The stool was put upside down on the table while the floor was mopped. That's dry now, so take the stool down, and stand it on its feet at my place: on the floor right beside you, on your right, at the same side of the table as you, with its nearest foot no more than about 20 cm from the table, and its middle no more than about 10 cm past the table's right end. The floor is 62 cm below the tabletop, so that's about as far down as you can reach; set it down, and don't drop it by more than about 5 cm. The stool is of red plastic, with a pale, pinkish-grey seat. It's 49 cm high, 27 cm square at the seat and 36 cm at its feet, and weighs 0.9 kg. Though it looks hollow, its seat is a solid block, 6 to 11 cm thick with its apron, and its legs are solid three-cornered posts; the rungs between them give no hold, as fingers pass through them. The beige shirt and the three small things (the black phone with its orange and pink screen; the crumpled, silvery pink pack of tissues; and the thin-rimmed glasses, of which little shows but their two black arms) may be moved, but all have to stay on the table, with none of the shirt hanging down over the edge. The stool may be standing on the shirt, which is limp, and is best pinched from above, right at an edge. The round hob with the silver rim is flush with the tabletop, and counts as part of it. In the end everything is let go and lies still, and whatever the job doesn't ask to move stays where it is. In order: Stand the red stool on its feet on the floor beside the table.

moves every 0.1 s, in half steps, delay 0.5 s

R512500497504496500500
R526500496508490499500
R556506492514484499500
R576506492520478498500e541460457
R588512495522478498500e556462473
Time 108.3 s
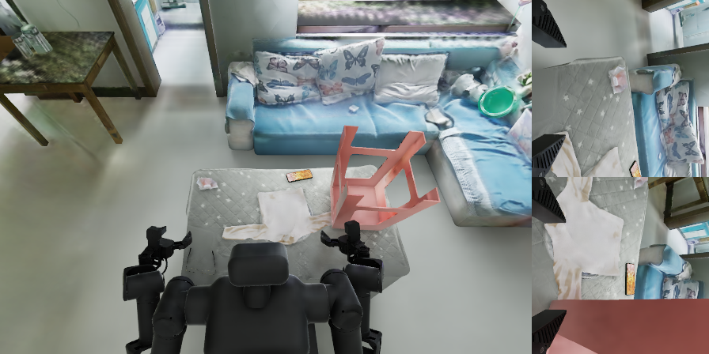C554 R576788390473561575595505530108e574770266 L407786389518557580597501478108e412771261

R586512499520476496500
R575510510520476498500
R568504523524476498500
R551502530522478498500e547504556
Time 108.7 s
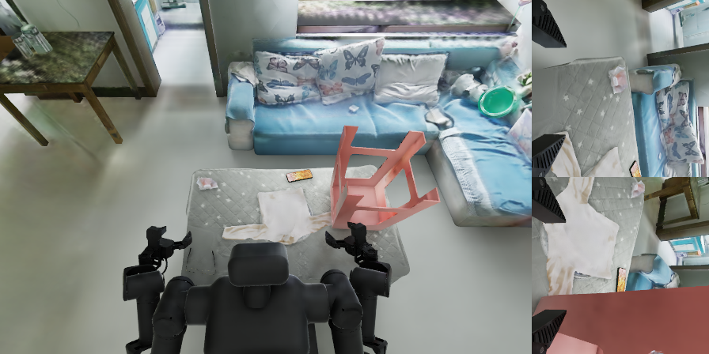C554 R581786391465553577591501541108e577767262 L407786389518557580597501478108e412771261

R539500533520482498500e543504559
R518500527514486499500
R510502521508490501500
R501500512504494502500
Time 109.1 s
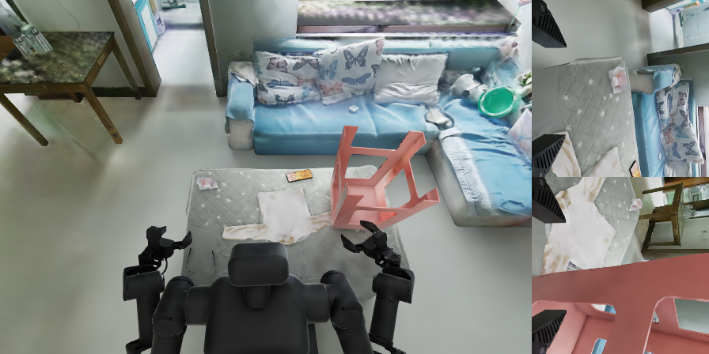C554 R595787391451541577582492557108e586763262 L407786389518557580597501478108e412771261

R500498506
hold
hold
R482506520504500502500
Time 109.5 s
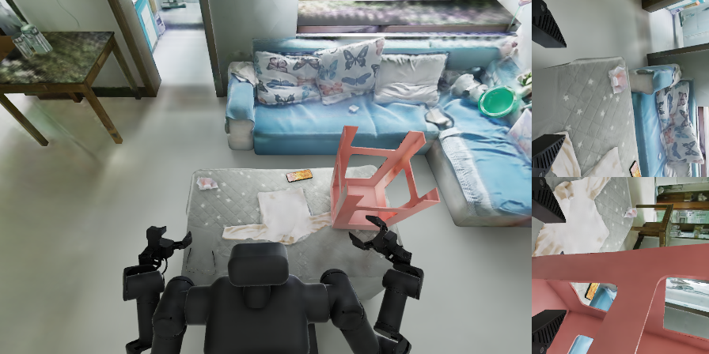C554 R602787396442532575575484564108e593764272 L407786389518557580597501478108e412771261

R463512539506502504500
R441522565506502506500
R432526580506502504500
R436522575
R447518562
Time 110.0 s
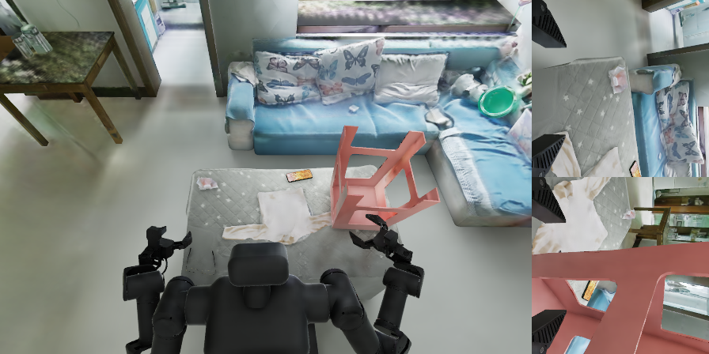C554 R602787398441530575574483565108e593765275 L407786389518557580597501478108e412771261

R465512543500498502460
R476508530500498502460
R489504515500500500460
R496502506500500500460
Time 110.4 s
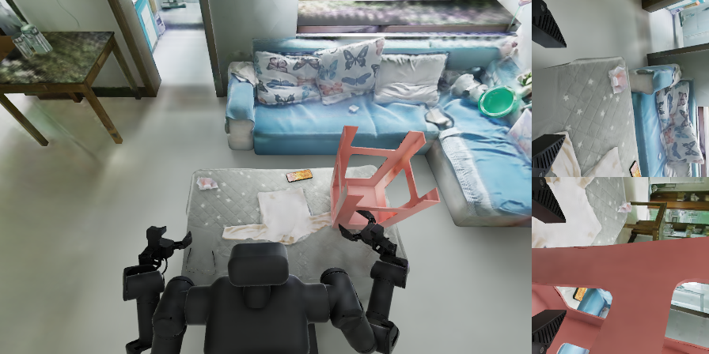C554 R592792410442527577576482563108e590769281 L407786389518557580597501478108e412771261

R500500500500500500460
R498500500500500500460
R498500500500500500460
R498500500500500500460
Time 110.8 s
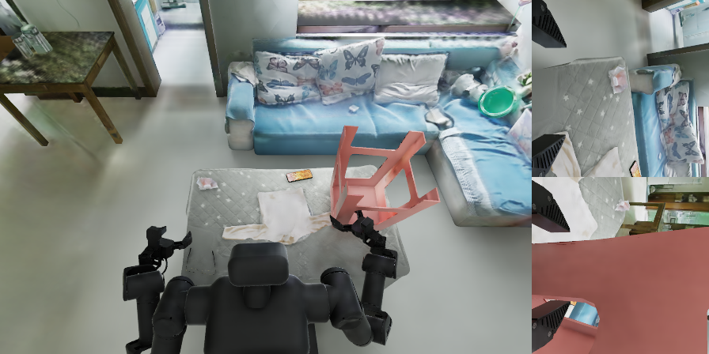C554 R586794418441526577575482564081e588771288 L407786389518557580597501478108e412771261

R498494498500500500460
R496486498
R496472498
R496460500504498498490
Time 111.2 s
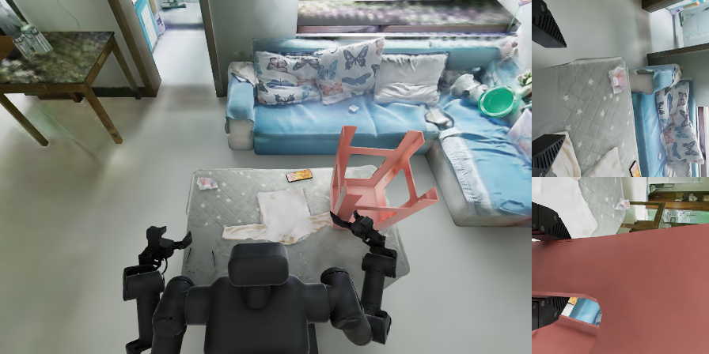C554 R586794418441526577575482563059e588771288 L407786389518557580597501478108e412771261

R491444493506494496490
R487428487508490495490
R472422474507482493490
R459428465507476491460
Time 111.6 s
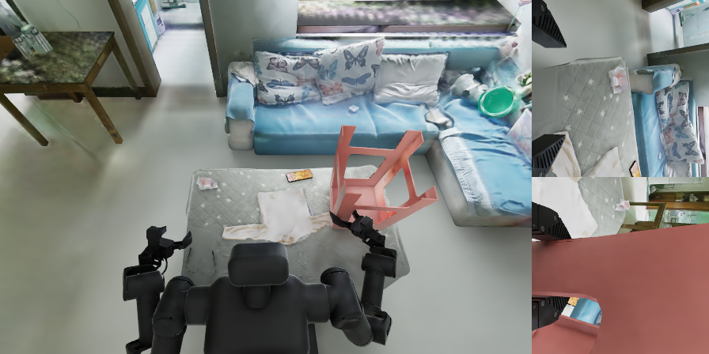C554 R585793418441527576575483564059e588771287 L407786389518557580597501478108e412771261

R440440457507474493460
R430452455506476496460
R422468454504478496490
R414476457506478496490
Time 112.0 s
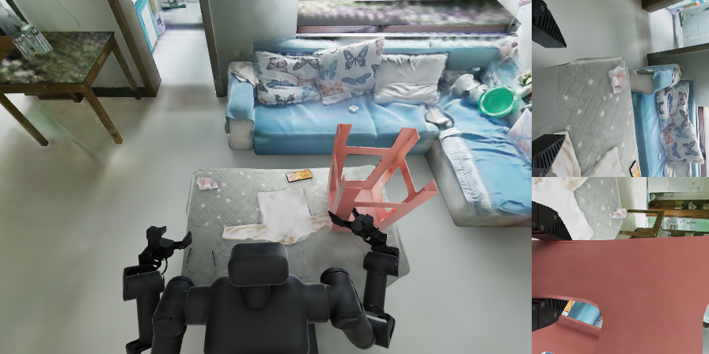C554 R581786415437528573571483568061e590769285 L407786389518557580597501478108e412771261

R412486457504478498490
R410492457504478498490
R410496457504478498490
R410498459504478498490
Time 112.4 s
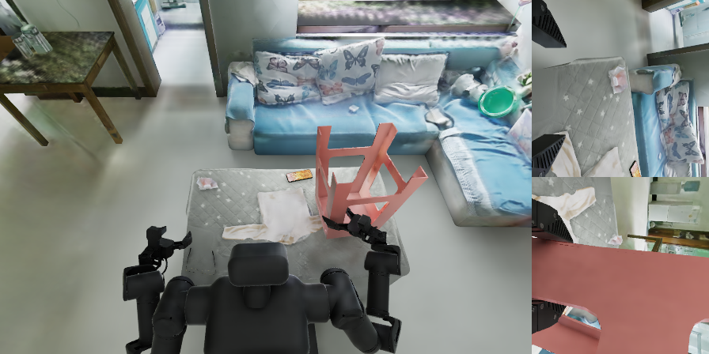C554 R571779407428529563560481578064e593767281 L407786389518557580597501478108e412771261

R417502461504478498490
R421506460502478498490
R435508465500480498490
R445506468500480498490
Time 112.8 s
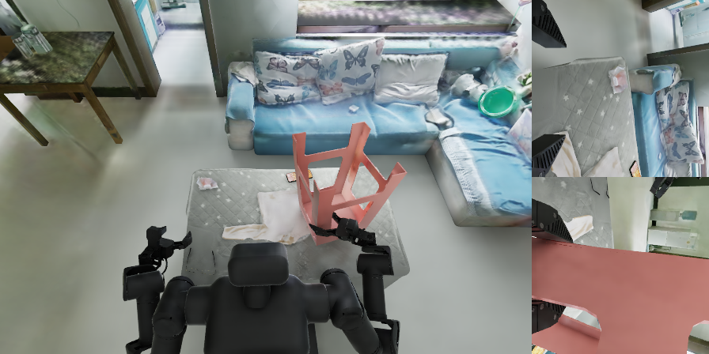C554 R552779396419531549546480587064e592766277 L407786389518557580597501478108e412771261

R462504477500486498490
R472502482500490500490
R487500491
R494500494
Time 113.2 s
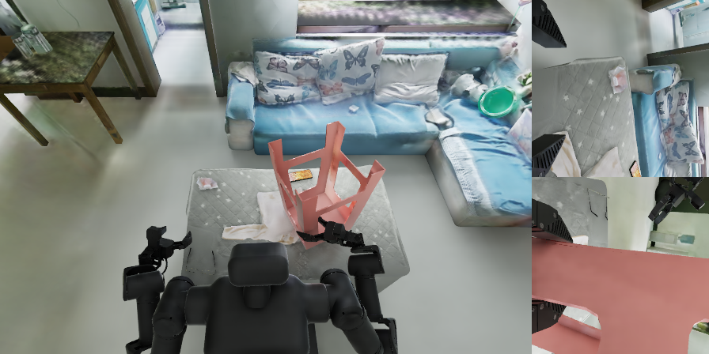C554 R538781390414532540534479591064e591766276 L407786389518557580597501478108e412771261

hold
hold
hold
hold
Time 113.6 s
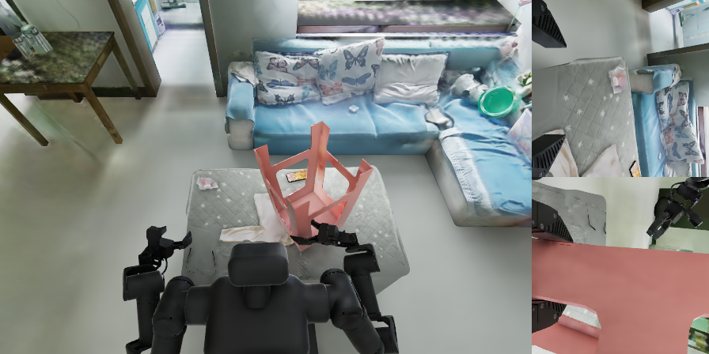C554 R530782385411533531525479594063e592766276 L407786389518557580597501478108e412771261

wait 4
R506506496 L521500506
R511514489502500502490 L541500513504500498500
R518526480502502504490 L584496523507502493500
R526534476500504504490 L611498531507502493500
R524536478500504504490 L629496536509504491500e523514514
R521532482 L629496536509506491500e515510513
R517524487 L625500532507506491500
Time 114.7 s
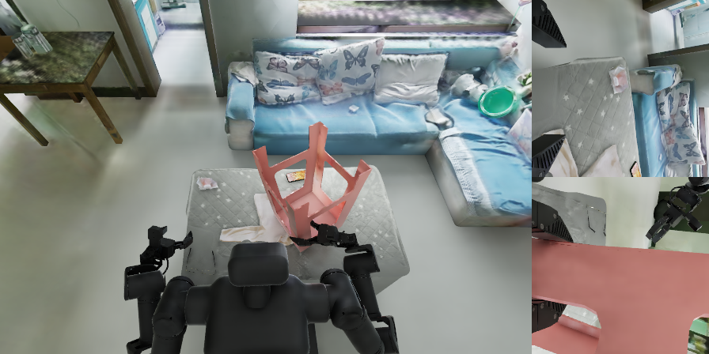C554 R530783384410532530524478595063e591766276 L409786390517557580598501478108e413771262

R513518491498504502490 L627498534509504491500
R508510497498502502540 L629500536509504491500
R506506500498502500540 L629500534507504491500e511514533
R518500497498502498540 L629498534507504491500e503514540
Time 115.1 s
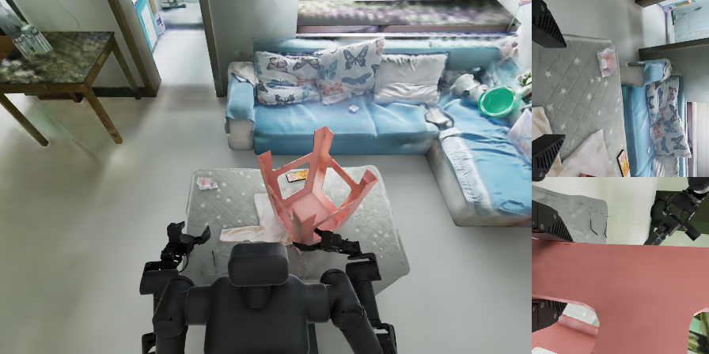C554 R533787380410529532525476594062e590766272 L429786397520552583598498478108e420774264

R532496493498502498528 L627500534507504493500
R557490485498502500513 L629502534507504493500
R574486478498502500505 L629500534509506491500e524514550
R586488475 L629500534509506491500e518512555
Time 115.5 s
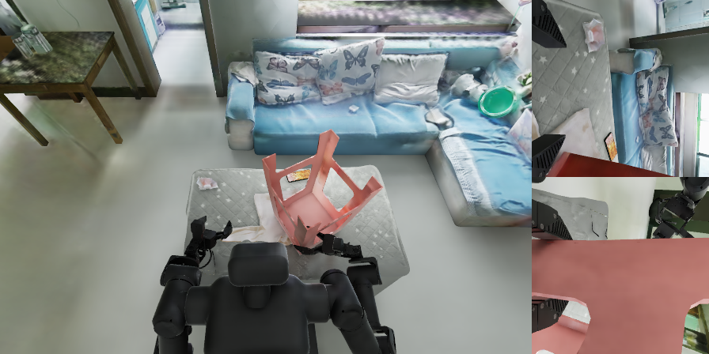C554 R535789378409528532526477594063e589766270 L450786403523546586597496476108e425777267

R586486475 L625504534507504493500
R584484475 L617500529507502493500
R584484475 L604500526506502494500e526506554
R567490481 L574502518504502496500e502504550
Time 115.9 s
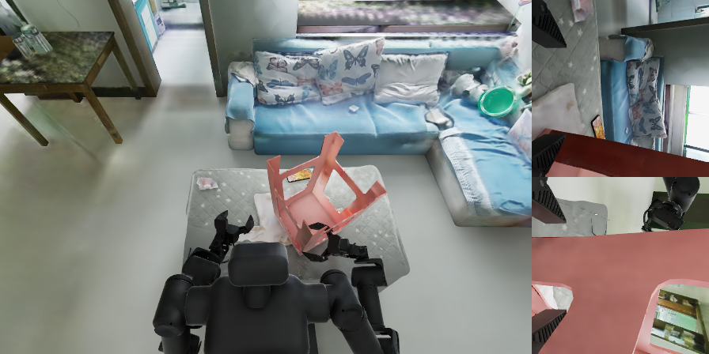C554 R541786375409527531525477594108e591764269 L477785411526539588596491475108e430780277

R549496488e527472490 L549500516
R526500496e521478492 L523502506
R512506499 L508500503e495500510
R506506500 L500500502e491500507
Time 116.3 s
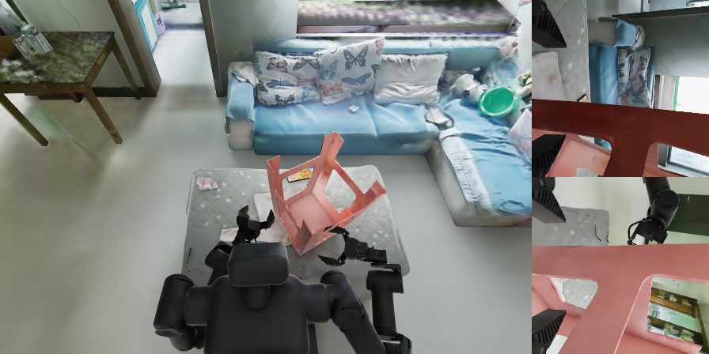C554 R555782370409527531525477594108e595760266 L498785417529533590596489473108e437782285

R506506500
R504504502
R504504502
R504504502
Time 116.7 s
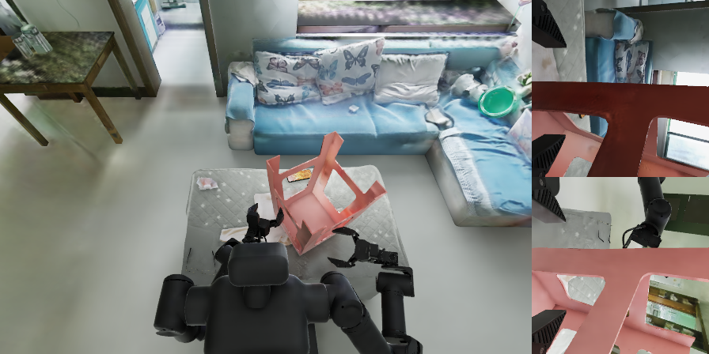C554 R564780367409528532525477594108e599756264 L509786420531531590595487472108e438783292

R504502500
hold
hold
hold
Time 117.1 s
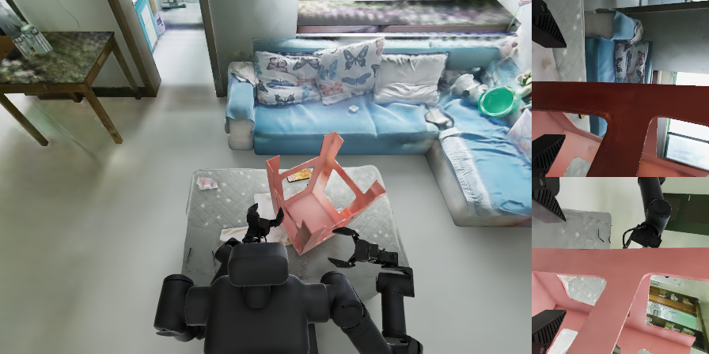C554 R564780367409528532526477594108e599756264 L509785420531531590595487472108e437783293

hold
R508502501490506503500 L515504509502500502500
R516502501483512507500 L528508520504500504500
R532502499467520517500 L535514541e505496560
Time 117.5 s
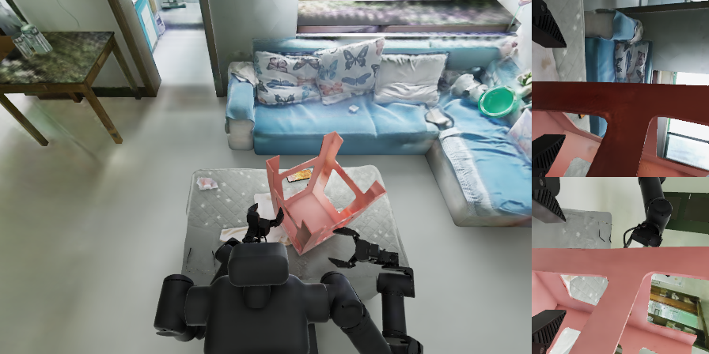C554 R565781367410528532526478594108e599755264 L509786420531530590595487472108e437782294

R542504503454528524500 L535518557502500504500e502494576
R546506502450530528500 L528518570502500506500
R544504504452530532500 L530520568
R543504509455530534500 L523518558
R541502511455530536500 L514516549e497484560
R539502513457530540500 L509510535500500500460e482486554
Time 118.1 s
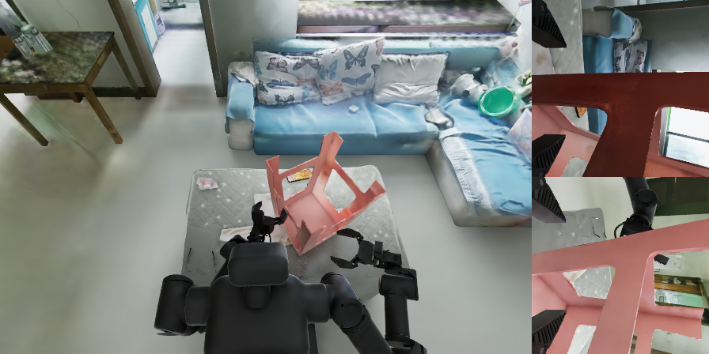C554 R569781368411526538539498592108e600753261 L514788425530529591595489472108e439782300

R539504513457530540500 L506504526502502502460
R537504517459532541500 L507502509500502502460
R538500521461532541500 L504502502500500500460
R534500521463532541500 L504498500500500500460e474490526
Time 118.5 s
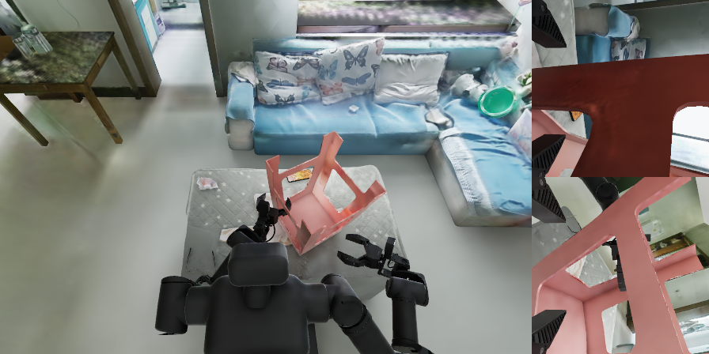C554 R578782370415520549553539575108e602749258 L519792438530530591596490472108e442780312

R534500523465532541500 L504500500500500500460e468488531
R532500524465532541500 L506498500502502502460
R530498526467532539500 L504500498500500500460
R526496524473530534500 L500502498498500498460e478490520
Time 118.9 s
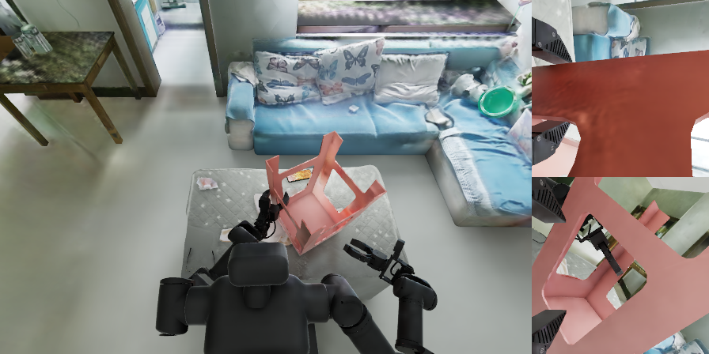C554 R586783373423514563550574545108e602748258 L519793442530529591596491472070e440778319

R522498520476528532500 Le472488528
R515500515484520523500e480516498
R509502509489512515500e486510497
R502498506497506508500
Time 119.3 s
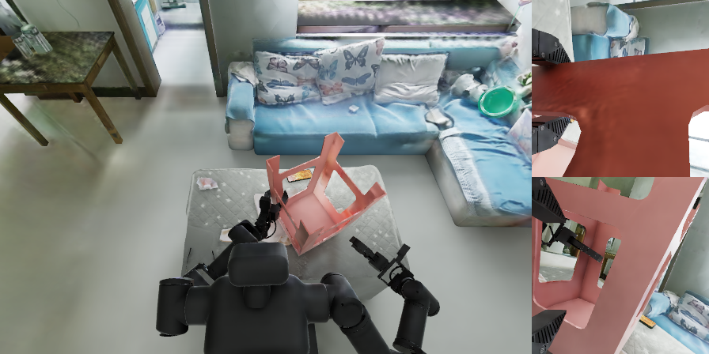C554 R592785377436512576531594511108e600752259 L520793442529529591596491472058e437777322

Le485492515
Le487492513
hold
hold
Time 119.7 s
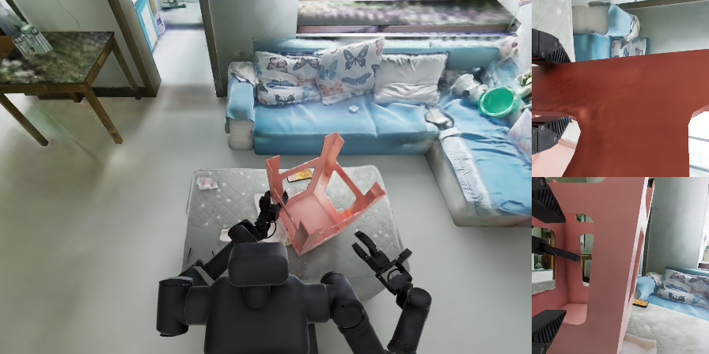C554 R596785380447514584514599493108e596755260 L520793442530529591595491472058e435776324

hold
hold
hold
hold
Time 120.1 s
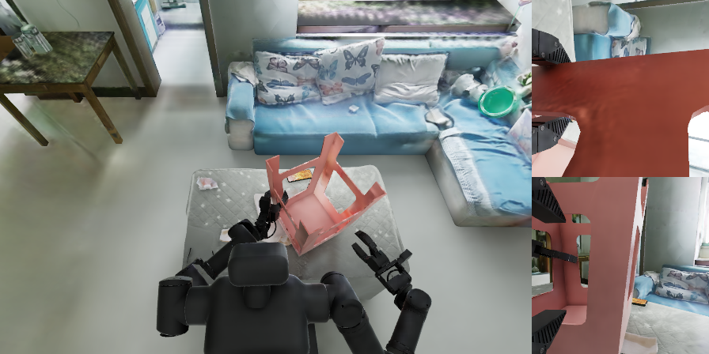C554 R596785381449514585511599491108e595756259 L520793442530530591595491472058e433775326

hold
L500494502
L500488502
L500474502
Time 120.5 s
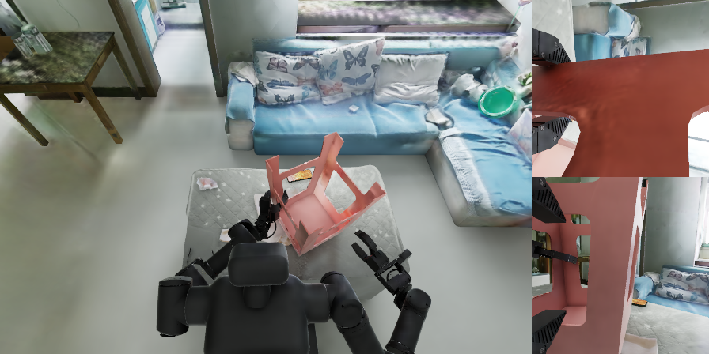C554 R596784381448513585511599491108e595756259 L520793442530530591595491472058e433775326

L500460502502498498490
L499444508497496492490e488486525
L499432512493496487490e488482531
L504408522493496483490
L506398526488496479490
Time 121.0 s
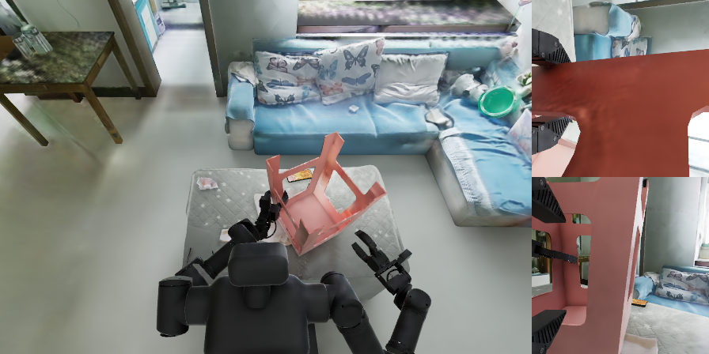C554 R596784381448513585511599491108e595756260 L520793442530530591596491472058e433775327

L507398534484494479490
L507400538482494479490
L507424538484494479490e510462553
L505448534484496479490e500462550
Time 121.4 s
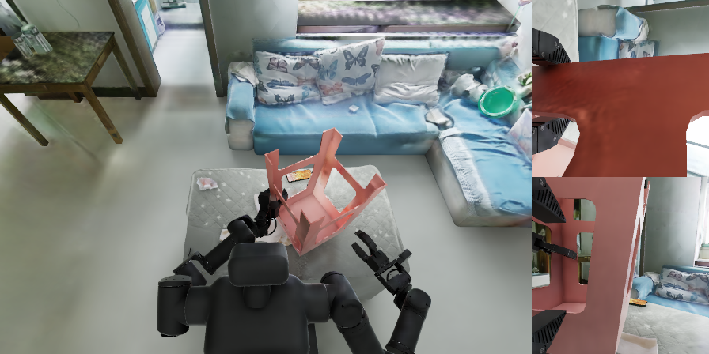C554 R596784381448513585511599491108e595756260 L519789442528535589596487475058e431773329

R496500506 L502476528487496487490
R491498513 L504490522489496489490
R489498513 L507492513493498491490e494482521
R489496509 L505490510497500492490e484480521
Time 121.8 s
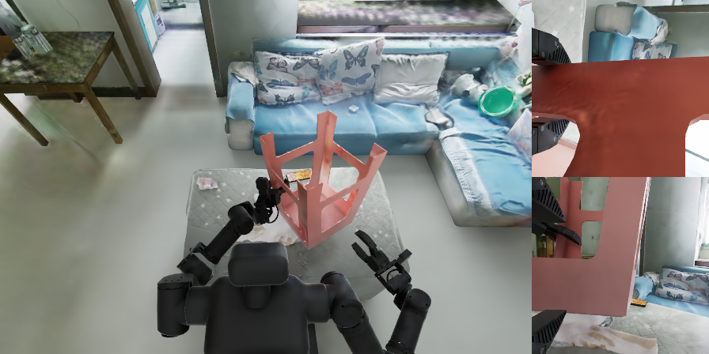C554 R596784381448513585511599491108e595756260 L520774446530546584594471482059e437769337

R494498504 L501482510
R496498502 L502482506
L506478506502500494490
L504478506502500494490
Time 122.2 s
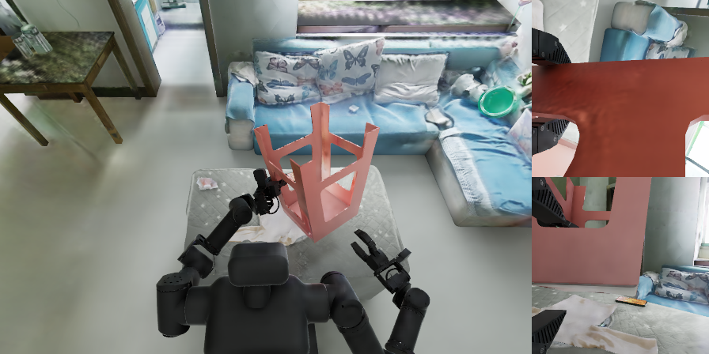C554 R596785383449513585511599491108e595756260 L521774450532553579592462488059e437764342

L504476506504498496490
L504476506504498496490
L504480504
L504486502
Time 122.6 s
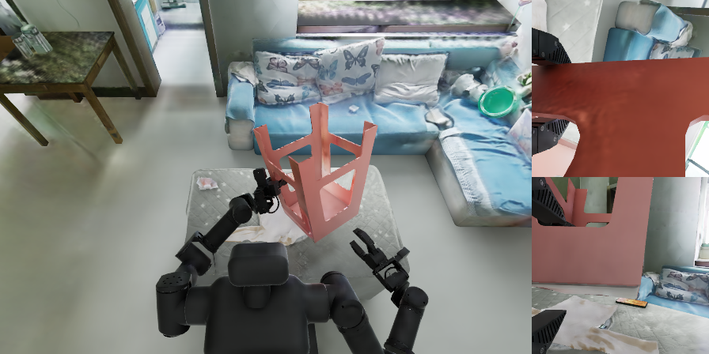C554 R595784383449513585510599491108e595757260 L521775451532553578592462489059e435762344

L502492502
L502496500
hold
hold
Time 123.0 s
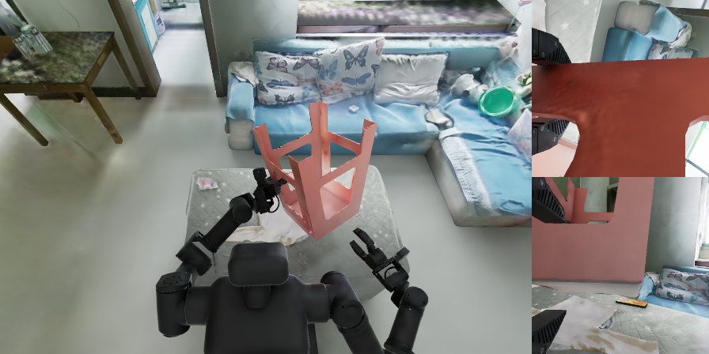C554 R595784383449513585511599491108e595757260 L521774451532553579591461489059e435762345

hold
hold
R487502517
R473504534498500498500
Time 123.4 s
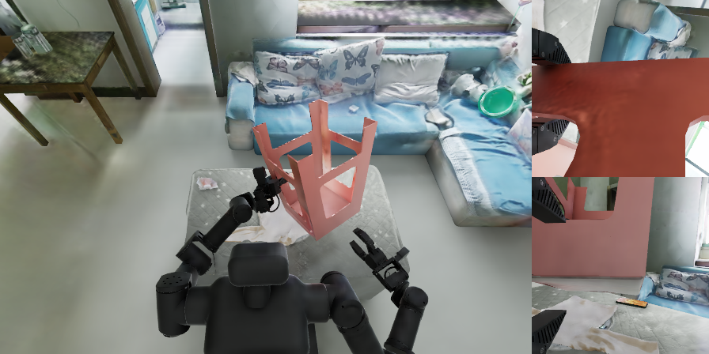C554 R595784384449513585511599491108e595757261 L521772451533552579591460489059e436762345

R456506556
R449508570
R446510577
R446510579
R455508568
R464506557
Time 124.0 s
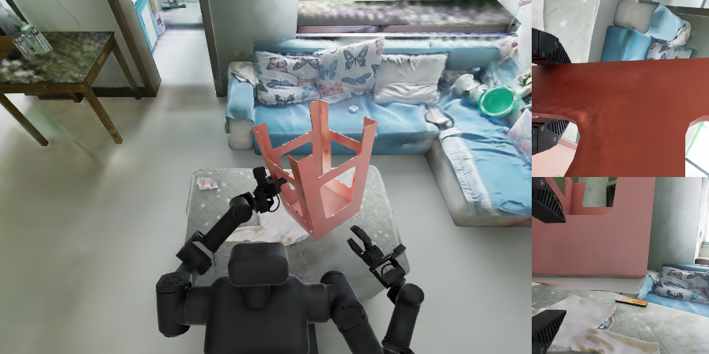C554 R592785387449514585511599490108e594758262 L521772451533552579591460489059e436762345

R477506538
R484504525
R493504511498500498460
R498504504498500498460
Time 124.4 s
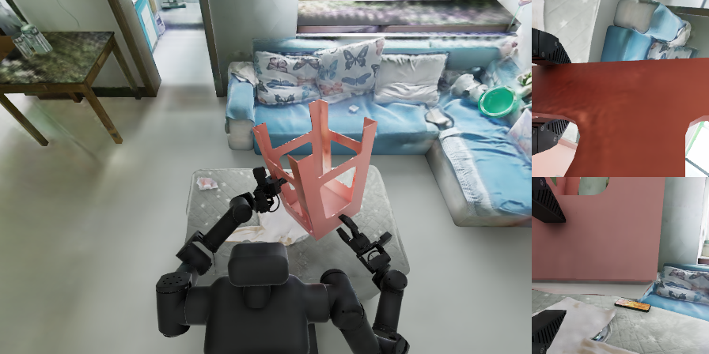C554 R582788403449515585512599490108e592764271 L521772451533552579591460489059e436762345

R500500500500500500460
R500500500500500500460
R500498500500500502460
R500498500500500502460
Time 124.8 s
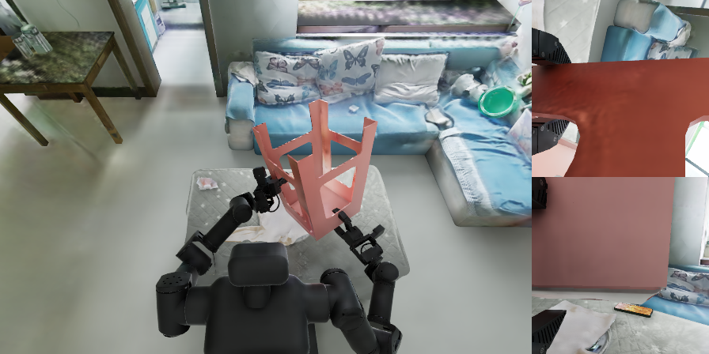C554 R577788410449514585511599490108e591767277 L521772451533552579591460489059e436762345

R500498500500500500460
hold
hold
hold
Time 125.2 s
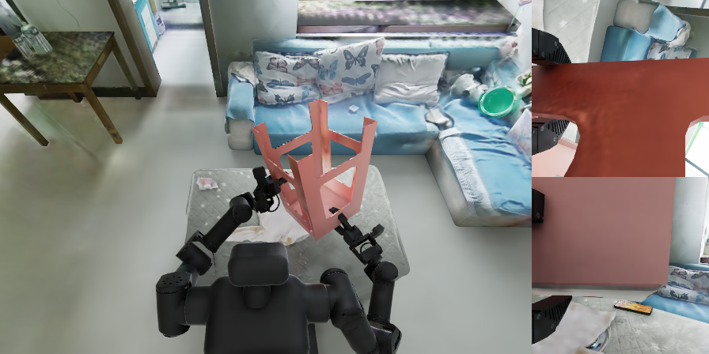C554 R577789410449516584512599489079e591767277 L521772451533552579591460489059e436762345

hold
L502502500500502500540
L502502500500502500540
L488490477500500502540
R498492502 L472484456498498504530e455502494
R498488502 L459470433498500502516e435504485
R500488504 L446460422500500504507
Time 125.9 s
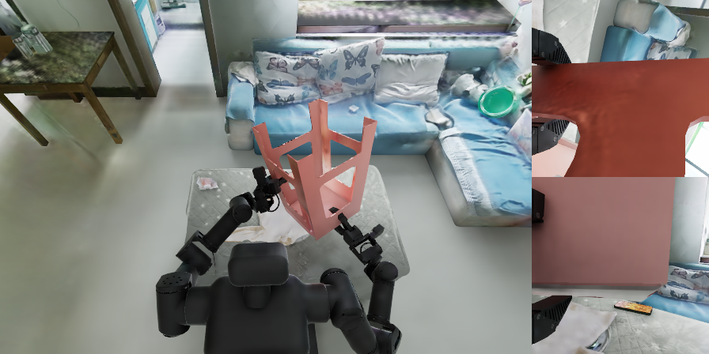C554 R577789410449516584512599489079e591767277 L521772452533552579591460489059e436762345

R507488491504502506490 L435458419
R517488481506504506490 L425462422
R533488457507510509490 L409470437
R543492440507512509490 L401476446
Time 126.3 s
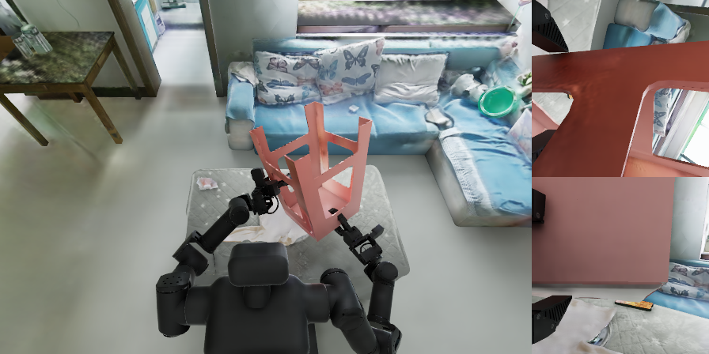C554 R577791410449518584513598487079e591767277 L519766445534551579590458489102e431763344

R559490415507516511490 L413492469
R572490398507518509490 L437502485
R581492389503518508490e493450408 L466510497
R581494387500516506490e501440412 L482512501
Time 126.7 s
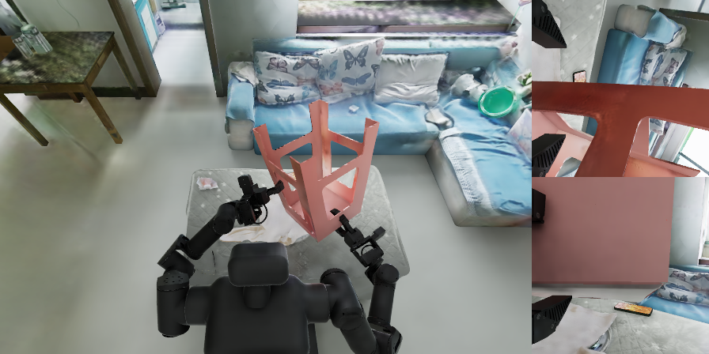C554 R579788407450513586510599491079e590767274 L507756429535551579590458488107e418764338

R577494385498514502490 L494514500
R577496383494514500490 L494514500
R581496383492514499490 L492514501
R581494383490514497490e505422437 L492514503
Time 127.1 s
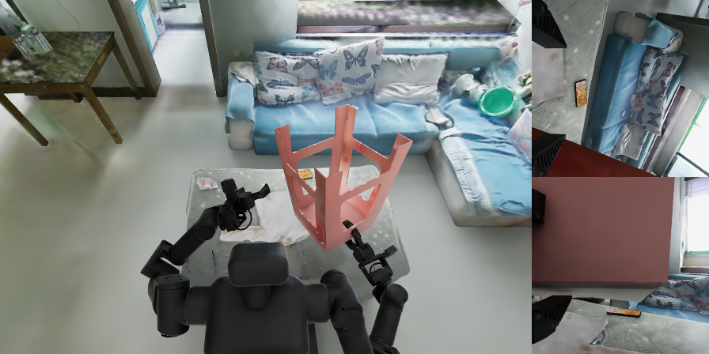C554 R591785391458504591501600496079e585763261 L494752423535550579590458488107e406763332

R577492383488512495490e509414441 L492512503
R577494381483510493490 L496508502
R575496380481510493490 L498504500
R575492380481510493490
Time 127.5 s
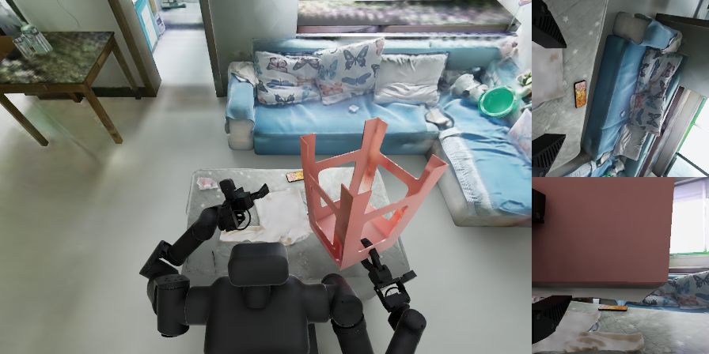C554 R605783369467504594499600495079e585751246 L493752423534550579590458488107e405763332

R572492378479510492490
R572492378475510492490e510412473
R562490395477508492490e513418481
R551492412479506494490
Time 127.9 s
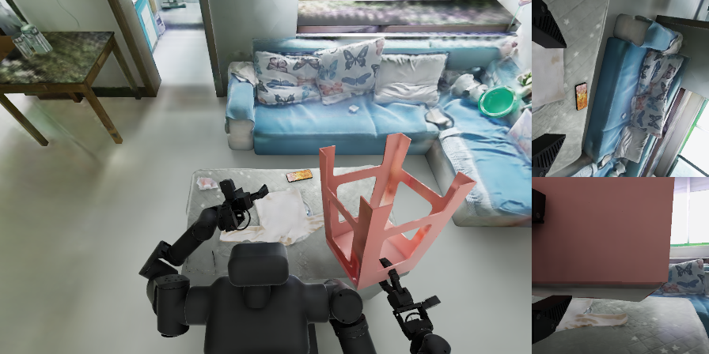C554 R619781347474512596501599488079e586737236 L492753423533551579590459488107e405763332

R531496439486504497490
R527494456492504497490
R514496477
R509496489e504482500
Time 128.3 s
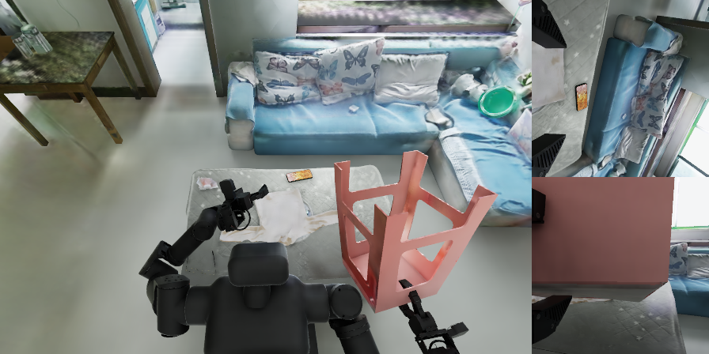C554 R633780324481526595505597474079e587724231 L492753423533551579591459488107e405763332

R506498496e504486500
R502500496
R502500496
R502498496
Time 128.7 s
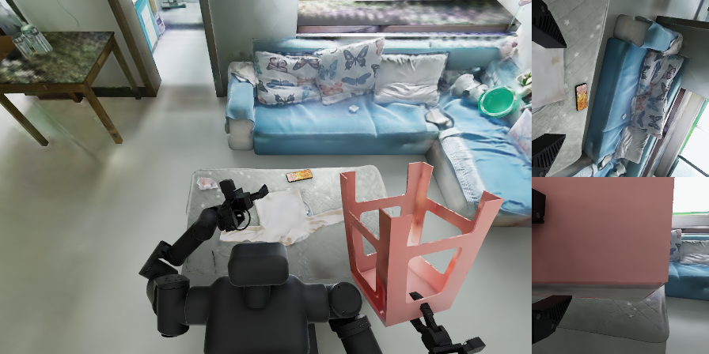C554 R638779314483534593506594467079e588716229 L492753423533551579591459488107e405763332

R504498496
R504498498
hold
hold
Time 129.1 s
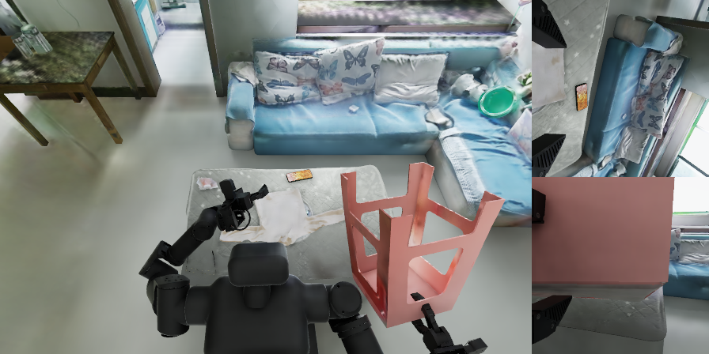C554 R638779313484534592507594466079e589714229 L492753423533551579591459488107e405763332

hold
hold
R507496489498500498490
R512494479494500498490
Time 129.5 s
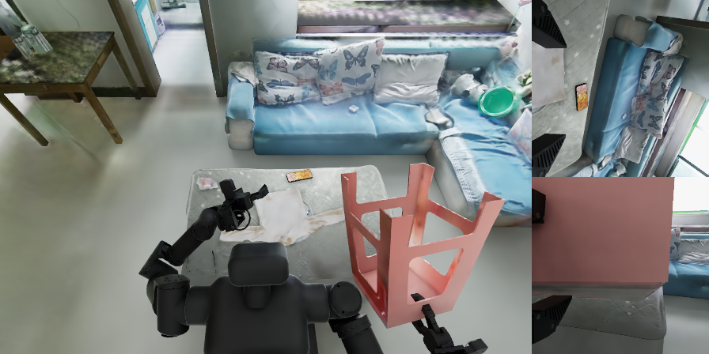C554 R639779313484535592506594466079e589714229 L492753423533551579591459488107e405763332

R523490460488502495490
R530488445483502493490
R544482422477504492490e510434501
R551478406473506492490e515424507
R555478389467506491490
R555480381465506489490
R555480379463506489490
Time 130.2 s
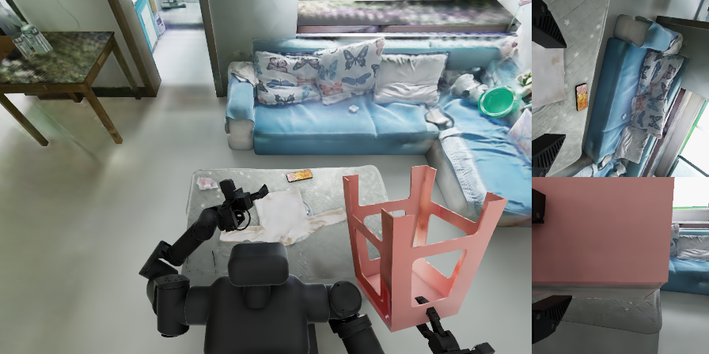C554 R642777308485539591508592462079e590709229 L492753423533551579591459488107e405763332

R553480379463506491490
R550486378461504491490e520438528
R550490378459504491490e522444528
R544498374455502492490
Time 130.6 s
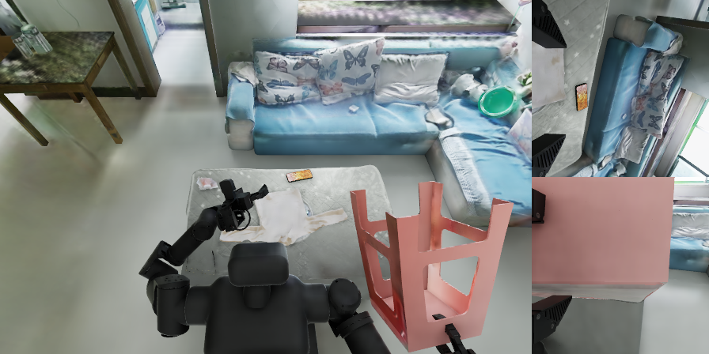C554 R651772289491556583511583445079e592697231 L492753423533551579591459488107e405763332

R542502370455502492490
R540506378457498491490
R541512380455496492490
R537522385453494490490
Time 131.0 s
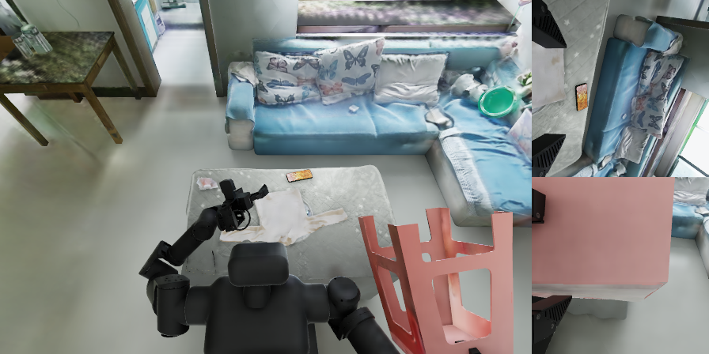C554 R662768267497574567515567427079e595686235 L492753423533551579591459488107e405763332

R537528389453490490490
R534536399453486490490
R533542409455484490490
R528550426457480487490
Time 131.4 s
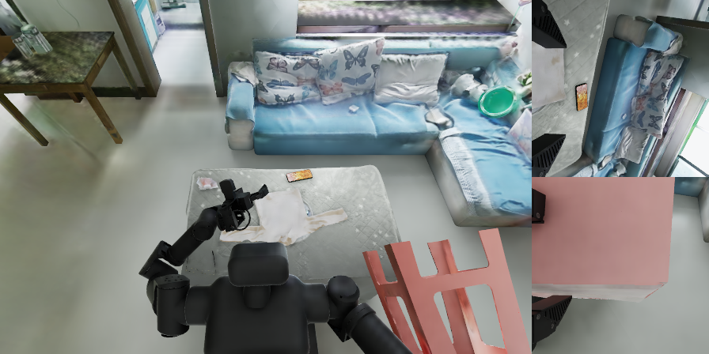C554 R669768248502588548518547413079e599681239 L492753423533551579591459488107e405763332

R527558438459478487490
R524564454463476485490
R525568460465474485490e484538473
R522574476467470485490
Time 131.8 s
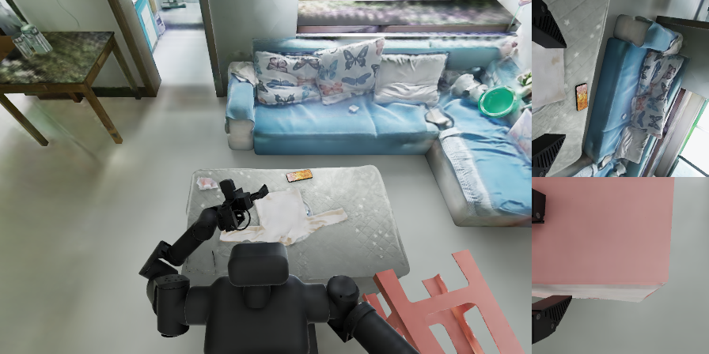C554 R678775227507598517529514405079e602681242 L492753423533551579591459488107e405763332

R523578490468470482490
R523582506472468480490
R519584511472466480490
R516586521476466480490
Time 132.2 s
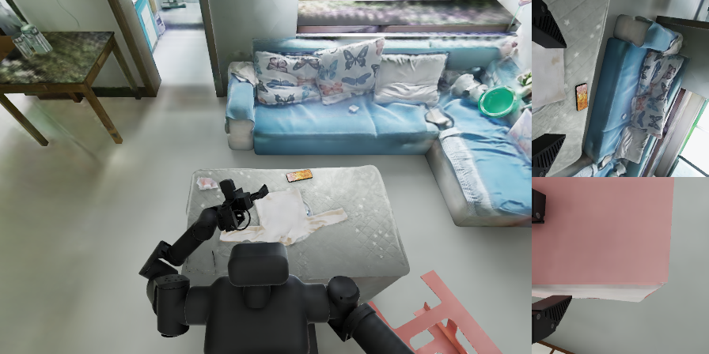C554 R684787219516598494544487411079e601685239 L492753423533551579591459488107e405763332

R515588533478466482490
R514588545480466480490
R514588553480466480490e498578502
R511588563482466479490e499582508
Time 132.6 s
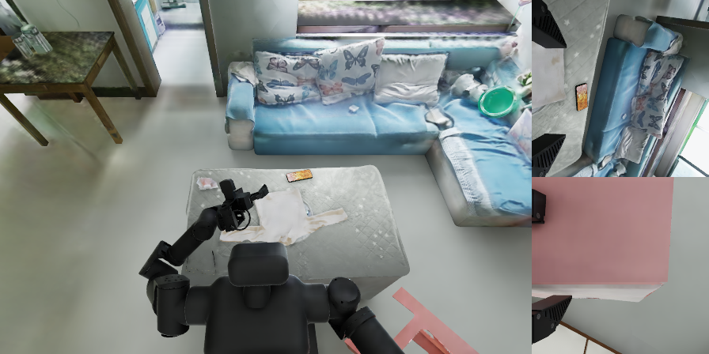C554 R689803221531593481559466427079e599694236 L492753423533551579591459488107e405763332

R510588571486466479490
R507586582488466479490
R502582580486468477490
R497578587488468477490
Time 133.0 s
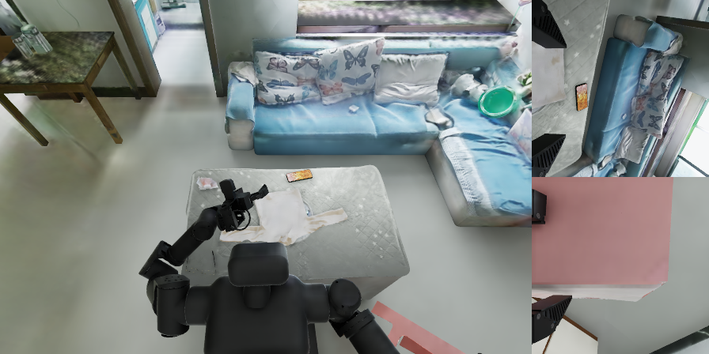C554 R692820230547586479568450447079e599706235 L492753423533551579591459488107e405763332

R493576593488468477490
R488572597490470477490
R484566600490470477490
R476560604490472475490
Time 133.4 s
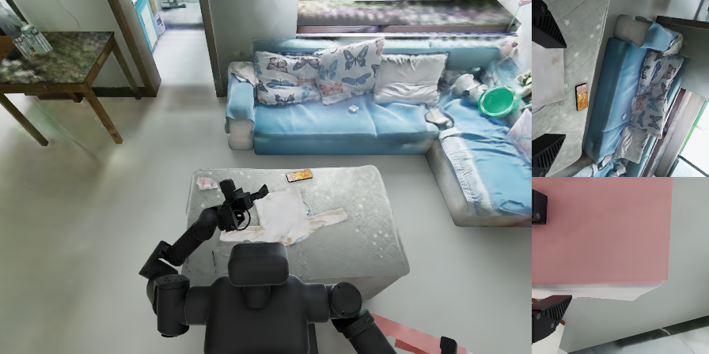C554 R692838245561578485571438467079e599722238 L492753423533551579591459488107e405763332

R470556607490474473490e473590558
R468544599492478475490e466582553
R463534587494482476490
R469518567494484476490
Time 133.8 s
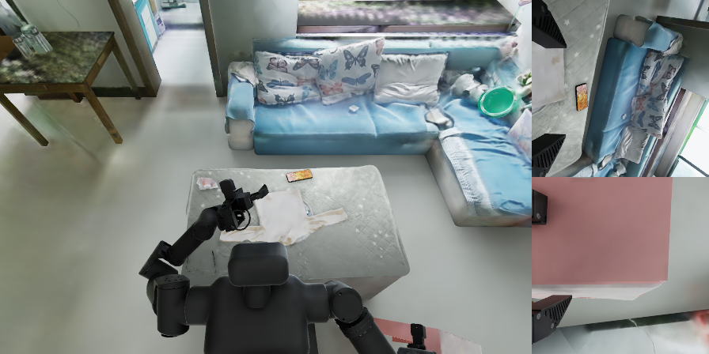C554 R689854263573568494567427485078e599738246 L492753423533551579591459488107e405763332

R472510554494486478490
R483500539495490482490
R490494531497492486490
R502486520497494488490
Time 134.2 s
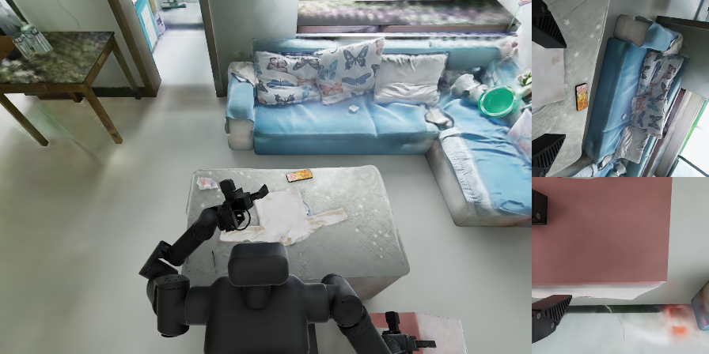C554 R683865280581559501559419497078e595752255 L492753423533551579591459488107e405763332

R507484511497494490490
R509482507497494492490
R509482507499494492490
R509482507499494490490
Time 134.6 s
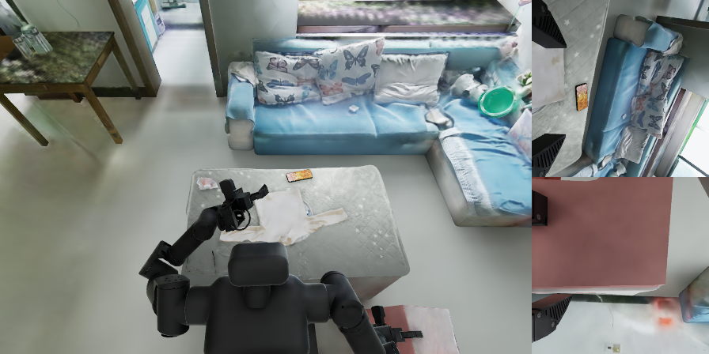C554 R676871289585552505552414503077e590761262 L492753423533551579591459488107e405763332

R511482507497496490490
R504488506498498494490
R502494506
R502494506
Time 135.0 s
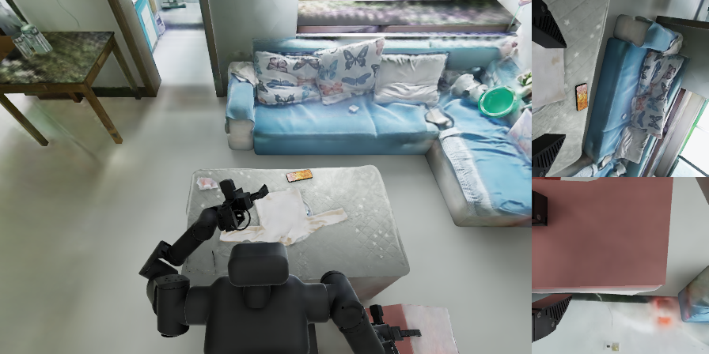C554 R675871291586551505551414504077e590762263 L492753423533551579591459488107e405763332

R502496500
hold
hold
hold
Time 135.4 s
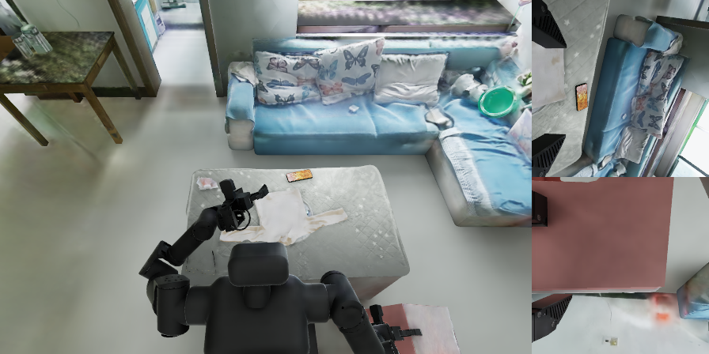C554 R676869291587548505548412505076e590762263 L492753423533551579591459488107e405763332

hold
hold
R498504500502498500490
R496508500
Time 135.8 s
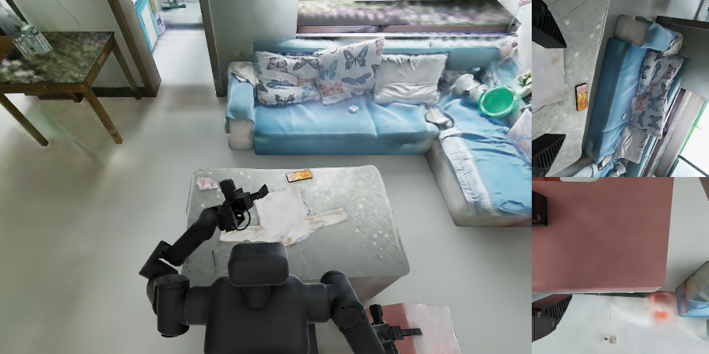C554 R676869291588548506547412505076e590762263 L492753423533551579591459488107e405763332

R494512498502496500490
R494512498
R492512499502498500490
R492514499502498498490
R490516499504498498490
R492512499
R492512499502498500490
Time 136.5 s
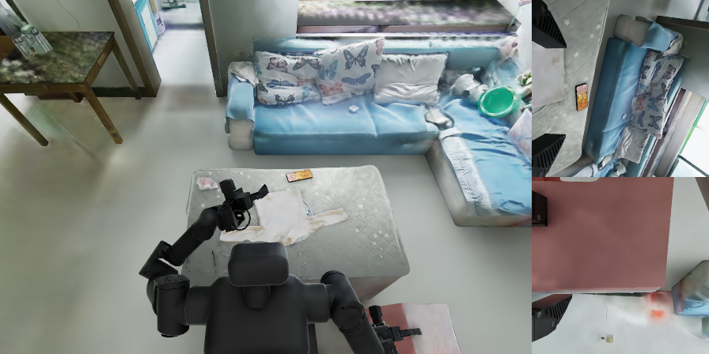C554 R676870292588547509547412505076e589763264 L492753423533551579591459488107e405763332

R494512498
R492514499502498500490
R492512499
R494512500
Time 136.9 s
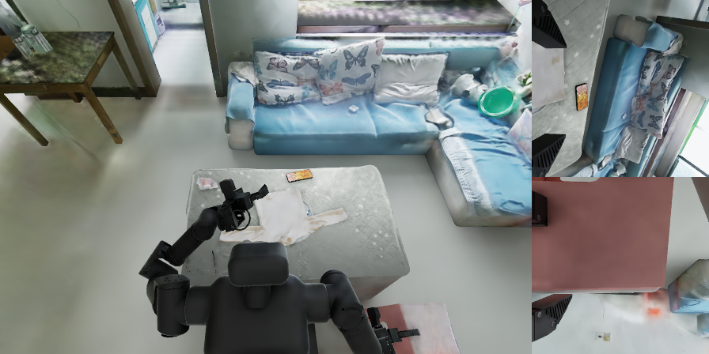C554 R675872292588546511545411505076e588764266 L492753423533551579591459488107e405763332

R496514500
R498516500
R496512500
R496512500
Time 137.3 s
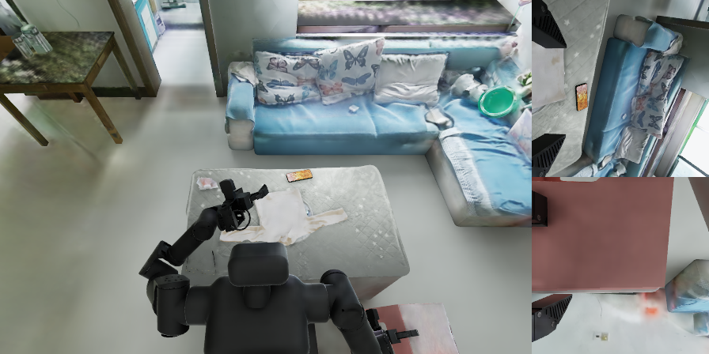C554 R674874292588545513545411505076e587766269 L492753423533551579591459488107e405763332

R496514500
R496518498
R496514500
R500500500500500500490
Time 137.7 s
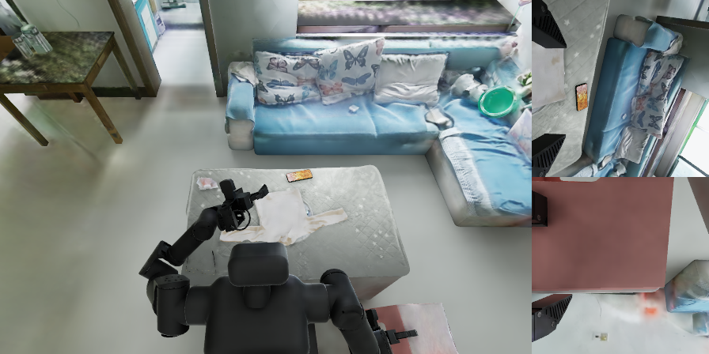C554 R674876292589545514544410505076e586768272 L492753423533551579591459488107e405763332

R500500500
hold
R502502496
R500502496
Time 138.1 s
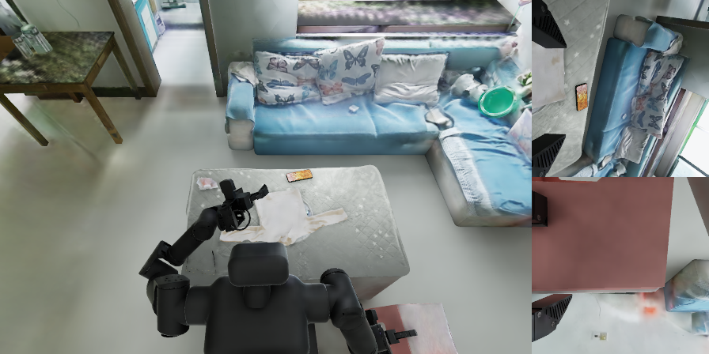C554 R675877292589544514543410505076e585770276 L492753423533551579591459488107e405763332

hold
hold
hold
hold
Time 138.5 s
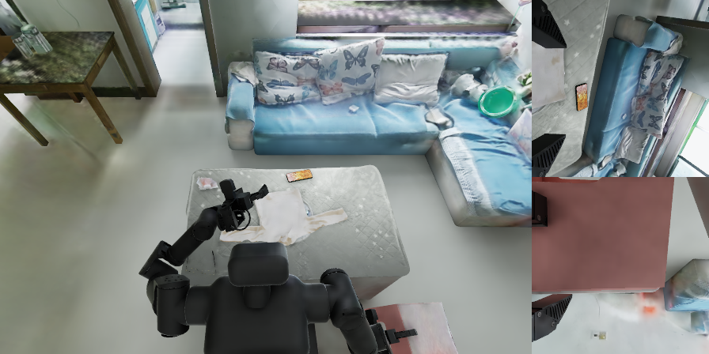C554 R675877293589543514543410505076e585770277 L492753423533551579591459488107e405763332

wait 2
R498502498500502500514
R498502498500500500509
R498502498500500500507
R496506504
R496506504
R496504504
R496502502
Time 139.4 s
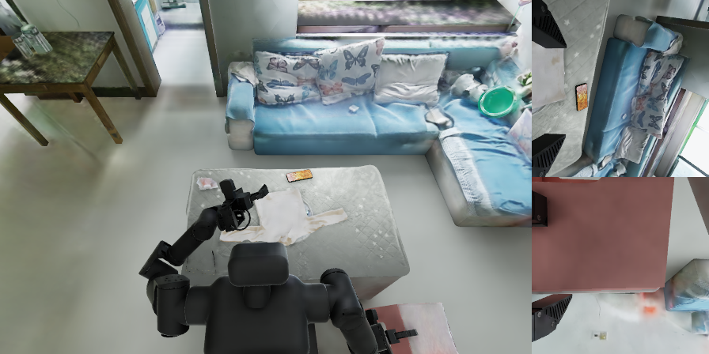C554 R675876292589543514543410505079e585770277 L492753423533551579591459488107e405763332

R488498501500500500509
R482492495500500500509
R479486494500500502520
R481480491500502500516
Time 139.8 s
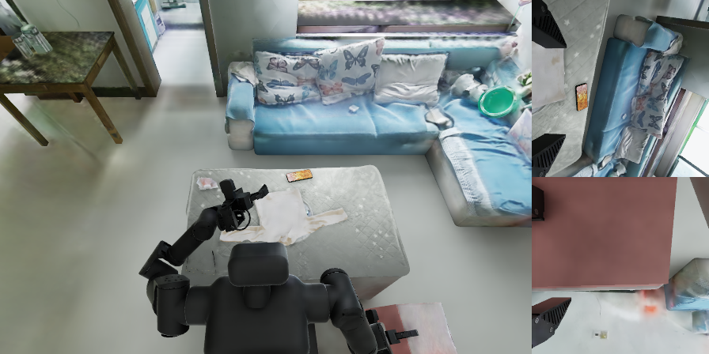C554 R676877292589543514543410505084e585770277 L492753423533551579591459488107e405763332

R481480491500502500513
R475484494500500500507
R461502493498500502500
R449516492498500504500
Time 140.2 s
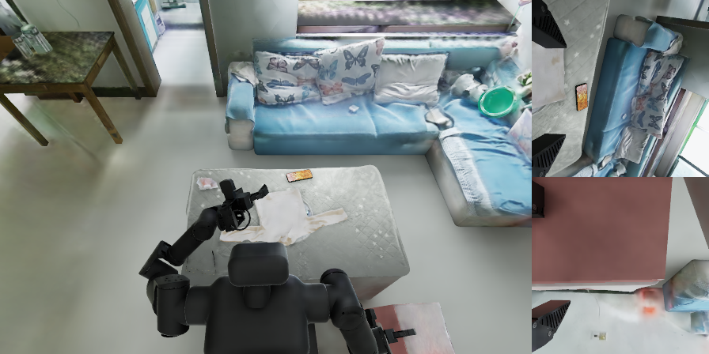C554 R672876293589544514544410505092e585769273 L492753423533551579591459488107e405763332

R429536496498500506500
R417544495496500506500
R411552497497500508500
R412554499497500508500
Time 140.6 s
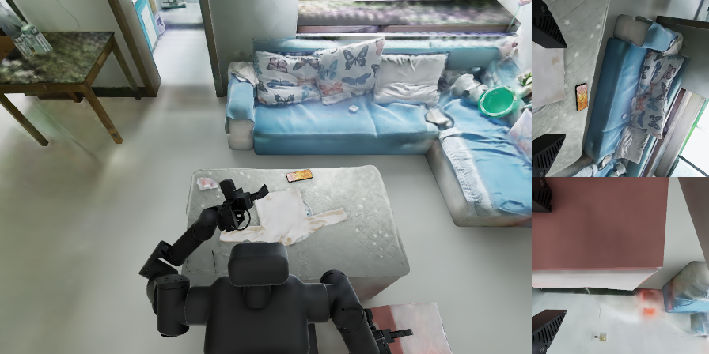C554 R668874292588545514545411505108e585765265 L492753423533551579591459488107e405763332

R422552498499500508500
R430548500498500506500
R450536500
R462530501498500502500e487516541
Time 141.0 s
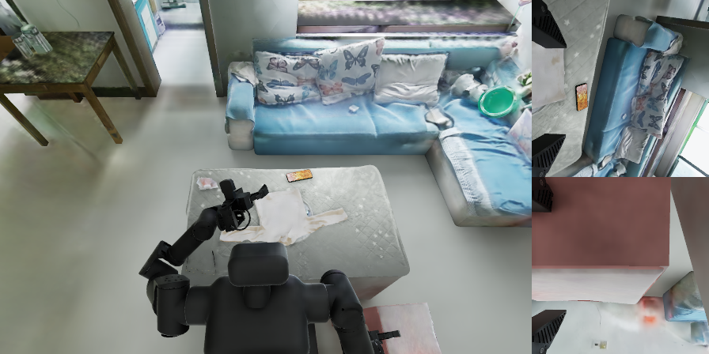C554 R653881291586549513549413506108e579768265 L492753423533551579591459488107e405763332

R468514501e499506514
R468502503498498502500
R456500498500500506500
R451500488501500508500
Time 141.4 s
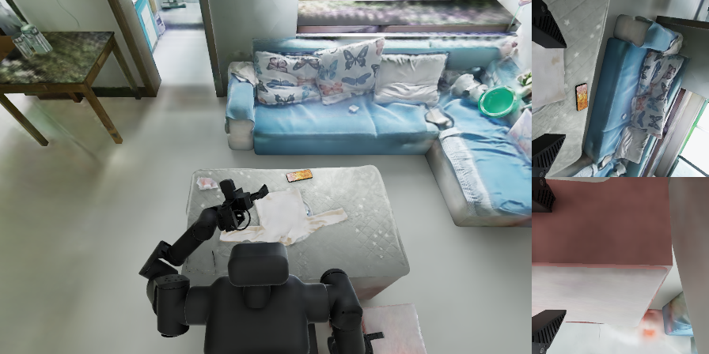C554 R639890290584553513553415508108e572772269 L492753423533551579591459488107e405763332

R449498484499500510500
R451496486499500512500
R455482490499500512500
R459470487499500512500e538462447
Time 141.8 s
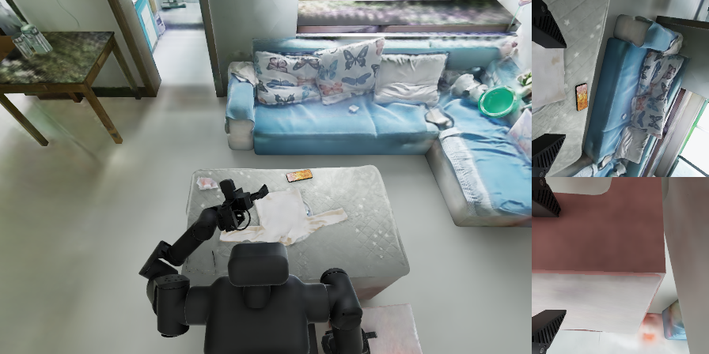C554 R631893291583555512554416508108e570773272 L492753423533551579591459488107e405763332

R469438490501500510500e555446435
R475414494500496506500
R481398493
R491394491
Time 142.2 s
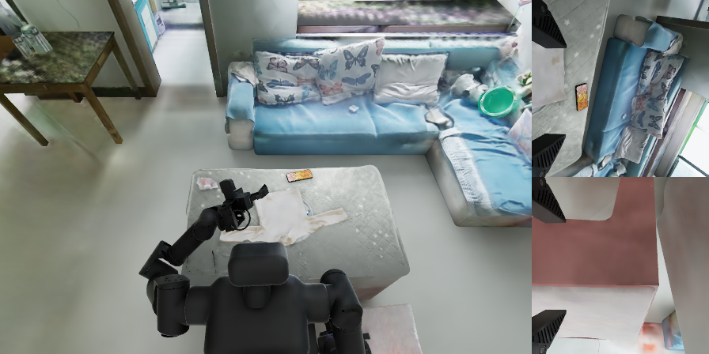C554 R621893289579561512560421508108e570770263 L492753423533551579591459488107e405763332

R498414494
R500436494
R502468496
R504488498
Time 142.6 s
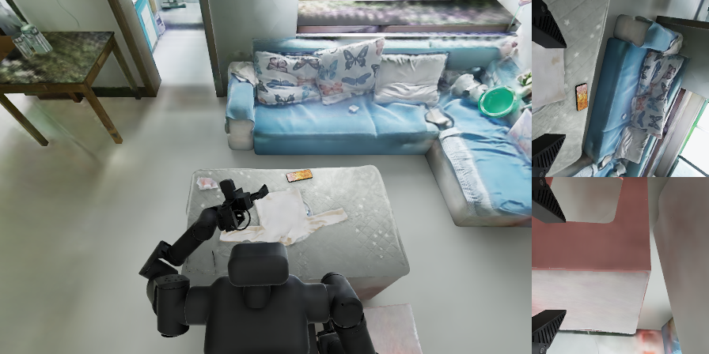C554 R614880288575565512565424508108e578760252 L492753423533551579591459488107e405763332

R504498498
R504498498
R504498498
R504498498
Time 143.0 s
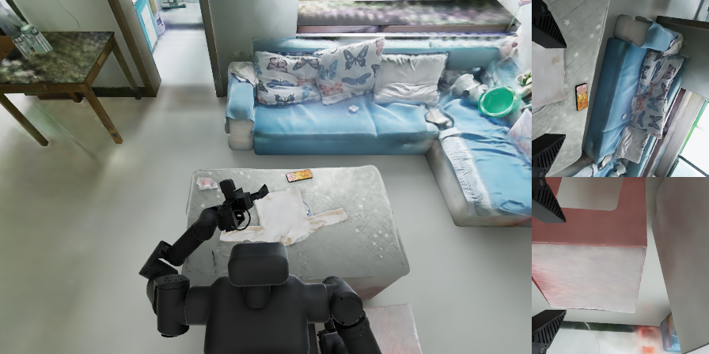C554 R613865288575565513565424508108e582750243 L492753423533551579591459488107e405763332

R504500500
hold
hold
hold
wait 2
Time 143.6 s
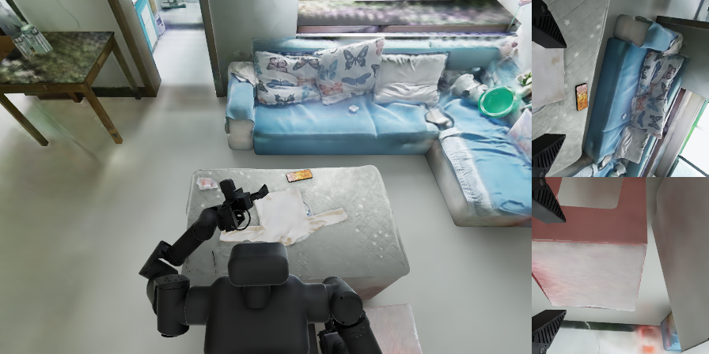C554 R613864288575565512565424508108e583749243 L492753423533551579591459488107e405763332

hold
hold
hold
hold
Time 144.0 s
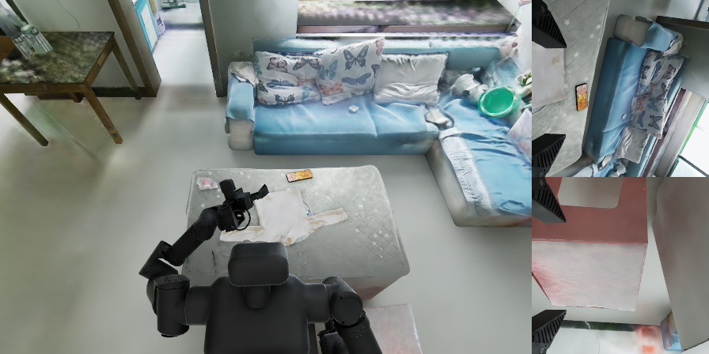C554 R613864287575565512565424508108e583749243 L492753423533551579591459488107e405763332

hold
hold
hold
hold
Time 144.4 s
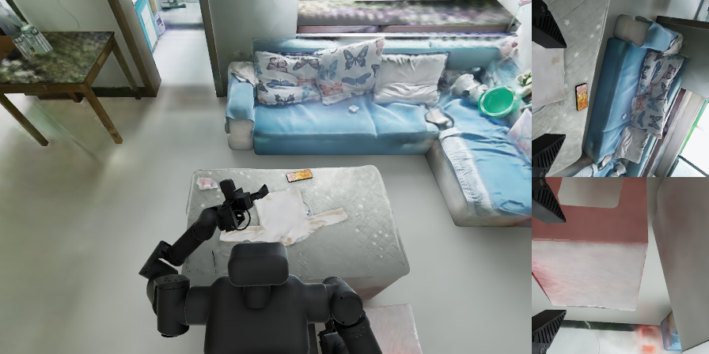C554 R613864287575565512565424508108e583749243 L492753423533551579591459488107e405763332

hold
hold
hold
hold
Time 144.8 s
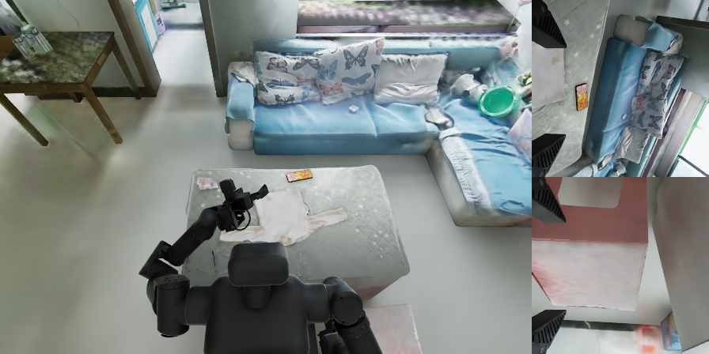C554 R613864287575565512565424508108e583749243 L492753423533551579591459488107e405763332

done
